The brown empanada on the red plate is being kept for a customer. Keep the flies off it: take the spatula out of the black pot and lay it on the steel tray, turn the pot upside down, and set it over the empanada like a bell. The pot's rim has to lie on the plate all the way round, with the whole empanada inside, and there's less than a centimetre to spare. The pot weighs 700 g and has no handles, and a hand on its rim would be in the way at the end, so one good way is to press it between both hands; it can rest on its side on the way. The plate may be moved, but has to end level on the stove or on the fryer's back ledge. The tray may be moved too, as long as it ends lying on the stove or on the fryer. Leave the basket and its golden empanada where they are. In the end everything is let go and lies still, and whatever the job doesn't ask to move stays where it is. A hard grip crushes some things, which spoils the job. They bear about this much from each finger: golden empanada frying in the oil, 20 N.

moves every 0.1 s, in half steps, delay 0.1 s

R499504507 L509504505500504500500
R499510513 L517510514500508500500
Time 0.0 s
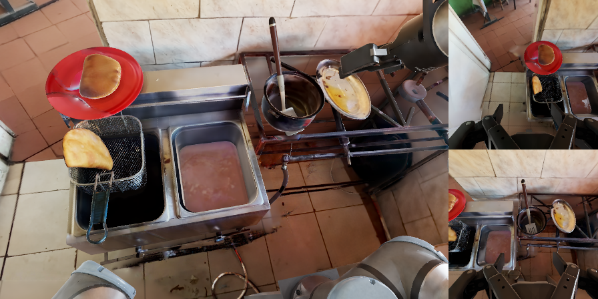C561 R572586340491588547598500520088 L400583305489588547598501520088

R496522530501496501500 L542524532500520500493
R495534545 L560536547500530500493
R491552569503492503494 L592554572500546500484
R490566588504490501494 L615566591500558500484
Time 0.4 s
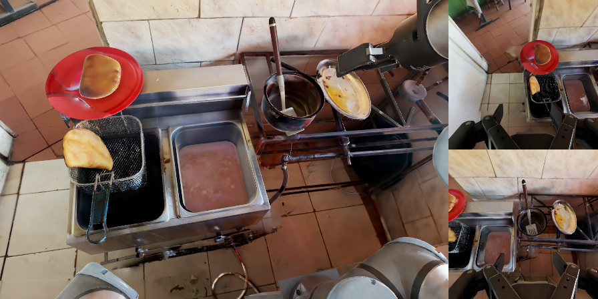C561 R572588343490587548598500521088 L404585308492588548599501513085

R488582611504488501489 L638578608499570499479
R487594626504486501489 L654588617499576499481
R486604639506484503489 L664592624499582499478
R484610646506484503491 L669596627499584499480
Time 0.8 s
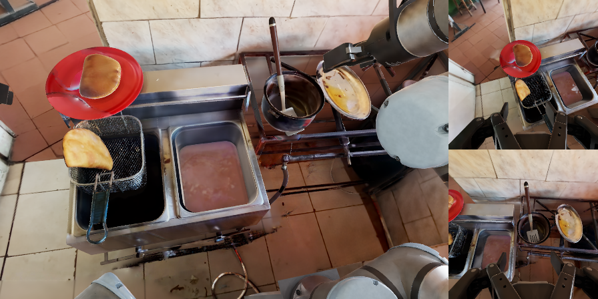C561 R570598358487586549597500526078 L421595322507588547598501482065

R484614649506482503490 L672598627500584500478
R484614652506482503490 L674598628500584500481
R484616652506482503490 L675600627501584499478
R484616652506482503490 L674598628501586499481
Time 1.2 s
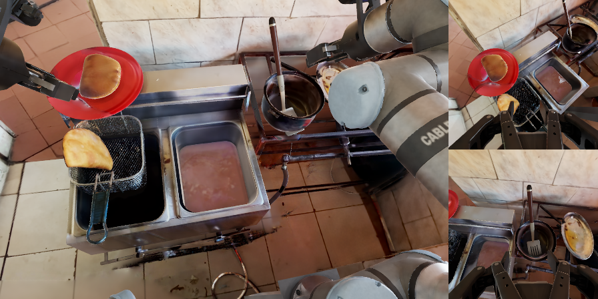C561 R568611376482585549594501533069 L441607338523588541586501450045

R484612652507484504489 L674598628501586499478
R484612652507484504491 L674598628499586499481
R484606643507484504490 L671596626499584499478
R486600636504486504491 L665594623499582499481
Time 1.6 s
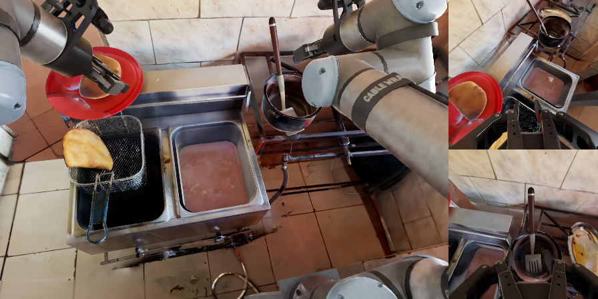C561 R566623391478584550592501539061 L459617351535588532567500425030

R487586618504486504493 L648586609500572500481
R491574602503488503493 L632576597500564500484
R493558579503492503500 L603560574500550500490
R495544559504494501500 L580546558500538500493
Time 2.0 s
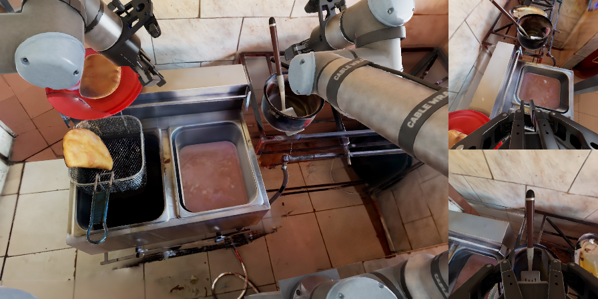C561 R564635407473583550589502545052 L478628366544588518538500407009

R498528540 L553530537501526499500
R499516524 L532518522501516499500
R500508514 L517510514500508500500
R500504508 L509506505
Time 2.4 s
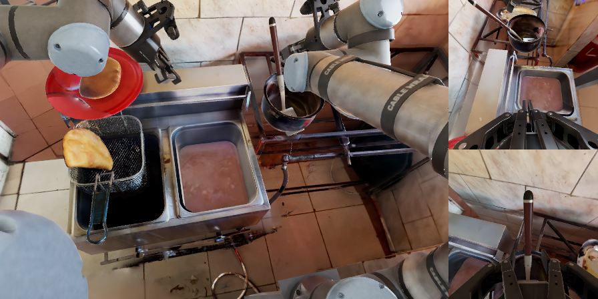C561 R563638411473582550589501546052 L484631370546588514529500404007

R500502506 L504502504
hold
hold
hold
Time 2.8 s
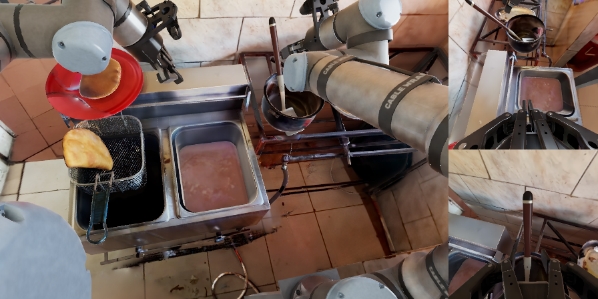C561 R563639412472582551589501546052 L485632371546588513527500404007

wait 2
R497508503
R495516509
R488538521497500500500
R481558534
R474574544
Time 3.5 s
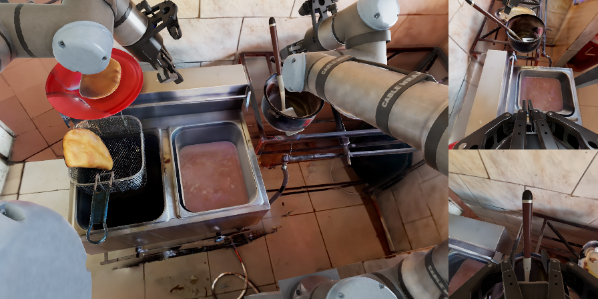C561 R563641414472582550589502546051 L485632371546588513528500404007

R470584551496500499500
R474574544497500497460
R478562537499500499460
R484542526499500499460
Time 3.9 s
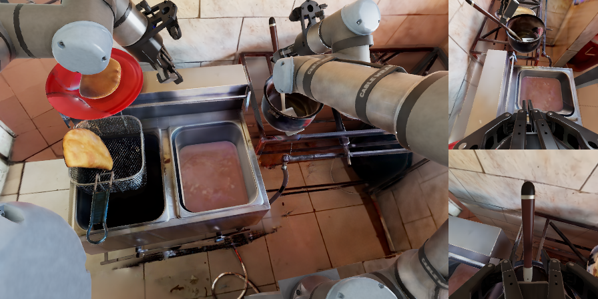C561 R560650420473583549589502546051 L485632371546588513528500404007

R489528517
R493516510500500500461
R496508504500500500475
R496506501500500500480
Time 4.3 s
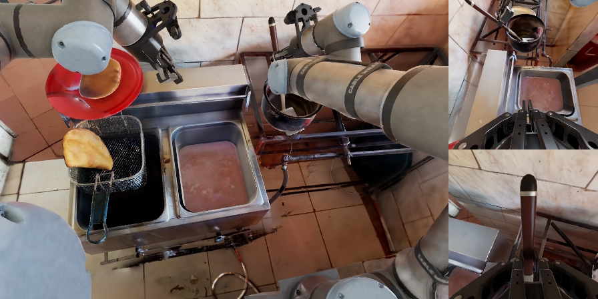C561 R559653422473583549589502546021 L485632371546588513528500404007

R497506500499500499480
R499506499499500499480
R499504499
R499504499
R499504499
R499504499
R499504499
R499504499
R500504497
R500504497
R499496499
R497490500
R494464506
R492440511
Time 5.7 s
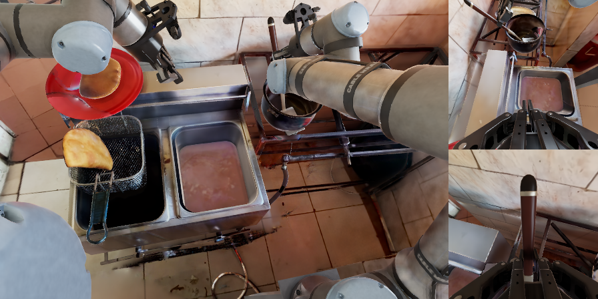C561 R559653422473583549589501546021 L485632371546588513528500404007

R486396523
R484360531
R485334536503496500490
R487318537501492499490
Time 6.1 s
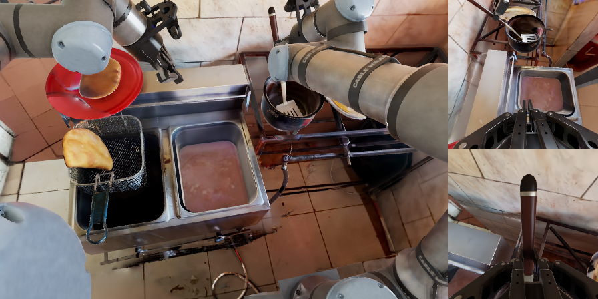C561 R557641425473583549589501546021 L485632371546588513528500404007

R506340528504478493490
R524366518507464487490
R559418499508444477490
R586462486511426472490
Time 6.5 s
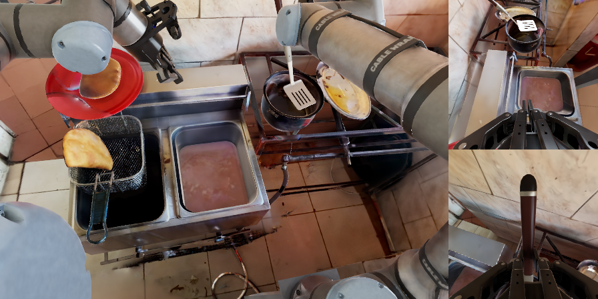C561 R558624428472584547584497555021 L485632371546588513528500404007

R608500471512412464490
R622526465513402460490
R631542459513396457490
R635552458513392457490
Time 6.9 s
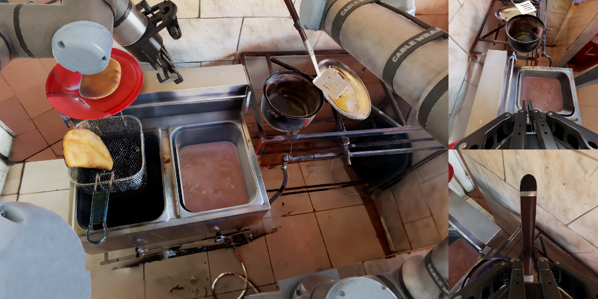C561 R571624425469586540556483581021 L485632371546588513528500404007

R636556456513390457490
R636556456513390457490
R636558456513390457490
R638558455513390457490
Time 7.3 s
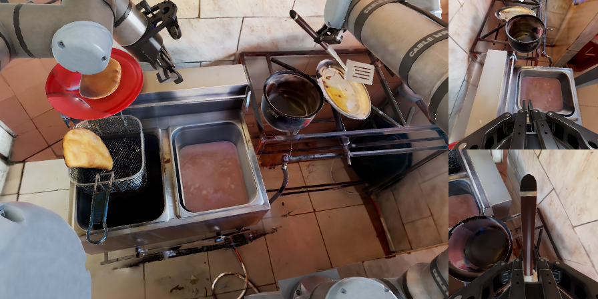C561 R587631420469590530511472595021 L485632371546588513528500404007

R639558456515390456490
R639558456515390456490
R641560458513390454490
R641560458513390454490
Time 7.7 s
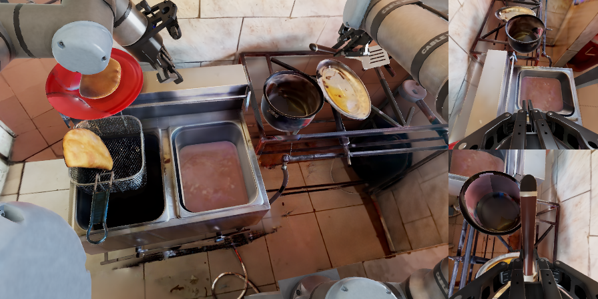C561 R604639414475594522462469587021 L485632371546588513528500404007

R636566459512392456490
R634570459512392456490
R620590462512396459490
R605610466511400460490
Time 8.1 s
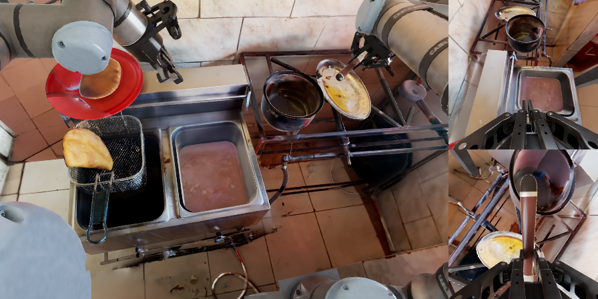C561 R620647410484597518423476559021 L485632371546588513528500404007

R587632473512406462490
R573652476511410463490
R560660480511418466490
R552660483511426469490
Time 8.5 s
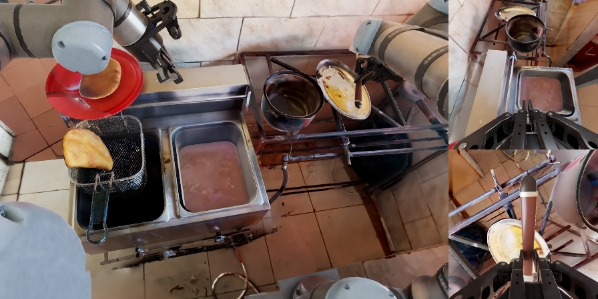C561 R629660407491598517405486528021 L485632371546588513528500404007

R539644488508440474490
R530628490505452480490
R521600493504468487490
R514578494503480491490
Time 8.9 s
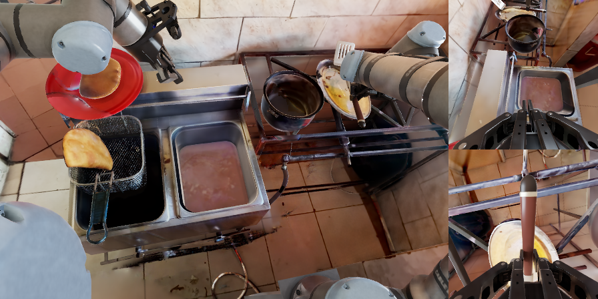C561 R634680406498598519400498499021 L485632371546588513528500404007

R508554497501490496490
R506536497500494497490
R503522497501498499531
R501514499500498500531
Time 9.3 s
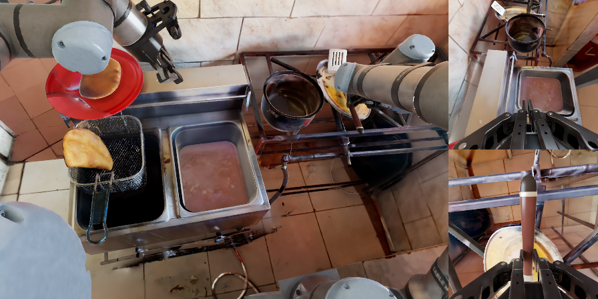C561 R635686405499598519400500495021 L485632371546588513528500404007

R501508499500500500531
R501506499500500500531
R501504499500500500524
R501502499500500500510
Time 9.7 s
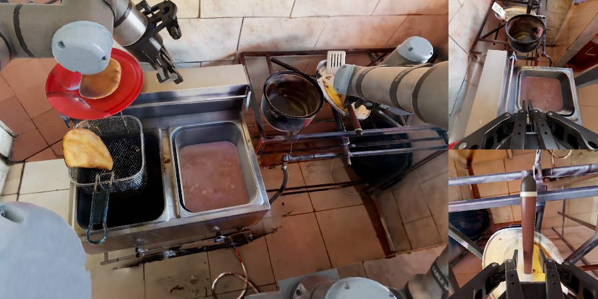C561 R635687405499598519400500494047 L485632371546588513528500404007

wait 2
R501492499 L510506498500498497500
R501482499 L518512498
R497462497499502501500 L542528496503494494500
R494444497497504503500 L564544495504490493500
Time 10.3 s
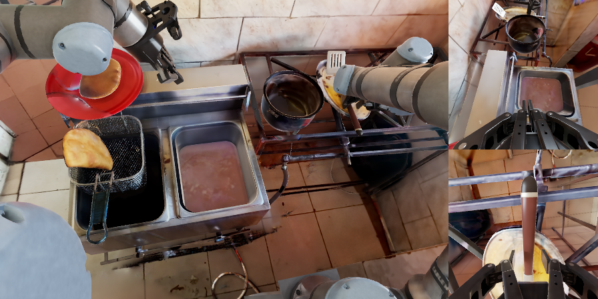C561 R635687405499598519400500494051 L486633371546588514528500404007

R482430499489514506500 L595564491504484490500
R470422502479524510500 L621580489505478489500
R452430507465540516487 L644594486505474486500
R434440511452552521487 L660604484507472484500
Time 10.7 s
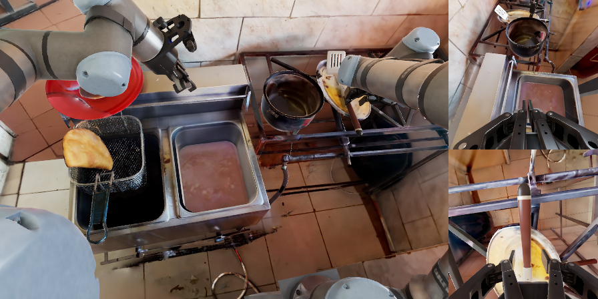C561 R634681404497599515400497500051 L495639370548586518534501406007

R418454516441564527479 L668610481508470483500
R407470516433572530479 L672614480508470483500
R399478519427576532481 L674614481508470483500
R396480519424580535484 L674614481508470483500
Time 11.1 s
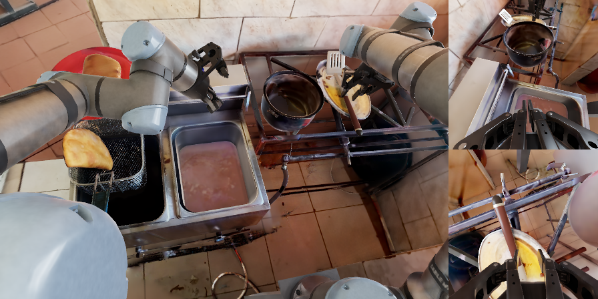C561 R625675406488599494404490525035 L515652369551582527545501411007

R394484520423580534481 L665610490508472483500
R393484522423580534483 L656606497507474484500
R393494522431572531484 L635594513507478487500
R394500520438564527485 L618586528505482489500
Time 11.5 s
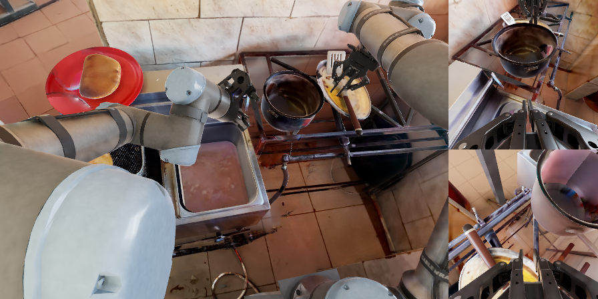C561 R613674408468590471419490558019 L535665368552577536556501417007

R406510517452550521493 L593568539504488493500
R413516516463538515494 L572554547503492494500
R430518513478524509500 L549538542
R444518510487514504500 L533528538
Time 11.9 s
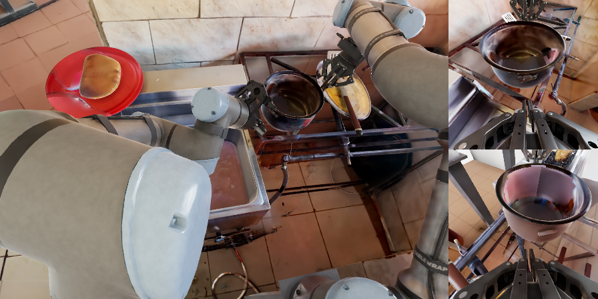C561 R602675410452579462436498577008 L547674372553575540561500420007

R463514506494506503500 L520518525
R476508505 L513510515
R484506502 L506506508
R492502500 L504502504
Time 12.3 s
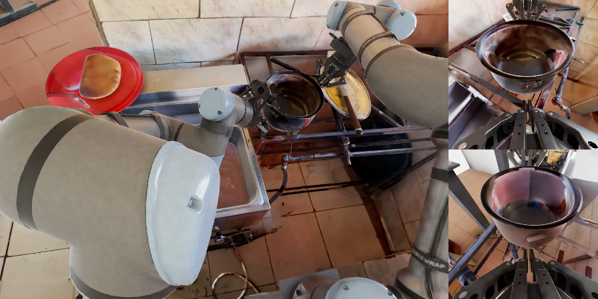C561 R597676411449577461439500579008 L550677375553574541561500421007

R494502500
R494500500
hold
hold
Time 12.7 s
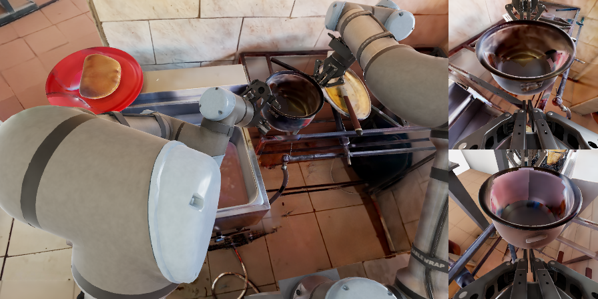C561 R596677411449577461439500579008 L550677376553574541561500421007

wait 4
R500500500 L500500500
R499500499 L500500503
R491500497 L504500507
R486498495 L507500513
R483498495 L509500514
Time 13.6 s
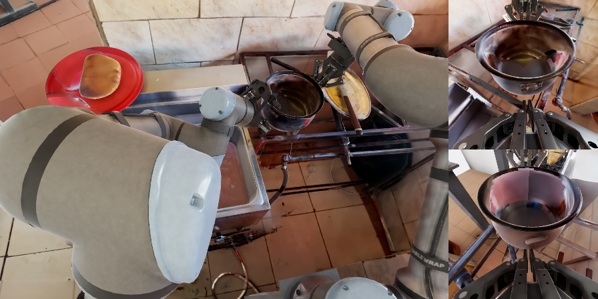C561 R595677411449577461439500579008 L550677376553574541561500421007

R480494495 L512500514
R483494495 L510500513
R484494496500500500500 L510500510
R487494496 L507498507
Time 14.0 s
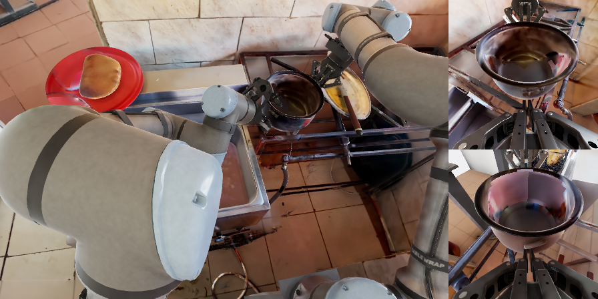C561 R593677410449576461439500579008 L552677378553574541561500421007

R490496496 L507498504
R491496497 L506498503
R493496499 L506498503
R493496499 L506498503
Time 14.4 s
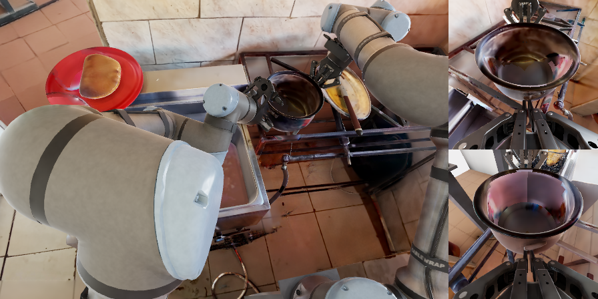C561 R593677410449577461439500579008 L552677378553574541561500421007

R494496497 L506498503
R494496497 L504498501
R493496496 L504498501
R493496496 L504498501
R493496496 L504498501
R493496496 L504498501
R493496496 L504498501
R493496496 L504498501
R493496496 L504498501
R493496496 L504498501
R493496496 L504498501
R493496496 L504498501
R490486496497500503500 L501486501501502499500
R489474495 L499476501
R489458492497504503500 L494458503503506500500
R488444489499508501500 L492440506503508500500
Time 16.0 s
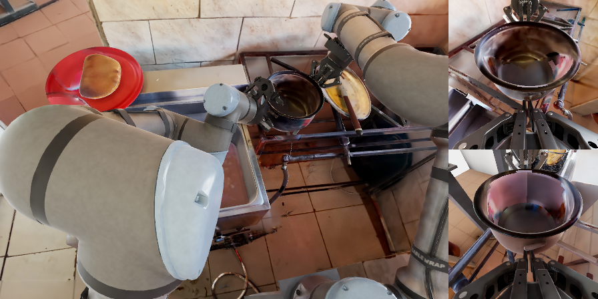C561 R592676410449576461439500579008 L552676378553575540561500421007

R488424486499514501500 L483420512503514500500
R490412482500520500500 L478410515501520501500
R488398475501530501500 L467396526501530501500
R485386469501540501500 L457386533501540504500
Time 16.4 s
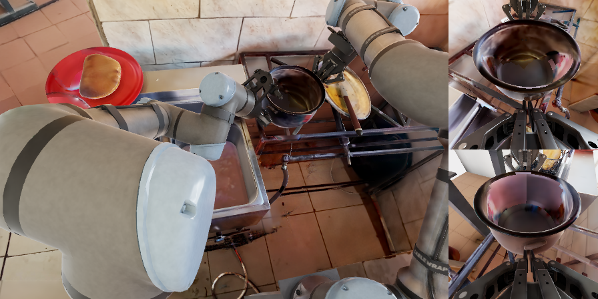C561 R592667408447577464444500583008 L549668379555575537556500417007

R481378462501548504500 L447382543501550504500
R475374457500556506500 L440380551501556504500
R464378451499560507500 L435388554501560501500
R455382448499562507500 L432396556503562500500
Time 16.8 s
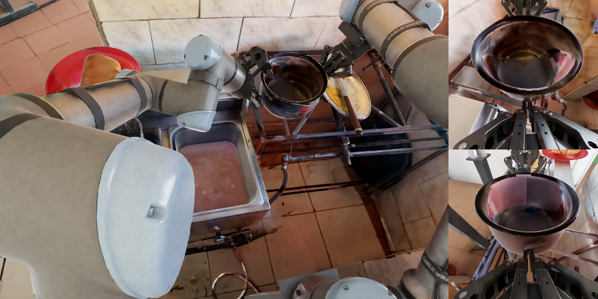C561 R590655405441576475460499592008 L543658383558577527541501409007

R442390447497560509500 L430406552501562496500
R433396446496556510500 L427416549500558494500
R420404448496552513500 L426430542498554490500
R410410449493546516500 L424442535497548489500
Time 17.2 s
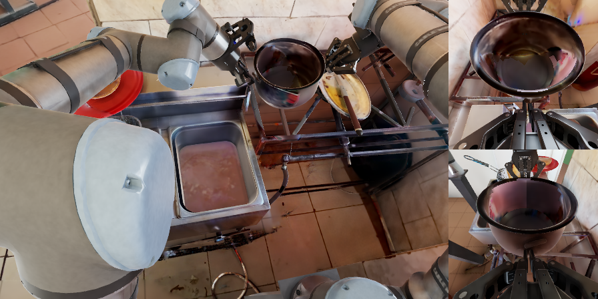C561 R584641398434574491487500599008 L533646391563577509513501401007

R400418454493540519500 L418452527495542485500
R393426455492536520500 L417458520493538482500
R387434458489532523500 L413464513490532479500
R383438460488528524500 L410470507487528476500
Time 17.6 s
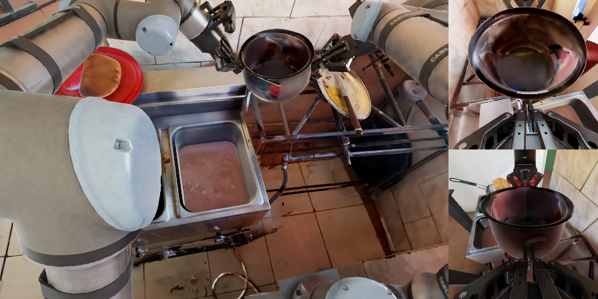C561 R573632393428569501504502600008 L522641394568573496496498400007

R379444464488524527500 L407474502485522475500
R378450465486522529500 L405478498481520473500
R375456468485518530500 L404480493480514472500
R374460473485516530500 L401484491475512471500
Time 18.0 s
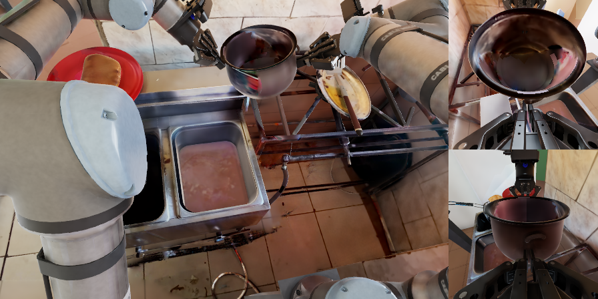C561 R559626389421561506514509599008 L510639394573566484486492401007

R374464475481514531500 L399484486473508471500
R374470478481514531500 L398486485471506469500
R377472484477512533500 L398486485467502468500
R377474487477512533500 L398484485464500468500
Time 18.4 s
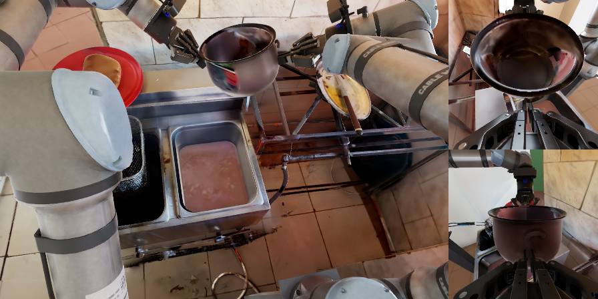C561 R544622386415552507519518596008 L497638392580555474481482403007

R380478492474512533500 L399484486461496468500
R383480495471510533500 L399482486458494468500
R387480502468510533500 L402478486454490470500
R390480505467510532500 L404476488451488470500
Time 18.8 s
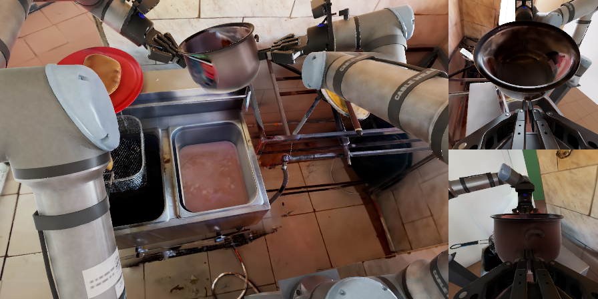C561 R531619386409540507521532592008 L485637390586539467479469407007

R393482510462508530500 L405472489449484470500
R396482513461508529500 L406472490447482471500
R400484517457508528500 L408468495444478471500
R403482520455508526500 L411468497443476473500
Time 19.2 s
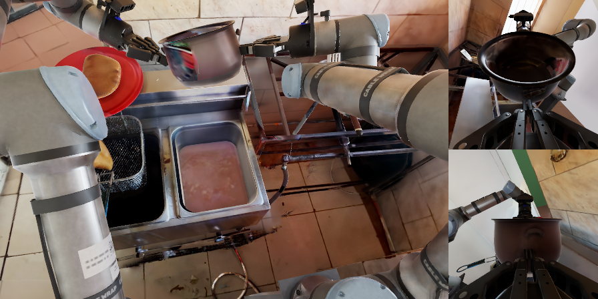C561 R520617387405531506521546586008 L474634389591524466480454413007

R404484524454506525500 L412466499440472473500
R406484526452506524500 L415464502439470474500
R409484529451506522500 L417464503437468476500
R410486530449506521500 L418462504437466476500
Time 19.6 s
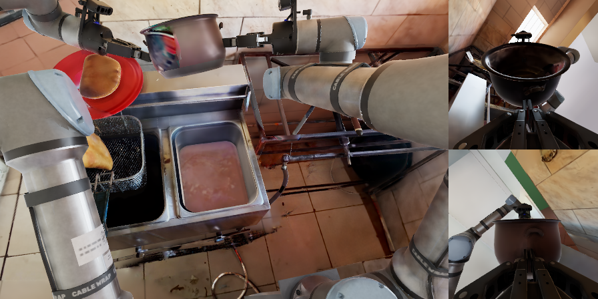C561 R508615391402521505518566573008 L462630388597504474483434426007

R411486531447508518500 L419462506436464477500
R411486531445508517500 L421462507435464479500
R413486533444508515500 L424462510435464481500
R413486533444510515500 L422458511435464484500
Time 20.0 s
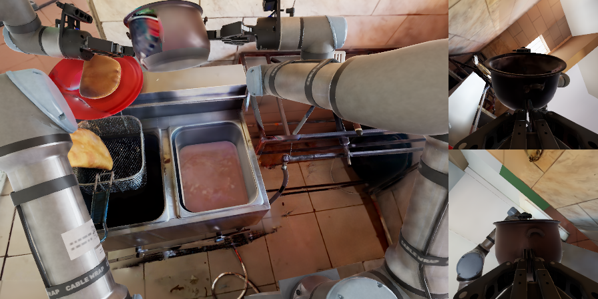C561 R500614394401515504515579559008 L453627389599491487485421441007

R500500500500500500500 L500500500500500500500
L500500500
R504500499 L513508498514508503500
R506502497 L514510497514508503500
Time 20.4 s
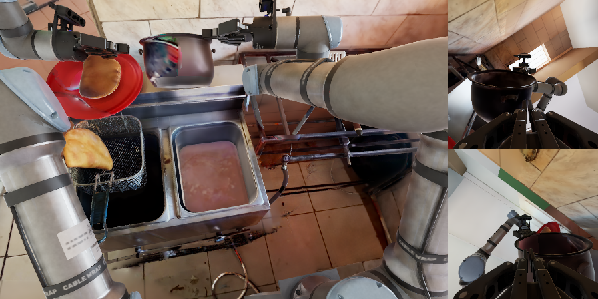C561 R498614395401515504515581556007 L451626389599489491486417446007

R506500497 L510508498509504503500
R504498499 L504506499
R503496500
R503496500
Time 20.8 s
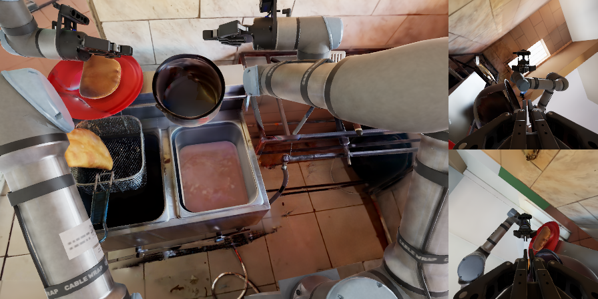C561 R499614395401515504515580558007 L452627389599491488486420442007

hold
L500494500
L500496500
hold
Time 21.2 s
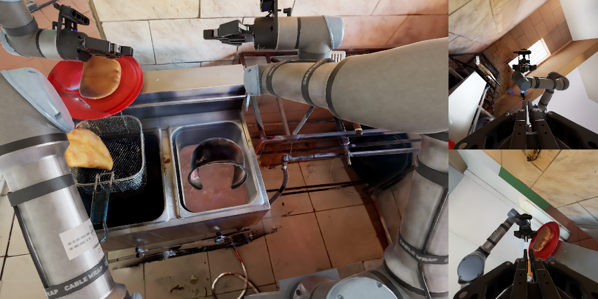C561 R499614395401515504515580558007 L452627389599491488486420442007

hold
hold
hold
hold
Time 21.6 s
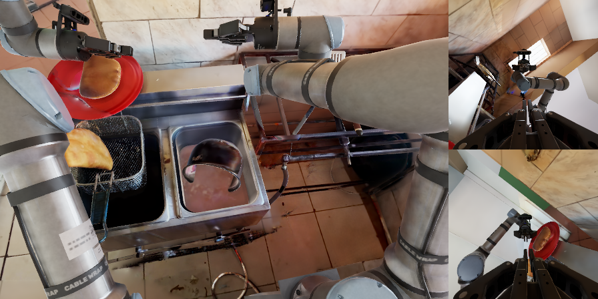C561 R499614395401515504515580558007 L453627389599491488486420442007

hold
hold
hold
hold
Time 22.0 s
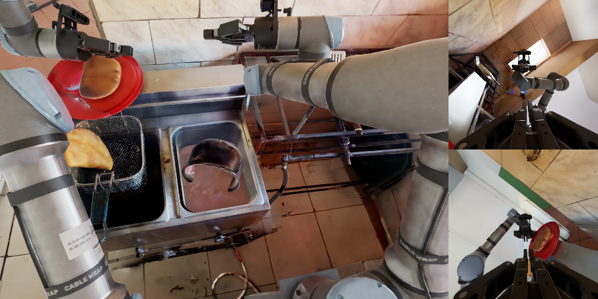C561 R499614395401515504515580558007 L453627389599491488486420442007

R503500497500500494500 L499500496501502504500
R507500493498500487500 L500498492502502510500
R518498484495502470509 L501494476503502523500
R528496474494502455509 L502488463506502534500
R543496461489504431520 L503484445509504551500
R556496445486504414520 L503480431511504566500
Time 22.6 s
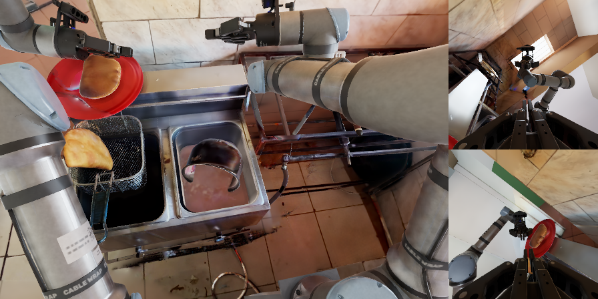C561 R501613394404528505526579556015 L453626386599501487493420441007

R568498432481502399524 L504476415514506580500
R579496421478502387522 L504472407514506592500
R593492409475500384525 L502470400516506599500
R604484400475496384523 L504470395517504603500
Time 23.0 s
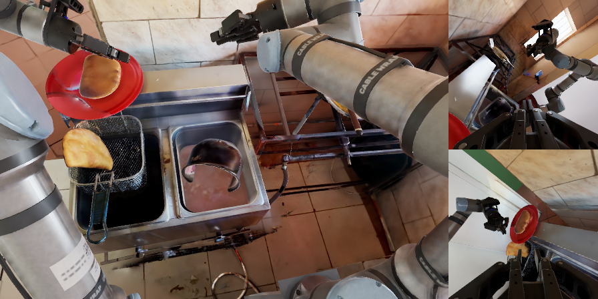C561 R507613388423563504557566549037 L453623376593534484517425436007

R620476387471492397515 L502470400517504600500
R628470379469488409513 L501472404517504597500
R625468382468486430500 L500474417516502587500
R621468386468484447500 L499476426514502575500
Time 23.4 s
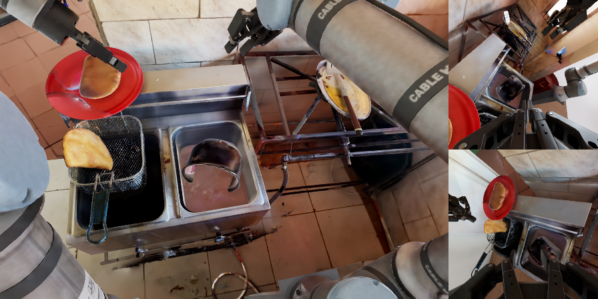C561 R519612377452587494577546544051 L454620365574566485541440431007

R599472406474486464500 L499482443511502558500
R578476425480488475500 L498486456508502544500
R551484450487492485500 L499490472505502530500
R532488470491496492500 L500494483503500517500
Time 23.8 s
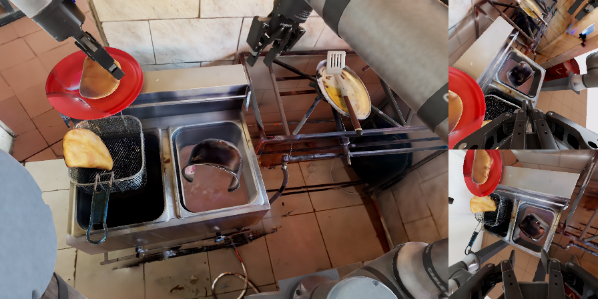C561 R532609365469593481582536544052 L454618357553584488554456428007

R518492484496498496500 L501496490502500510500
R510494493 L500498494
R506496497
R504498499
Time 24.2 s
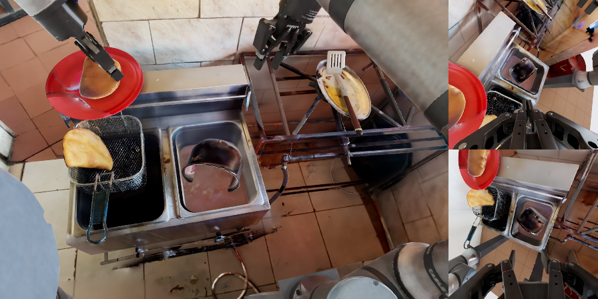C561 R534608362472593478582535545052 L453617356548587489556460428007

hold
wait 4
R496508496503500497500
R494516492508500494500
R487540479518498487500
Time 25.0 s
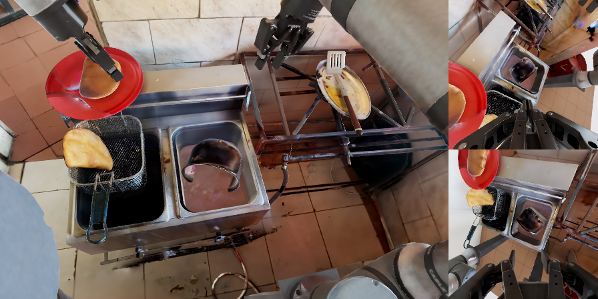C561 R535608362472594479583534545052 L453617356548587489556460428007

R481560468528498480500
R472588451543496469500
R465610438556494462500
R459632427566494455500
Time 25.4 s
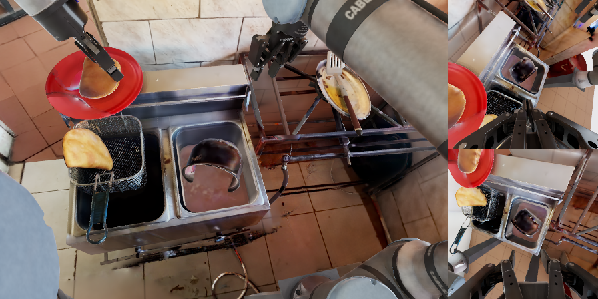C561 R533614358480597489584523549052 L454617356548587489556460428007

R455646420574492452500
R452654415578492448500
R452658412581492448500
R450658410584492448500
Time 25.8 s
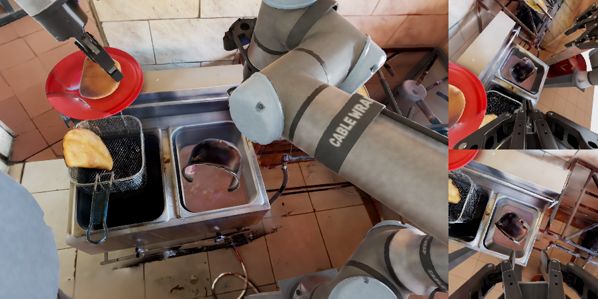C561 R528631349501599517584490553052 L454617356548587489556460428007

R450656410585490446500
R453652416584490448500
R455648420581488450500
R461640437576488453500
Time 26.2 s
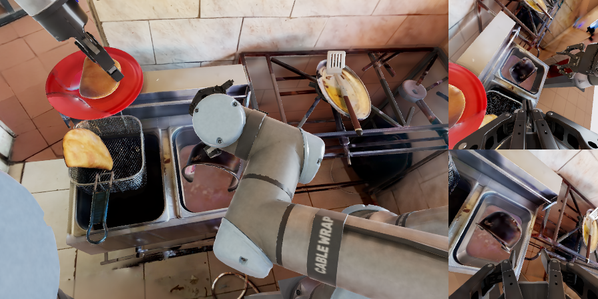C561 R522650338522585548576454546052 L454617356548587489556460428007

R467634448570490456500
R475624468560490461500
R481616482553492465500
R489608497546492469500
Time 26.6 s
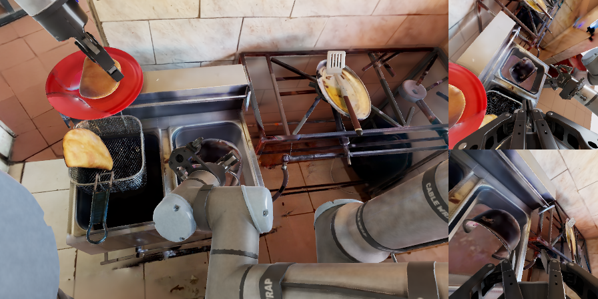C561 R517669332535559573562427530052 L454617356548587489556460428007

R493602504541494472500
R496588510534494477500
R499578510529496481500
R497560509522496485500
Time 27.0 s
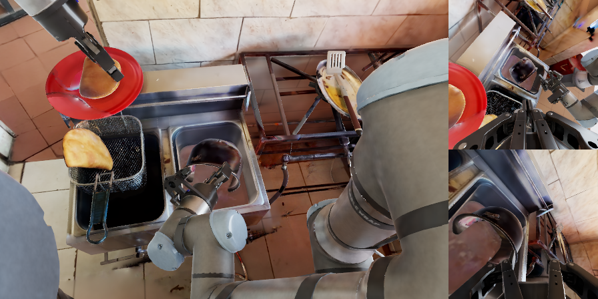C561 R517679332538544581554418519052 L454617356548587489556460428007

R499546507517498488500
R499530504511498491500
R499518501507498496500
R499510501
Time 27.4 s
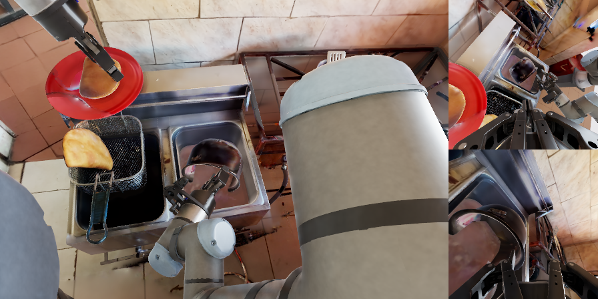C561 R516685333540535585549414513052 L454617356548587489556460428007

R500506500
hold
hold
hold
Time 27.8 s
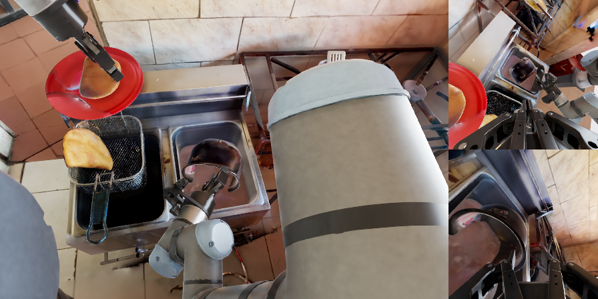C561 R516686333539535585549414513052 L454617356548587489556460428007

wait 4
R500504506
R503508511499502499500
R510518527
R516526541500504497500
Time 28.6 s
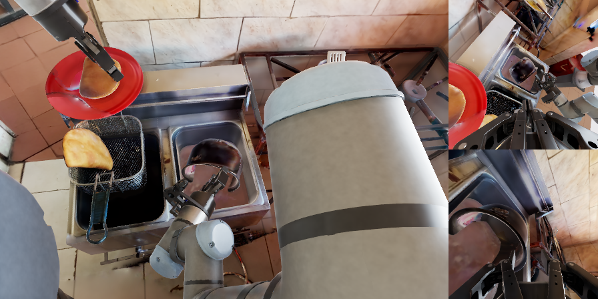C561 R517687334539534585548413513052 L454617356548587489556460428007

R522530552501504499494
R525532560501504499494
R524526553500502500460
R519520543500502500460
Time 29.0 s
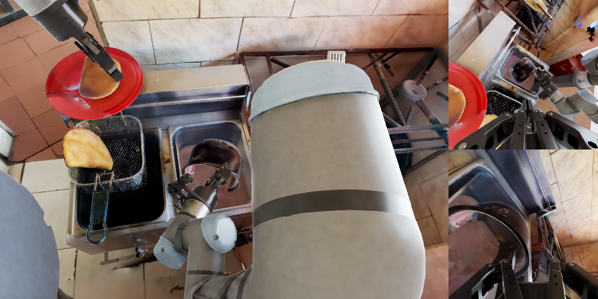C561 R519690339541534585548413512049 L454617356548587489556460428007

R515512531500500500460
R510508521500500500460
R507504513500500500467
R504502507500500500481
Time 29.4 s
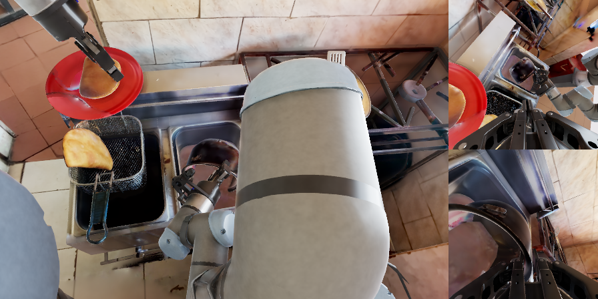C561 R521692344540533585548413512009 L454617356548587489556460428007

R500500500500500500492
R500500500500500500492
R500500500500500500492
hold
R500496500 L499500501501502499500
R500492500 L496502504
R500482500 L489502509506506494500
R501474501 L483502514507510493500
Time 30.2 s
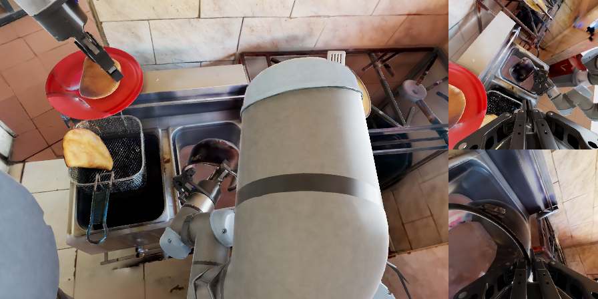C561 R521691344540533585548413512008 L453617356548587489556460427007

R501460501 L474502522511514488500
R504448501500500500494 L467504526514518488500
R506432503499502501495 L457504533518524484500
R504418504497504503500 L450506538521528481500
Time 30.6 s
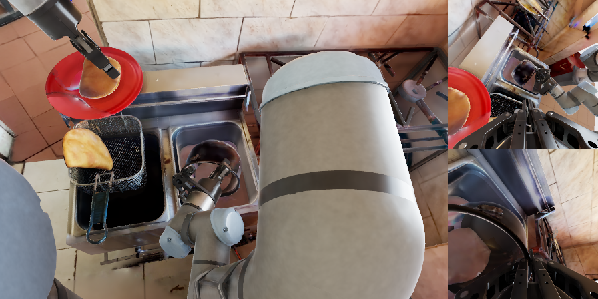C561 R521686344540534585548413512005 L450618358552585490549461422007

R504400507494506506500 L440506545524532478500
R504386510492508509496 L433506549526536475500
R502370513489510512496 L426508557529540473500
R503358514486512514496 L420508559533542471500
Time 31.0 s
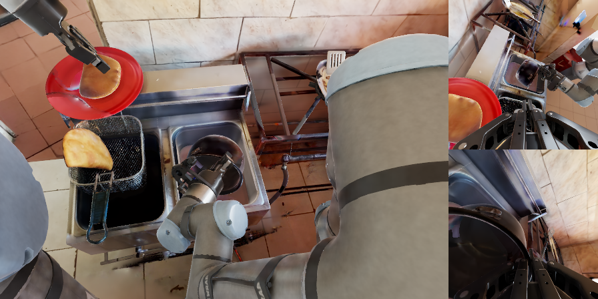C561 R521675344542537583550414513005 L443618364558581491534466412007

R503356520482516516496 L418508562535544470500
R503354523479518519496 L415508562535546470500
R506362531475522523496 L416508561535544470500
R509370537471526527496 L418508560532544470500
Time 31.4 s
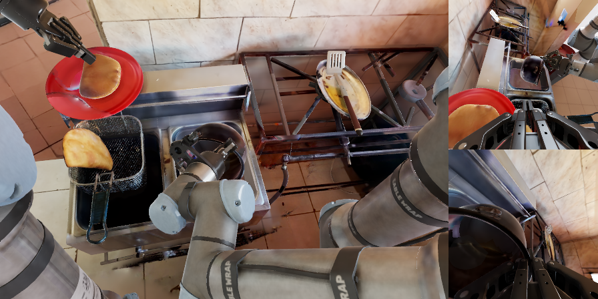C561 R522660346544544578555418515005 L434619370565575491516475405007

R512382548467530532496 L423508557531542471500
R515392553462534536496 L429508554529538473500
R515398559460536539496 L437508545526534475500
R515402562457538542496 L444506541524530478500
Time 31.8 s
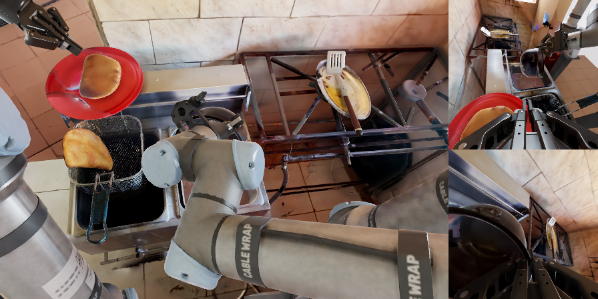C561 R523645352547562563568429518005 L424620378573567488494488401007

R515404565456538543496 L454506533519526483500
R514404566456538543496 L461504529517522486500
R515406568456540543496 L469504523513516490500
R515408568456540543496 L476504516508512491500
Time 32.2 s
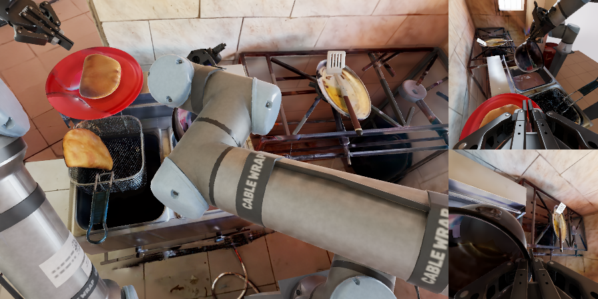C561 R525634359543580543582446518005 L418620382576563485483497401007

R515416570457540542496 L485504510506508494500
R515424573457538542496 L490502507503504497500
R517440577458536540496 L496502504
R520454583460536539496
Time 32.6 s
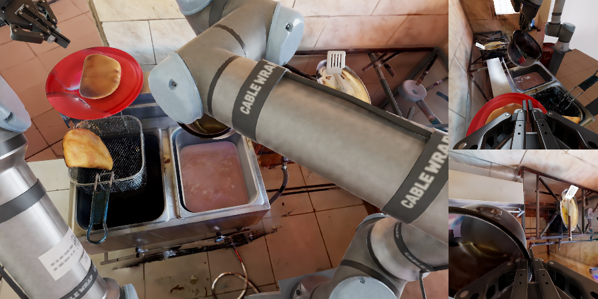C561 R527625368534592520592464512005 L417621383577562484480500402007

R520472589461534537496
R523486594462534536496
R522496599462534536496
R523502600464534535496
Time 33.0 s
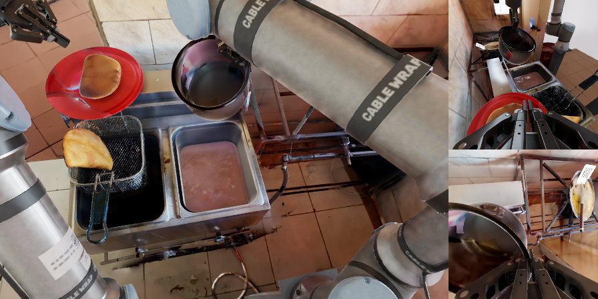C561 R528622377522597503597478504005 L416621383577562484480500402007

R523506603464532535496
R523508603464532535496
R525512601465532533496
R523516600467530532496
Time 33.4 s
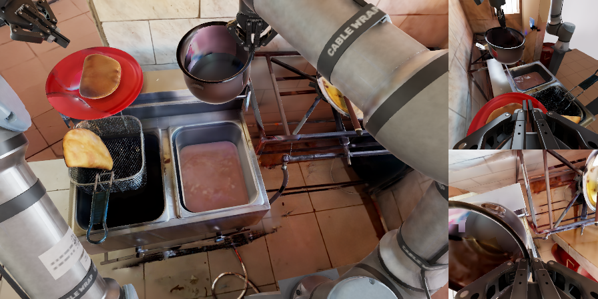C561 R531623390506598483599493492005 L416621383577562484480500402007

R523522594472526529496
R521528587476522524496
R520532575482518519496
R515534562488512513496
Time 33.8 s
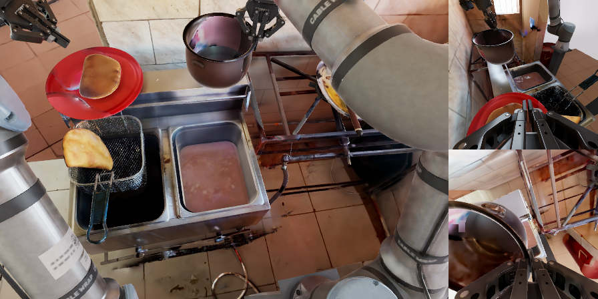C561 R534627401493596472598502481005 L416621383577562484480500402007

R512530548492508509496
R509526534496504504496
R506516523
R504508513
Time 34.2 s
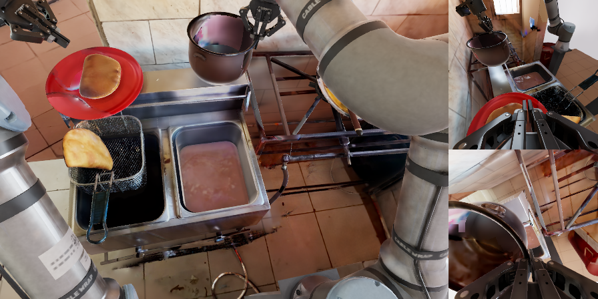C561 R535631406489594469598504478005 L416621383577562484480500402007

R503502508
R501498504
R501496501
R501496501
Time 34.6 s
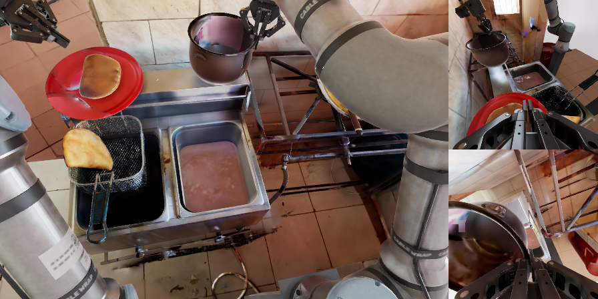C561 R535631407489594469597504478005 L416621383577562484480500402007

R501496501
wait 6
R500506500
R500510500503500500496
R500524500506500500496
R500536500507500498496
R500544500510500498496
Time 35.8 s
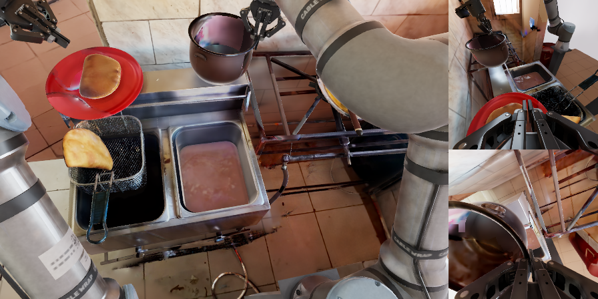C561 R535633407488595470597505478005 L416621383577562484480500402007

R497552500510500498496
R497552500508500500496
R497550500507500498496
R499542499
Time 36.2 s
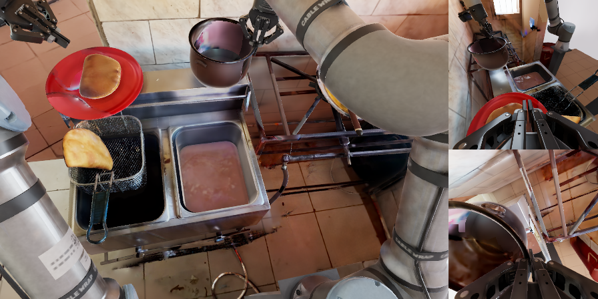C561 R535639408489596474597505478005 L416621383577562484480500402007

R499536499
R499526499503500500540
R499518499503500500540
R499512499500500500540
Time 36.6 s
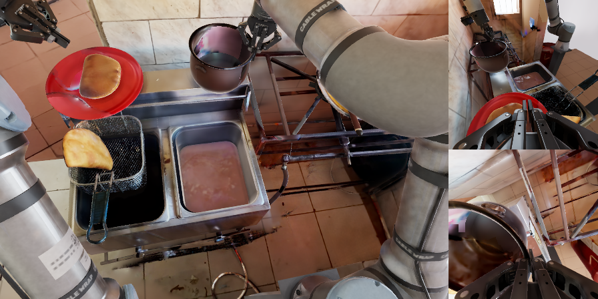C561 R535643408489596475597505478005 L416621383577562484480500402007

R499506499500500500540
R499504499500500500535
R499504499500500500521
R499504499500500500508
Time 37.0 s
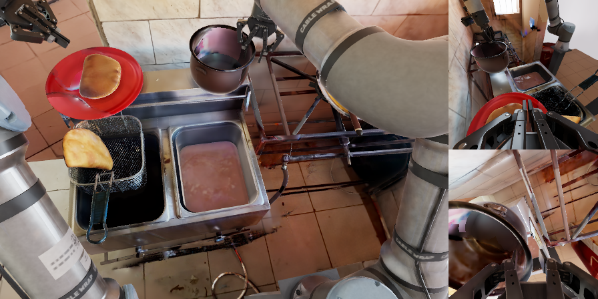C561 R535643408489596475597506478044 L416621383577562484480500402007

R499504499500500500507
hold
hold
hold
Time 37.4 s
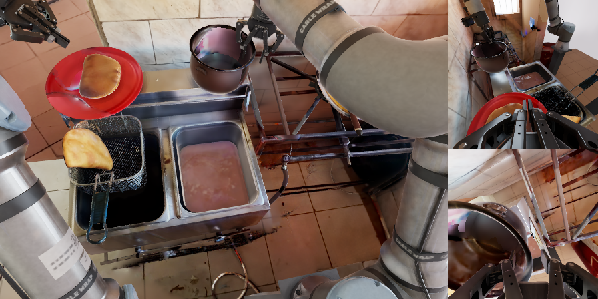C561 R535644407489596475597506478051 L416621383577562484480500402007

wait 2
R503490500 L504502501
R503480500 L510506504
R507458498 L524512512
R510436498501498501500 L537518519
R516420498509492505500 L556528529501500501500
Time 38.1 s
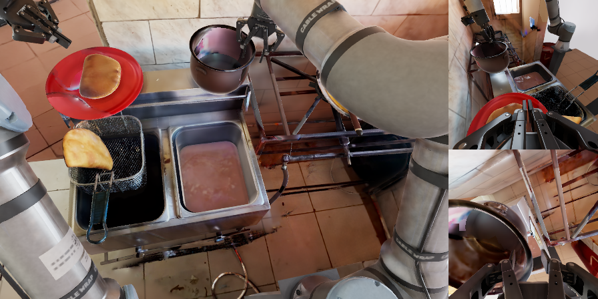C561 R535641407489596475597506478051 L418622384577562484480500402007

R521412498516486510500 L570534537500502503500
R527420498533474518494 L589546546501502504500
R532432498544466526494 L603552555
R537454496560454536489 L614562560500502506500
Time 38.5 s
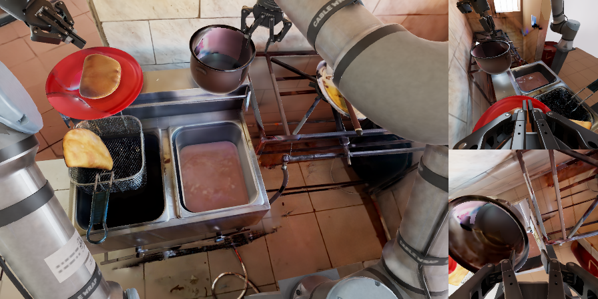C561 R537632407486597481598511484051 L425625388576563484479500402007

R540470496571446541489 L621566564
R540484496579438545489 L627568567500500506500
R540492496584436548490 L630570567500500506500
R534500497586434549487 L630570567502500507500
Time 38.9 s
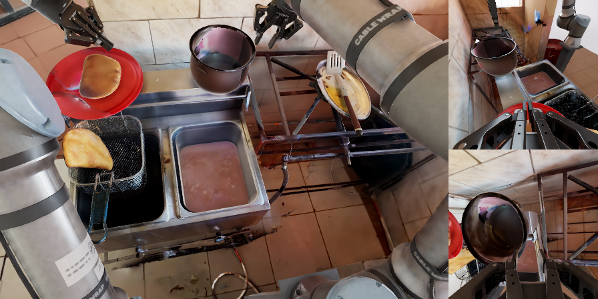C561 R542628407469595506594530515041 L441633397574565484479500402007

R528504497586432549488 L631570565502502507500
R523510497586432549484 L631570565500502506500
R517516497589432549485 L633570567500502506500
R514522497589434549483 L630568567
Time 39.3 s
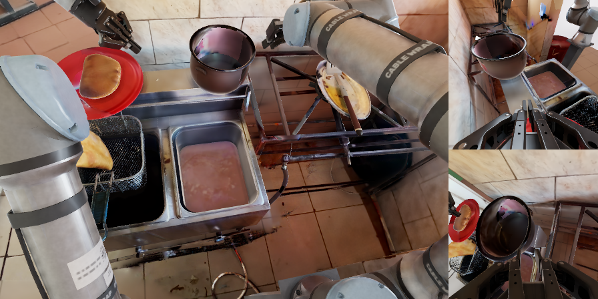C561 R544629407445580525577537552028 L457641404572567484478500402007

R511528497589434549485 L627568567500500506500
R507544496586434549485 L620568563
R501558496586434549487 L613566559500500506500
R494580497579438545493 L600560552
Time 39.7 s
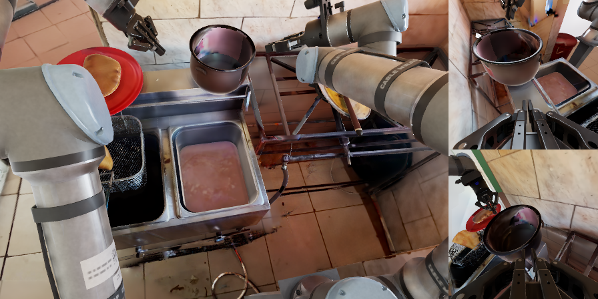C561 R545632407423555531551526582013 L472648412571569484478500402007

R486598497573444543495 L589556546
R482604499559456534500 L571548538
R479604502549464527500 L557540530
R482586502531476519500 L540532522
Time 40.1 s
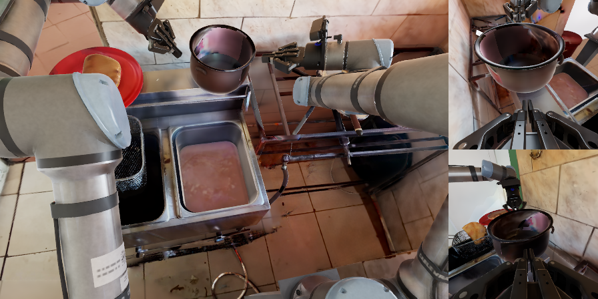C561 R543642407410535526530509595007 L481653417570570484478500402007

R484570502520486511500 L529526516
R490546502510492507500 L519518510
R494528503506496503500 L510514507
R496516501 L507510504
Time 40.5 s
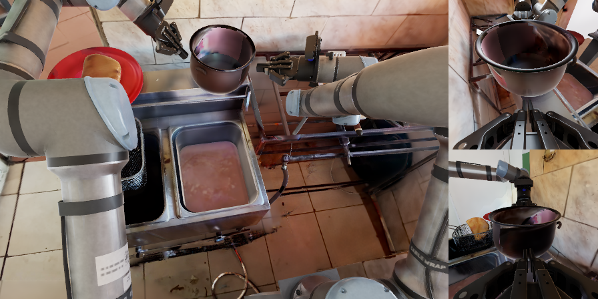C561 R541650407406526522523501597008 L485656419570570484478500402007

R499510501 L503508503
R499506501 L501506501
R500504503 L501506501
L500504500
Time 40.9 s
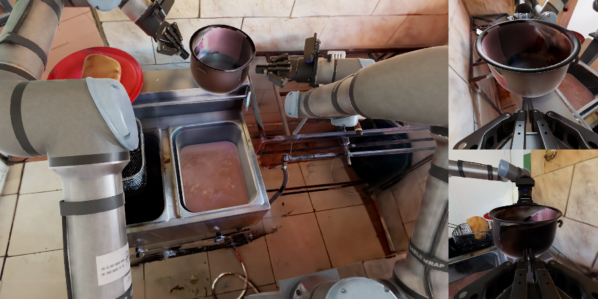C561 R540652407406526521522500598008 L485657420570570484478500402007

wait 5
R499500499 L501500499
R496500499 L504500499
R489498500 L508498497
R483498500 L513498496
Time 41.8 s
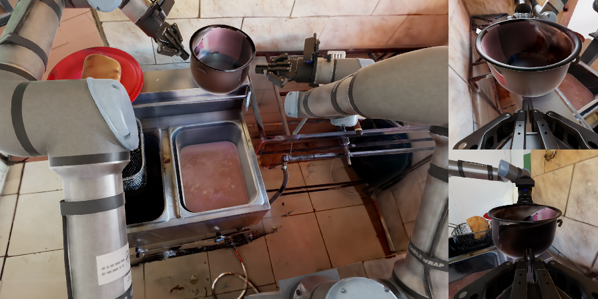C561 R540652408406526521522500598008 L485657420570570484478499402007

R480498500 L515496493
R479498502 L517492494
R482500502 L517492494
R484500502 L515492495
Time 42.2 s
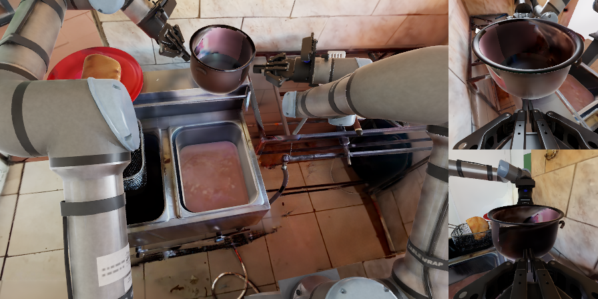C561 R538652408406526521522500598008 L487658419570570484478499402007

R487500502 L514492497
R489500500 L514492497
R492500500 L510492498
R494500500 L508492497
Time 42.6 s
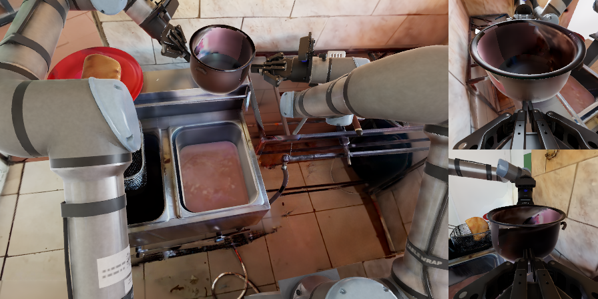C561 R537652408406526521522500598008 L489658418570570484478499402007

R494500500 L507492498
R494500500 L507492498
R494500500 L507492498
R494500500 L507492498
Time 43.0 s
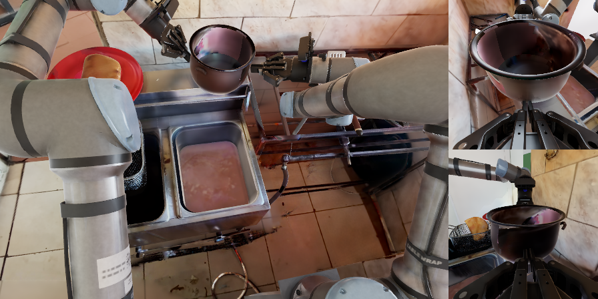C561 R536652408406526522522500597008 L488658418569570484478499402007

R496500499 L507492498
R494500497 L507492498
R494500497 L507492498
R494500497 L507492498
R494500497 L508492500
R494500497 L508492500
R494500497 L508492500
R494500497 L508492500
R494500497 L508492500
R491494497 L506488497
R489488495 L501482496
R483480492 L497474494501502496500
R479472490 L491468492
R471462486501498504500 L486460489501500493500
R467458485503498506500 L483454486501500490500
R459450480504496507500 L474450481500498486500
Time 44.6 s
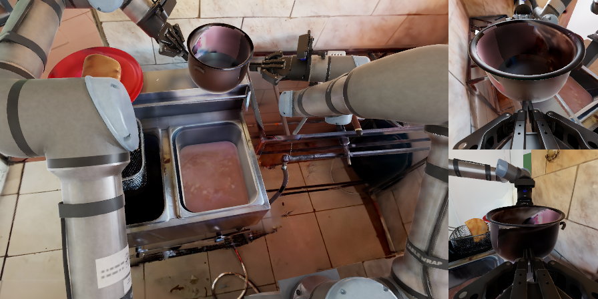C561 R534649407406525522522500597008 L486655417571569484478500403007

R454446475504496510500 L468450475498498482500
R447442471506494511500 L461450471498496476500
R441440469504494513500 L456450468498496470500
R439442469506494514500 L454452467497496466500
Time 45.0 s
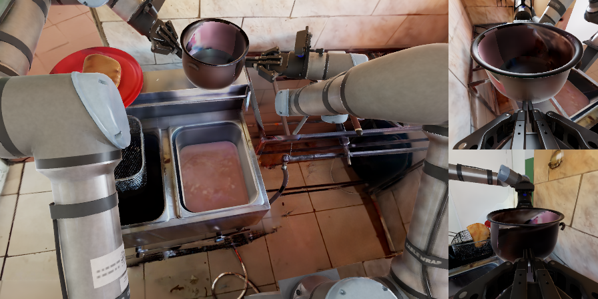C561 R529643405405521521521499598008 L482650414576563484479500402007

R437442467505494515500 L453454466495494465500
R436444469506494517500 L453456466495494465500
R437446470505492518500 L451460464495494465500
R436452471503492517500 L451464464494494463500
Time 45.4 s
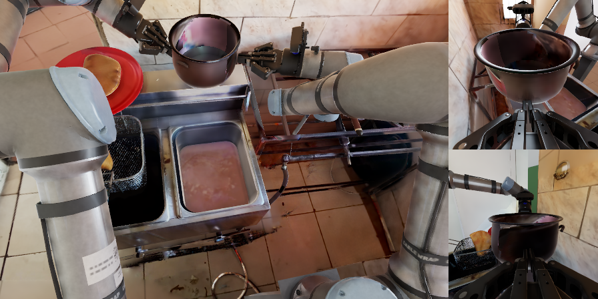C561 R522636401403515519519499598008 L475646410584551484481501402007

R437452473503492517500 L453466466494494463500
R439454474503492517500 L451468467494492463500
R439456474500492517500 L453470468494492463500
R440458476500490517500 L453474468492492465500
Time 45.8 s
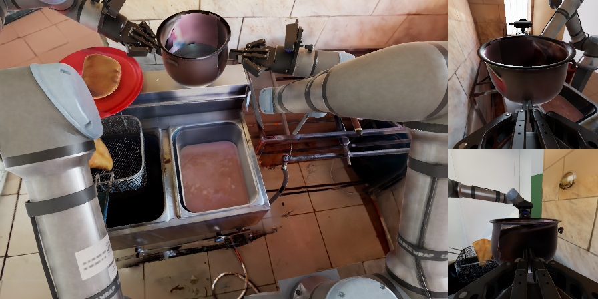C561 R516631399402508517517499599008 L470642406591539485483501401007

R443458478499490516500 L454474470492492465500
R443458481497490517500 L454472470491492466500
R443458484496490516500 L456472471491492469500
R443460487493492516500 L454472473488490472500
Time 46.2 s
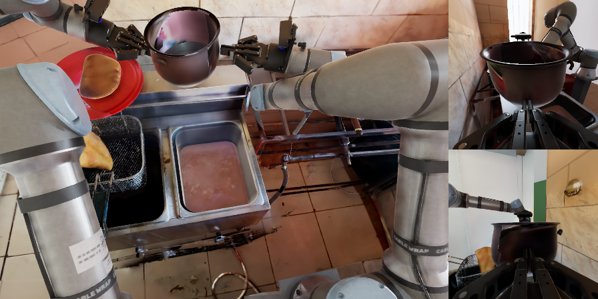C561 R509625396401501513513500599008 L463639402596524487487499401007

R445460488492492514500 L454472473487490473500
R443460493490492513500 L453472474485490475500
R442460494486490512500 L453470474483490475500
R441460498483490512500 L451470475480488478500
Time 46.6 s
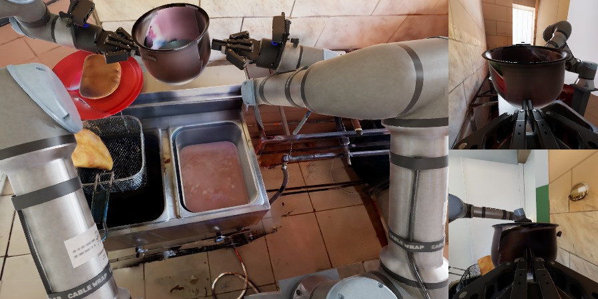C561 R503620395401496510510505599008 L457636398599512490490495401007

R439460503479490510500 L451470475477488478500
R439462508475490509500 L452468478471488481500
R439464511470490508500 L452468478470488482500
R442468514468490505500 L454470481467488485500
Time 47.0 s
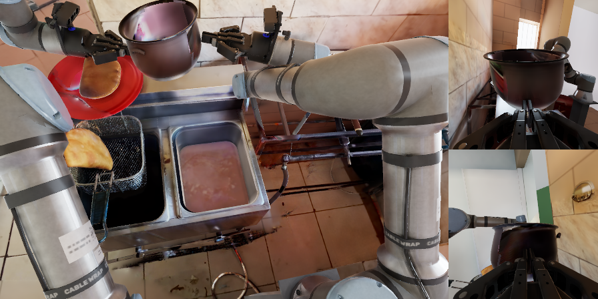C561 R496615396401492507506514599008 L451633396600503494495486401007

R447472515466490503500 L459472482466490489500
R452478515468492502500 L466476486467492491500
R458484515470494502500 L472478489470494493500
R468488510476496499500 L479478490476496496500
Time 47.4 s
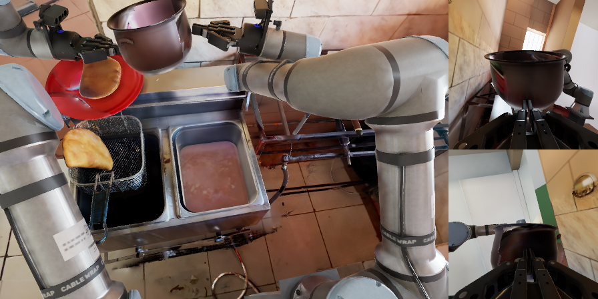C561 R491612398400491505502526597008 L446631394600498498497474404007

R475492509482496499500 L484482493482496499500
R483496503487498499500 L493486496489498500500
R489498500494498500500 L499488499
R493500499 L501492499
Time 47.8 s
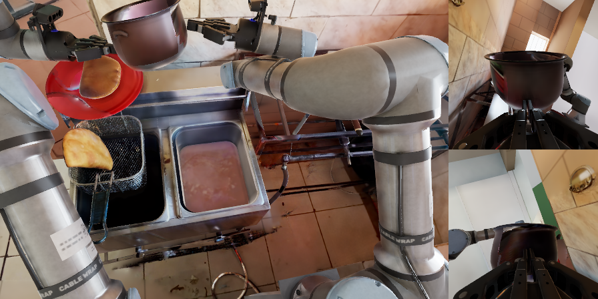C561 R488611400400492504501534594008 L444630393600496500499465406007

R494500497 L503492500
R494502497 L504492499
R496502496 L503492500
R496502496 L503492500
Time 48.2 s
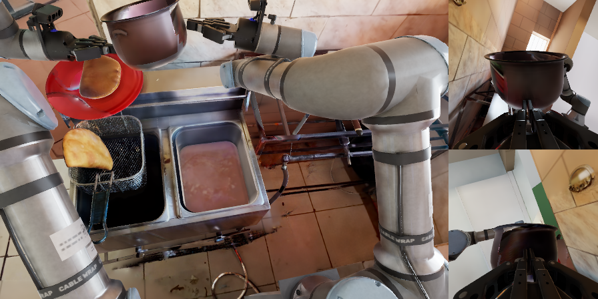C561 R488611400400492504501535594008 L444630393600497500499465406007

R496502496 L503492500
R496502496 L503492500
R496502496 L503492500
R496502496 L503492500
R496502496 L503492500
R496502496 L503492500
R496502496 L503492500
R496502496 L503492500
R493500499497498500500 L501492499
R490498499494498500500 L499490499497500500500
R487496502490498499500 L494488497493500499500
R483496503486498497500 L491486495487500499500
R477494506482496499500 L487484493482498499500
R475490509477496498500 L484484493477498498500
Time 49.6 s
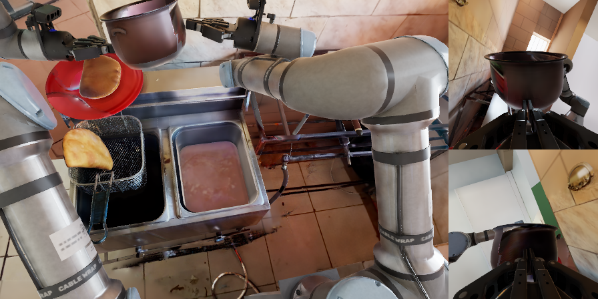C561 R487611400400492504501538593008 L443629393600496500499462408007

R470486510472496498500 L480482492472498498500
R466488512467496496500 L477480492467498496500
R463490512462496496500 L473480491462498496500
R461490515457498495500 L472480489457498495500
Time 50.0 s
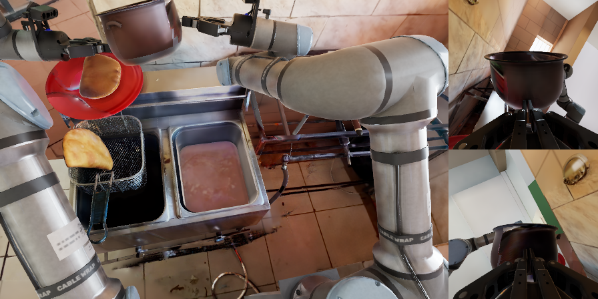C561 R484610402400494504500550587008 L440628392600495502499450413007

R459490513453498494500 L470480488453500494500
R456492514450498494500 L469480489450500494500
R458494512449498492500 L469482489449500492500
R456498511448500491500 L469482489446502493500
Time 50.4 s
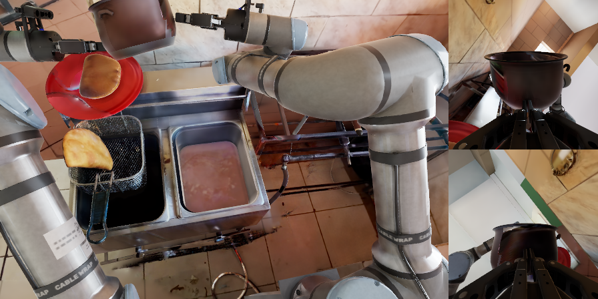C561 R480610404400497504501566575008 L436626391600493504498434425007

R458500509448500491500 L469484489446502493500
R458500506448500491500 L470486488445502491500
R459502505446500490500 L470488488446502490500
R459502505446500490500 L470488488446502490500
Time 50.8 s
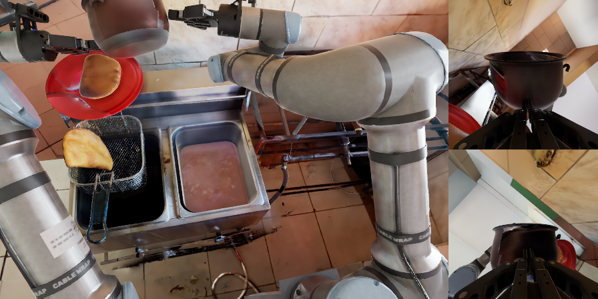C561 R475610406400502505504581559008 L432624389599491505495419441007

R459504505445500488500 L470488488445502488500
R460504504445502488500 L469486489445504488500
R460504504445502488500 L470486491445504488500
R462502502446502487500 L470486491445504488500
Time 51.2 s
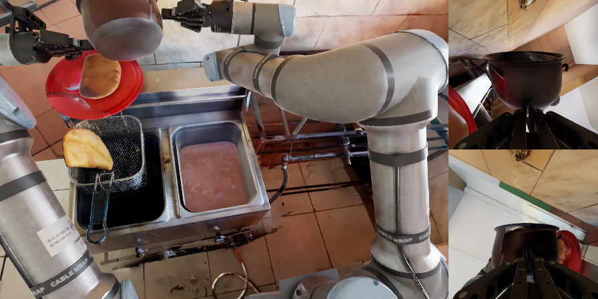C561 R471611407400508504509592539008 L428623388599487506491408461007

R462502502447502488500 L470486491446504487500
R462502499447502488500 L470488491446504487500
R462502499447502488500 L470488491446504487500
R462502499447502488500 L470488491446504487500
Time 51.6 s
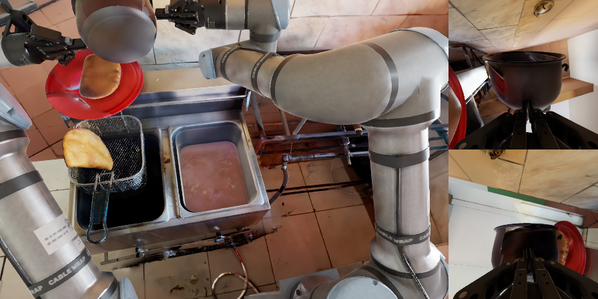C561 R467612408401514503514598517008 L424621387598484508485403483007

R463500498449502487500 L472488492446502487500
R463502498449502487500 L472486492446502487500
R465502496449502487500 L472486492449502487500
R465500496449502487500 L472486495449502487500
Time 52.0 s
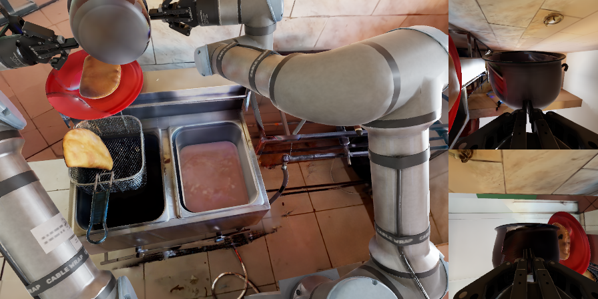C561 R463613408402520500520598495008 L421620386597480511480402506007

R466500495450502485500 L472484495449504487500
R465500494452502487500 L472484495449504487500
R466500492452502487500 L472484495450504485500
R466500492452502487500 L473486496452504487500
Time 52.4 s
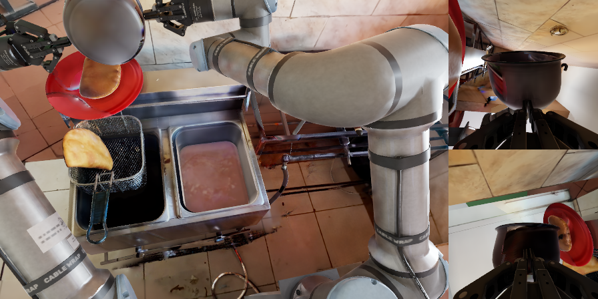C561 R459614408403525497525593474008 L417619385596478514475407526007

R466502492452502487500 L473486496452504487500
R467504491452502487500 L472488498452504487500
R466504489453502488500 L472490498452504487500
R466506489453502488500 L472490498452504487500
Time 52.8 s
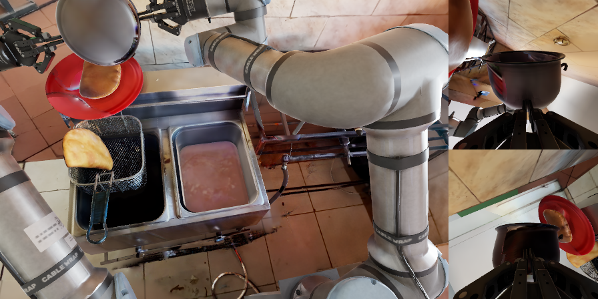C561 R456615408405529493529586458008 L414617385596476517471414542007

R467506488453502488500 L473492499452504487500
R466510489453502488500 L472494501452504487500
R467512491452502487500 L472498501452504487500
R469514489452502487500 L472500503453504485500
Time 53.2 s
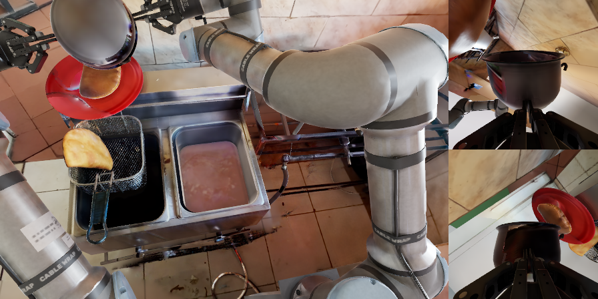C561 R453616407406532489532574442008 L410616384595475521467426559007

R469516489453502485500 L472502503453504485500
R469518489453502485500 L472504503453504485500
R469520489453502485500 L472506506453504485500
R467522491453502485500 L470510508453504485500
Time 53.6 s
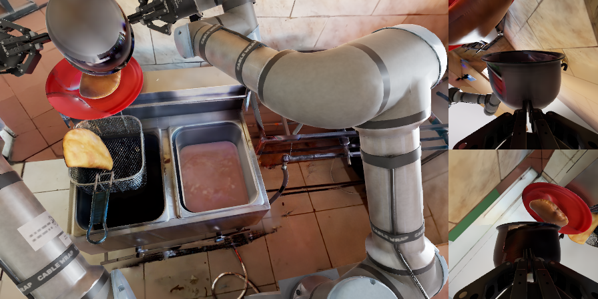C561 R449618407408535483536557426008 L406617385593473525464443574007

R467526491452502487500 L470514508453504485500
R467528491452502487500 L470518510453504485500
R467532491452502487500 L470522510452504484500
R467536491452504484500 L472526512450506485500
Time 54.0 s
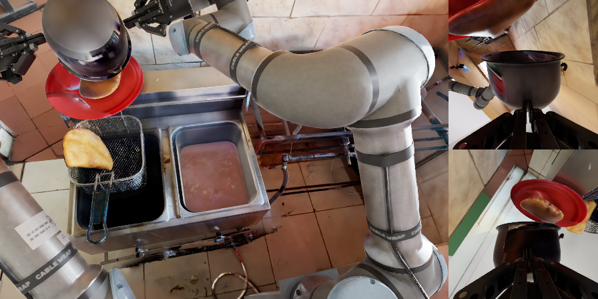C561 R446621406410537477538541417008 L403618385592473528463459583007

R469538492452504484500 L471532513452506484500
R469540492453504485500 L472536515453506485500
R470542493456502485500 L473538513456504485500
R473542493460502487500 L476540513460504487500
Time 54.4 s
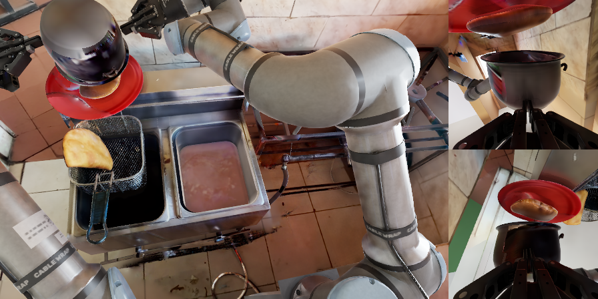C561 R443626406412538472538521410008 L399622387591473531463479590007

R476540493464502488500 L480540512464504488500
R479538493470502491500 L485538510470504491500
R483534495479500493500 L489534509479502493500
R486528495484500496500 L492530506484502496500
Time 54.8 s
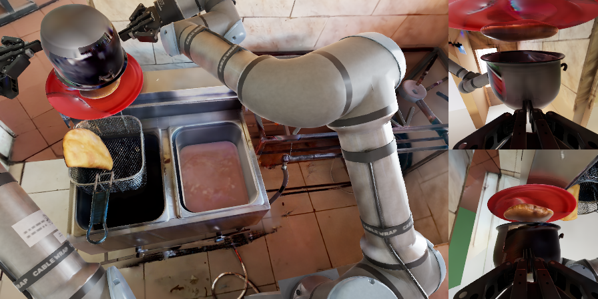C561 R441632406413538467537504407008 L396627388590473534463496593007

R489522495490500499500 L496526504490502496500
R490516496493500499500 L497522503493500499500
R493512496 L500516503
R494510497 L501512501
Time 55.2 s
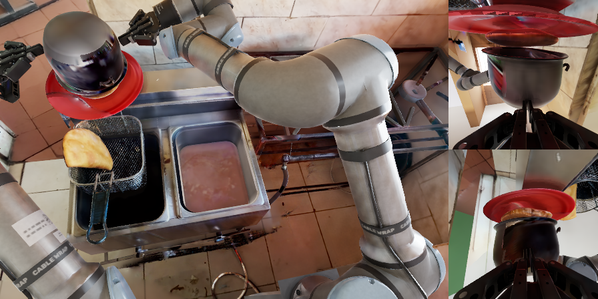C561 R440634406414537465537499407008 L396630389590474535464501593007

R499508499 L503506500
R501504501 L503502500
hold
hold
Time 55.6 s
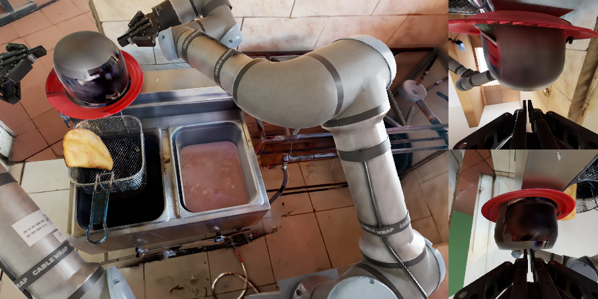C561 R439635405414537465537499407008 L396631389590474536463501593007

hold
hold
L501496499
hold
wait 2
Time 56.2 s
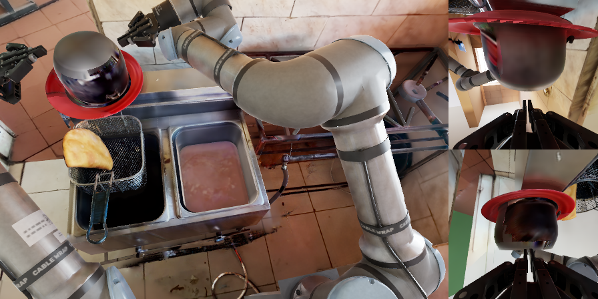C561 R440635405414537465537499407008 L396631389590474536463501593007

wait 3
R501502501503500500500 L496506499500502503500
R504504501 L491512497497502509500
R510506504504500496500 L484524493493502521500
R519510507504500493500 L474534489488500533500
R527514509505500489500 L466546486483498550500
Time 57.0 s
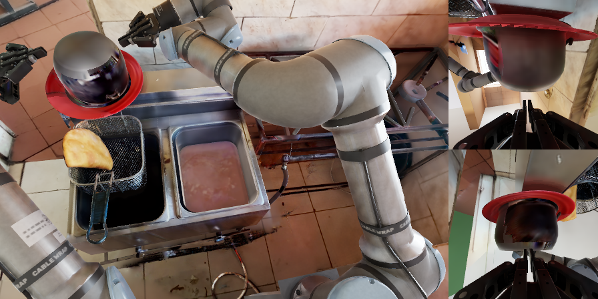C561 R440636406414538466537500407008 L395633388591479535465501594007

R533516512507500484500 L462556485476498563500
R534526514509500476500 L464558488470498577500
R533534512512500470500 L467558491466498587500
R527544509515500464500 L474556495462498600500
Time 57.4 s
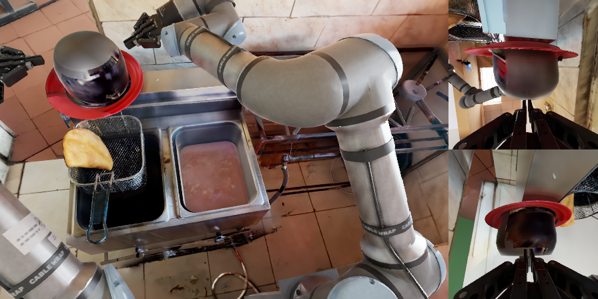C561 R443639407417544466537499407008 L393638386594501535465500594007

R521550507518500461500 L479554496458496610500
R510552501516500463500 L484556499458496610500
R501554499516500466500 L489556503460494608500
R494546497512500473500 L490552507466494595500
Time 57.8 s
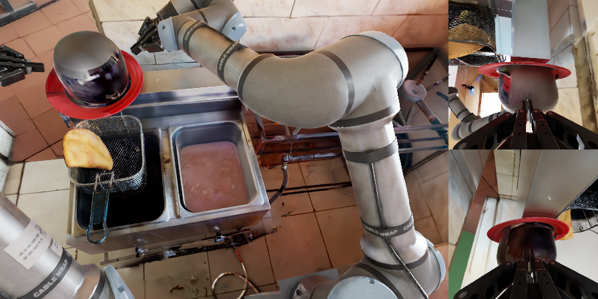C561 R446645408424558470537499407008 L391644385588536530467501594007

R490538496510500481500 L495548511473492577500
R490526496505500489500 L497536511484492551500
R490516496504500493500 L500526508491494530500
R493510496 L503516506496498516500
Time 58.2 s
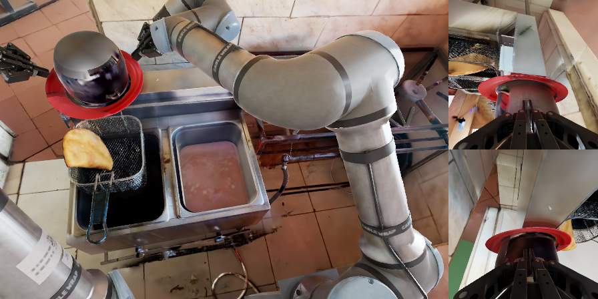C561 R446650408430566472536500407008 L391650386570567526465501594007

R494506497 L501510504499498507500
R497504497 L501506501
R497502497
R497502497
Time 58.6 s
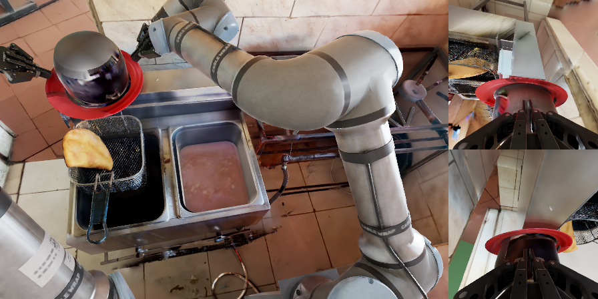C561 R445651408431567473536500407008 L391652386566570526463500593007

hold
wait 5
R499498499 L501500501500502500500
R496498493500502500500 L504500501
R491500486500504500500 L510500504500506500500
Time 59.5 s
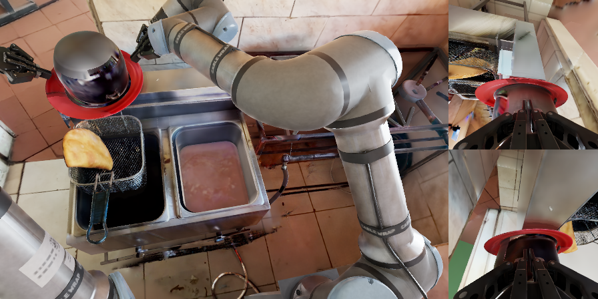C561 R445652407431567473536500407008 L391652386566570526464500593007

R485500478500508500500 L516502507500508500500
R483500478500508500500 L519504507500508500500
R483500478499508501500 L519506507499508499500
R486498483 L514506505
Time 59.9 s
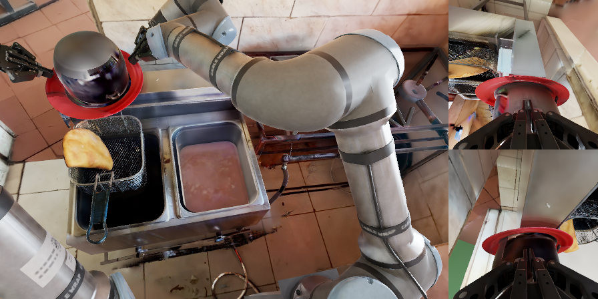C561 R444652405430567475534500406008 L393652387567570524466500594007

R487498488 L513504504
R490498490 L510504504
R490498493 L509504503
R491496495 L509504503
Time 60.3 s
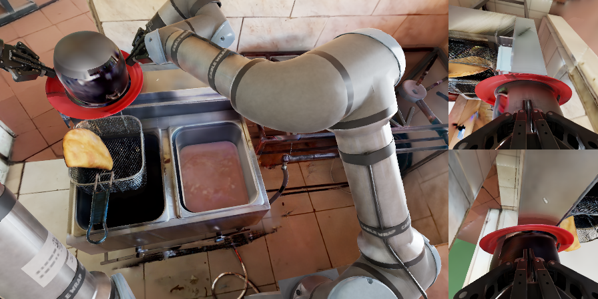C561 R442652404430567476532500405008 L395652387568570522468500595007

R491496495501498501500 L509504503
R491496495 L509504503
R491496495 L509504503
R491496495 L509504503
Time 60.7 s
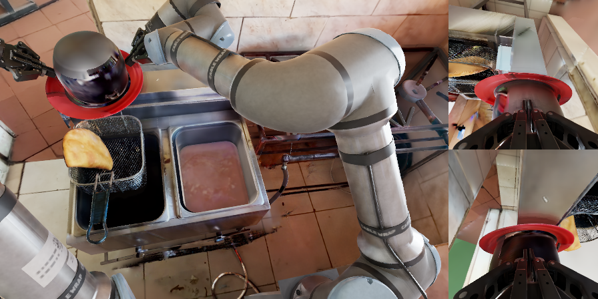C561 R442652404430567476532500405008 L395652388567570523468500595007

R491496495 L509504503
R491496495 L508502500
R491496495 L508502500
R491496495 L508502500
R491496495 L508502500
R491496495 L508502500
R491496495 L508502500
R491496495 L508502500
R491496495 L508502500
R491496495 L508502500
R491496495 L508502500
R491496495 L508502500
R491488495 L510496501
R489480495 L511488503
R490470493 L511478503
R490462493 L510468504
R489452495 L510460504
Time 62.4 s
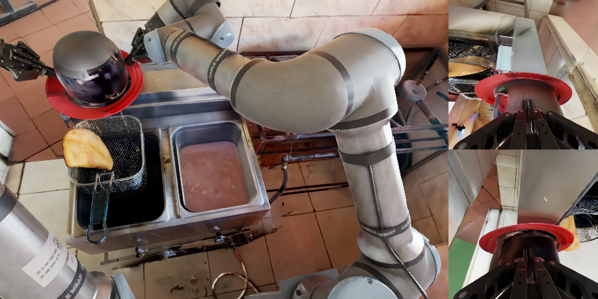C561 R442651403430567476532500405008 L395651388567570522468501595007

R489450495 L509456503
R489450495 L510456501
R490452493 L510458501
R490458493 L510466501
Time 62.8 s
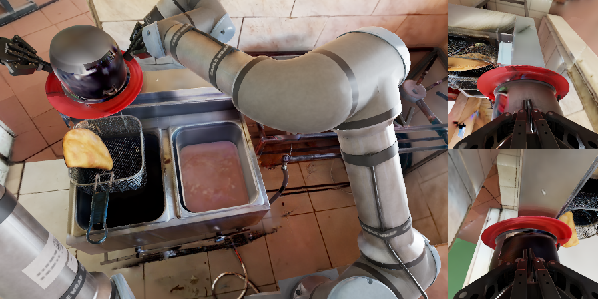C561 R442646404430567476532500405008 L395646388567571522468501595007

R490464493 L510472501
R490474493 L509482503
R489482495 L510490504
R489488495 L510494504
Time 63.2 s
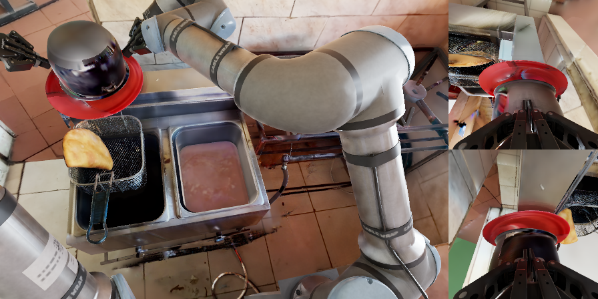C561 R442643403430567476532500405008 L395643388567570522468501595007

R489490495 L510496504
R490492493 L509498503
R490492493 L510498501
R490492493 L510498501
R490492493 L510498501
R490492493 L510498501
R490492493 L510498501
R490492493 L510498501
R490492493 L511498503
R490492493 L511498503
R490492493 L511498503
R490492493 L510498501
R490488493 L510494501
R490482493 L510490501
R490476493 L510482501
R490468493 L509476503
R489464495 L509470503
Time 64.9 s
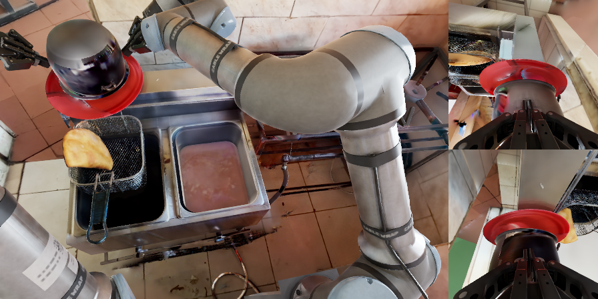C561 R442642403430567476532500405008 L395642388567571522468501595007

R489462495 L509468503
R489466495 L509470503
R490470493 L509476503
R490478493 L510484504
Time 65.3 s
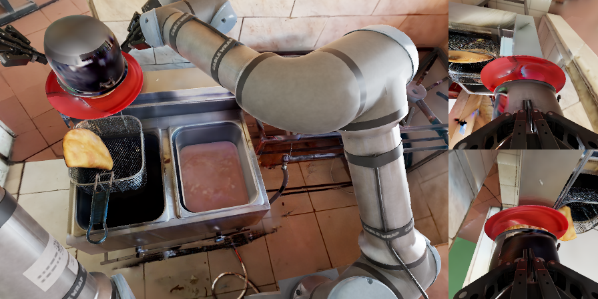C561 R442639404430567476532500405008 L395639388567571522468501595007

R490484493 L511490503
R490488493 L511494503
R490490493 L511496503
R490490493 L510496501
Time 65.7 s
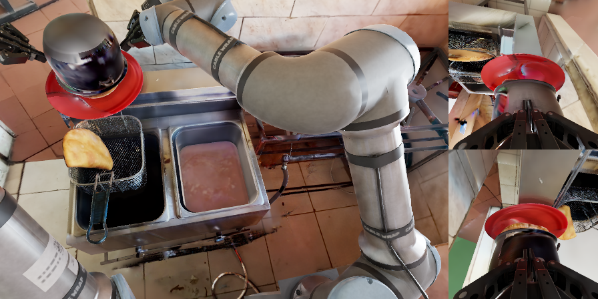C561 R442637404430567476532500405008 L395638388567571522468501595007

R490490493 L510498501
R490490493 L510498501
R490490493 L511498503
R490490493 L510498504
R489490495 L510498504
R489490495 L510498504
R489492495 L510498504
R490492493 L510498501
R490492493 L510498501
R490494493 L510498501
R491502495 L511506503
R491510497 L513514504
R491518497 L511522505
R490526499 L511528505
R491534497 L511536505
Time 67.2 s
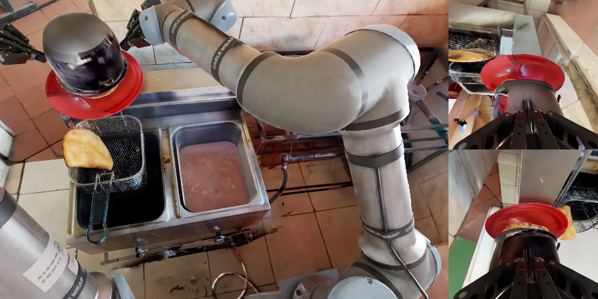C561 R441638404430567476532500405008 L394638388567571523468500595007

R491538497 L511542505
R490540496 L511544505
R490542496 L510546504
R491540495 L511544503
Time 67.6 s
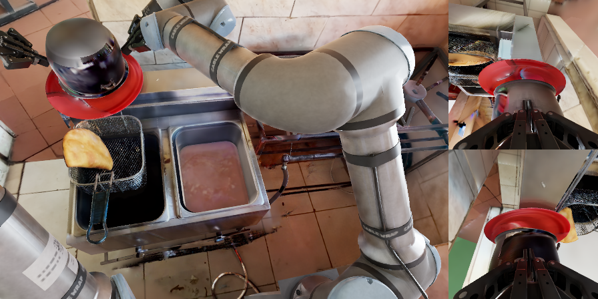C561 R441642404430567476532500405008 L394643388567571523468500595007

R491538495 L511542503
R491536495 L511540503
R491534495 L511538503
R491532495 L511534503
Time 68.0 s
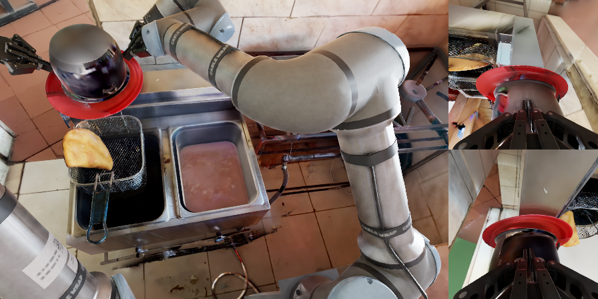C561 R441647404430567476532500405008 L394647388567571523468500595007

R491528495 L511532503
R491524495 L511526503
R493520496 L510522501
R493514496 L510516501
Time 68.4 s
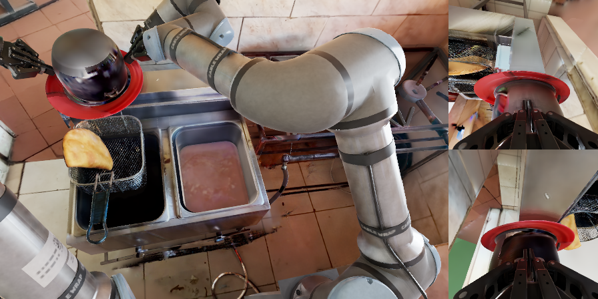C561 R441651404430567476532500405008 L394651388567571523468500595007

R493508496 L510512501
R493504496 L510508501
R494502494 L510506501
R494500494 L510506501
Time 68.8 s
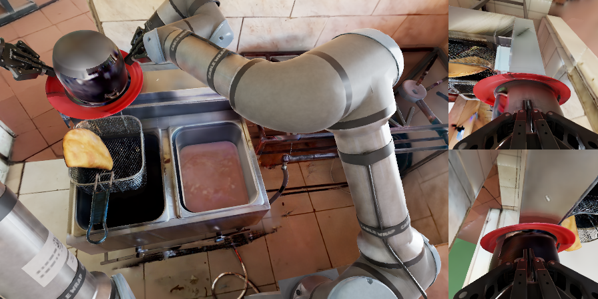C561 R441652404430567476533500405008 L394652388567571523468500595007

R494500494 L510506501
R494500494 L510506501
R493500496 L510506501
R493500496 L510506501
R493500496 L510506501
R493500496 L510506501
R493500496 L510504501
R493500496 L510504501
R493500496 L510506501
R493500496 L510506501
R493500496 L510506501
R493498496 L510506501
R496500496 L508504500
R497500497 L506504500
R504498499 L500504497
R508498500 L493504496
R521486501 L481492488
R533474504 L470480482
R550454503 L454460473
R561438506 L444442466
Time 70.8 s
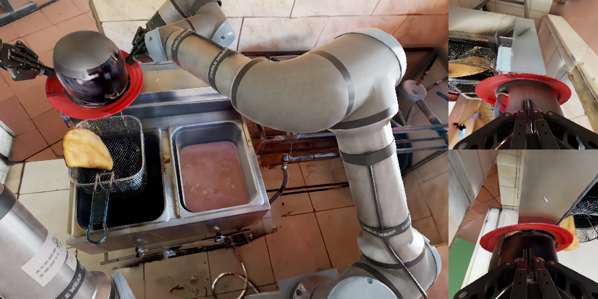C561 R444650404429566475533500406008 L393651387568570522468501595007

R567428503 L441428463
R569422503 L440422462
R559432502 L448432467
R548444502 L457442473
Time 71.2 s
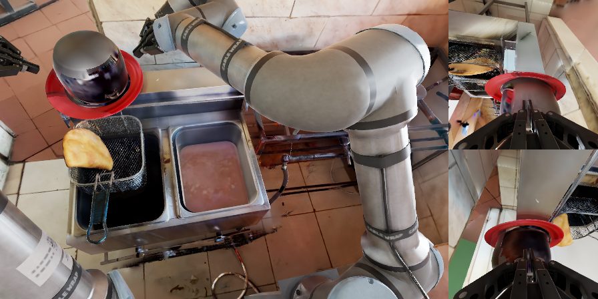C561 R451641404429566475533500406008 L386642382568570522468501595007

R533462501 L471462481
R521476501 L481476488
R513486501 L489486492
R507492501 L493492496
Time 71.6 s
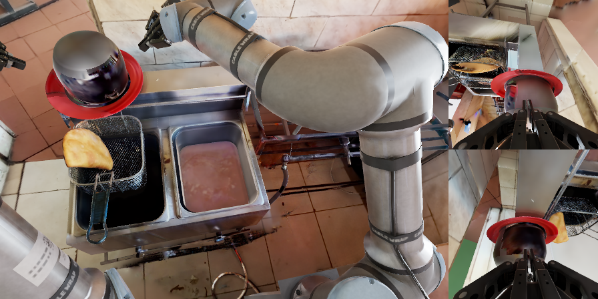C561 R454637404429566475533500406008 L383638380568570522468501595007

R504496501 L494496497
R504498501 L496498499
hold
hold
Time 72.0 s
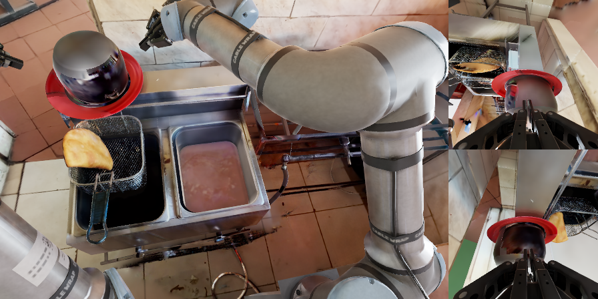C561 R455637404429566475533500406008 L382637380568570522468501595007

hold
hold
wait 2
R499500499500500500540 L501502501501500499540
R499500499500500500540 L501502501501500499540
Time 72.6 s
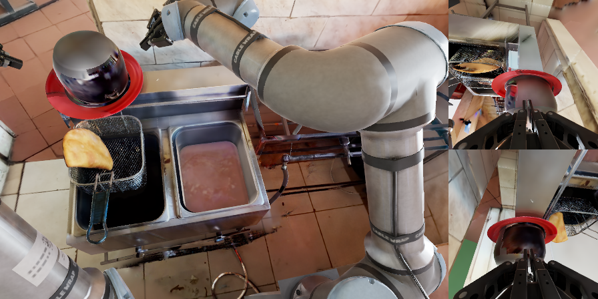C561 R455637405429566475533500406008 L382637380568570522468501595007

R499500499500500500540 L501502501501500499540
R499500499500500500540 L501502501500500500540
R497500500500500500540 L500502500500500500540
R500500500500500500540 L500500500500500500540
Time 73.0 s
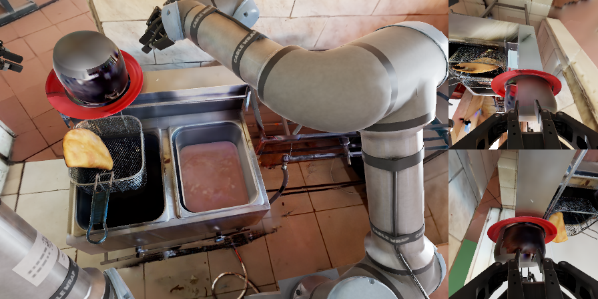C561 R455636405429566475533500406047 L382637380568570523468500595046

R500500500500500500540 L500500500500500500540
R500500500500500500540 L500500500500500500540
R500500500500500500531 L500500500500500500533
R500500500500500500517 L500500500500500500520
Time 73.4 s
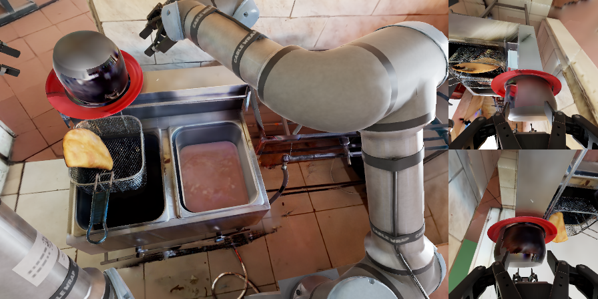C561 R455636405429566475533500406084 L382637380568570523468500595081

R500500500 L500500500500500500506
R500500500
hold
hold
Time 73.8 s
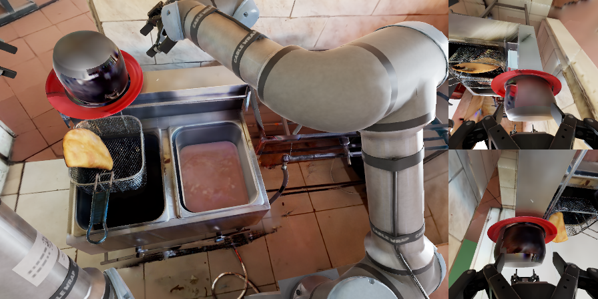C561 R455636405429566475533500406088 L382637380568570523468500595087

hold
hold
hold
hold
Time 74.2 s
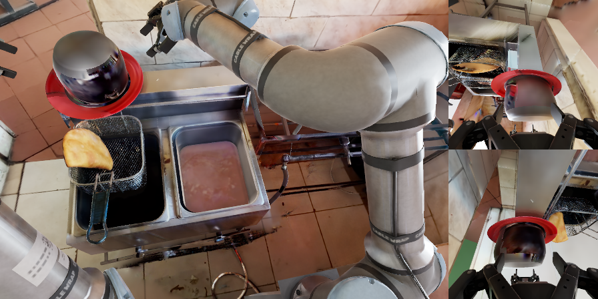C561 R455636405429566475533500406088 L382637380568570523468500595087

hold
hold
hold
hold
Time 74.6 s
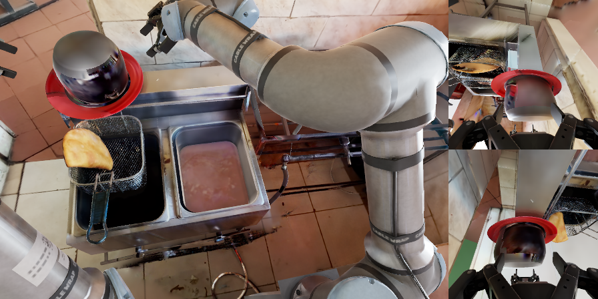C561 R455636405429566475533500406088 L382637380568570523468500595087

hold
hold
hold
hold
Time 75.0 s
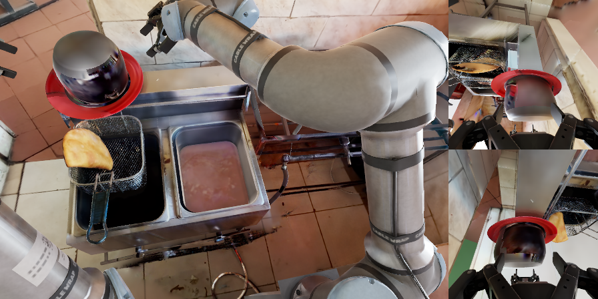C561 R455636405429566475533500406088 L382637380568570523468500595087

done
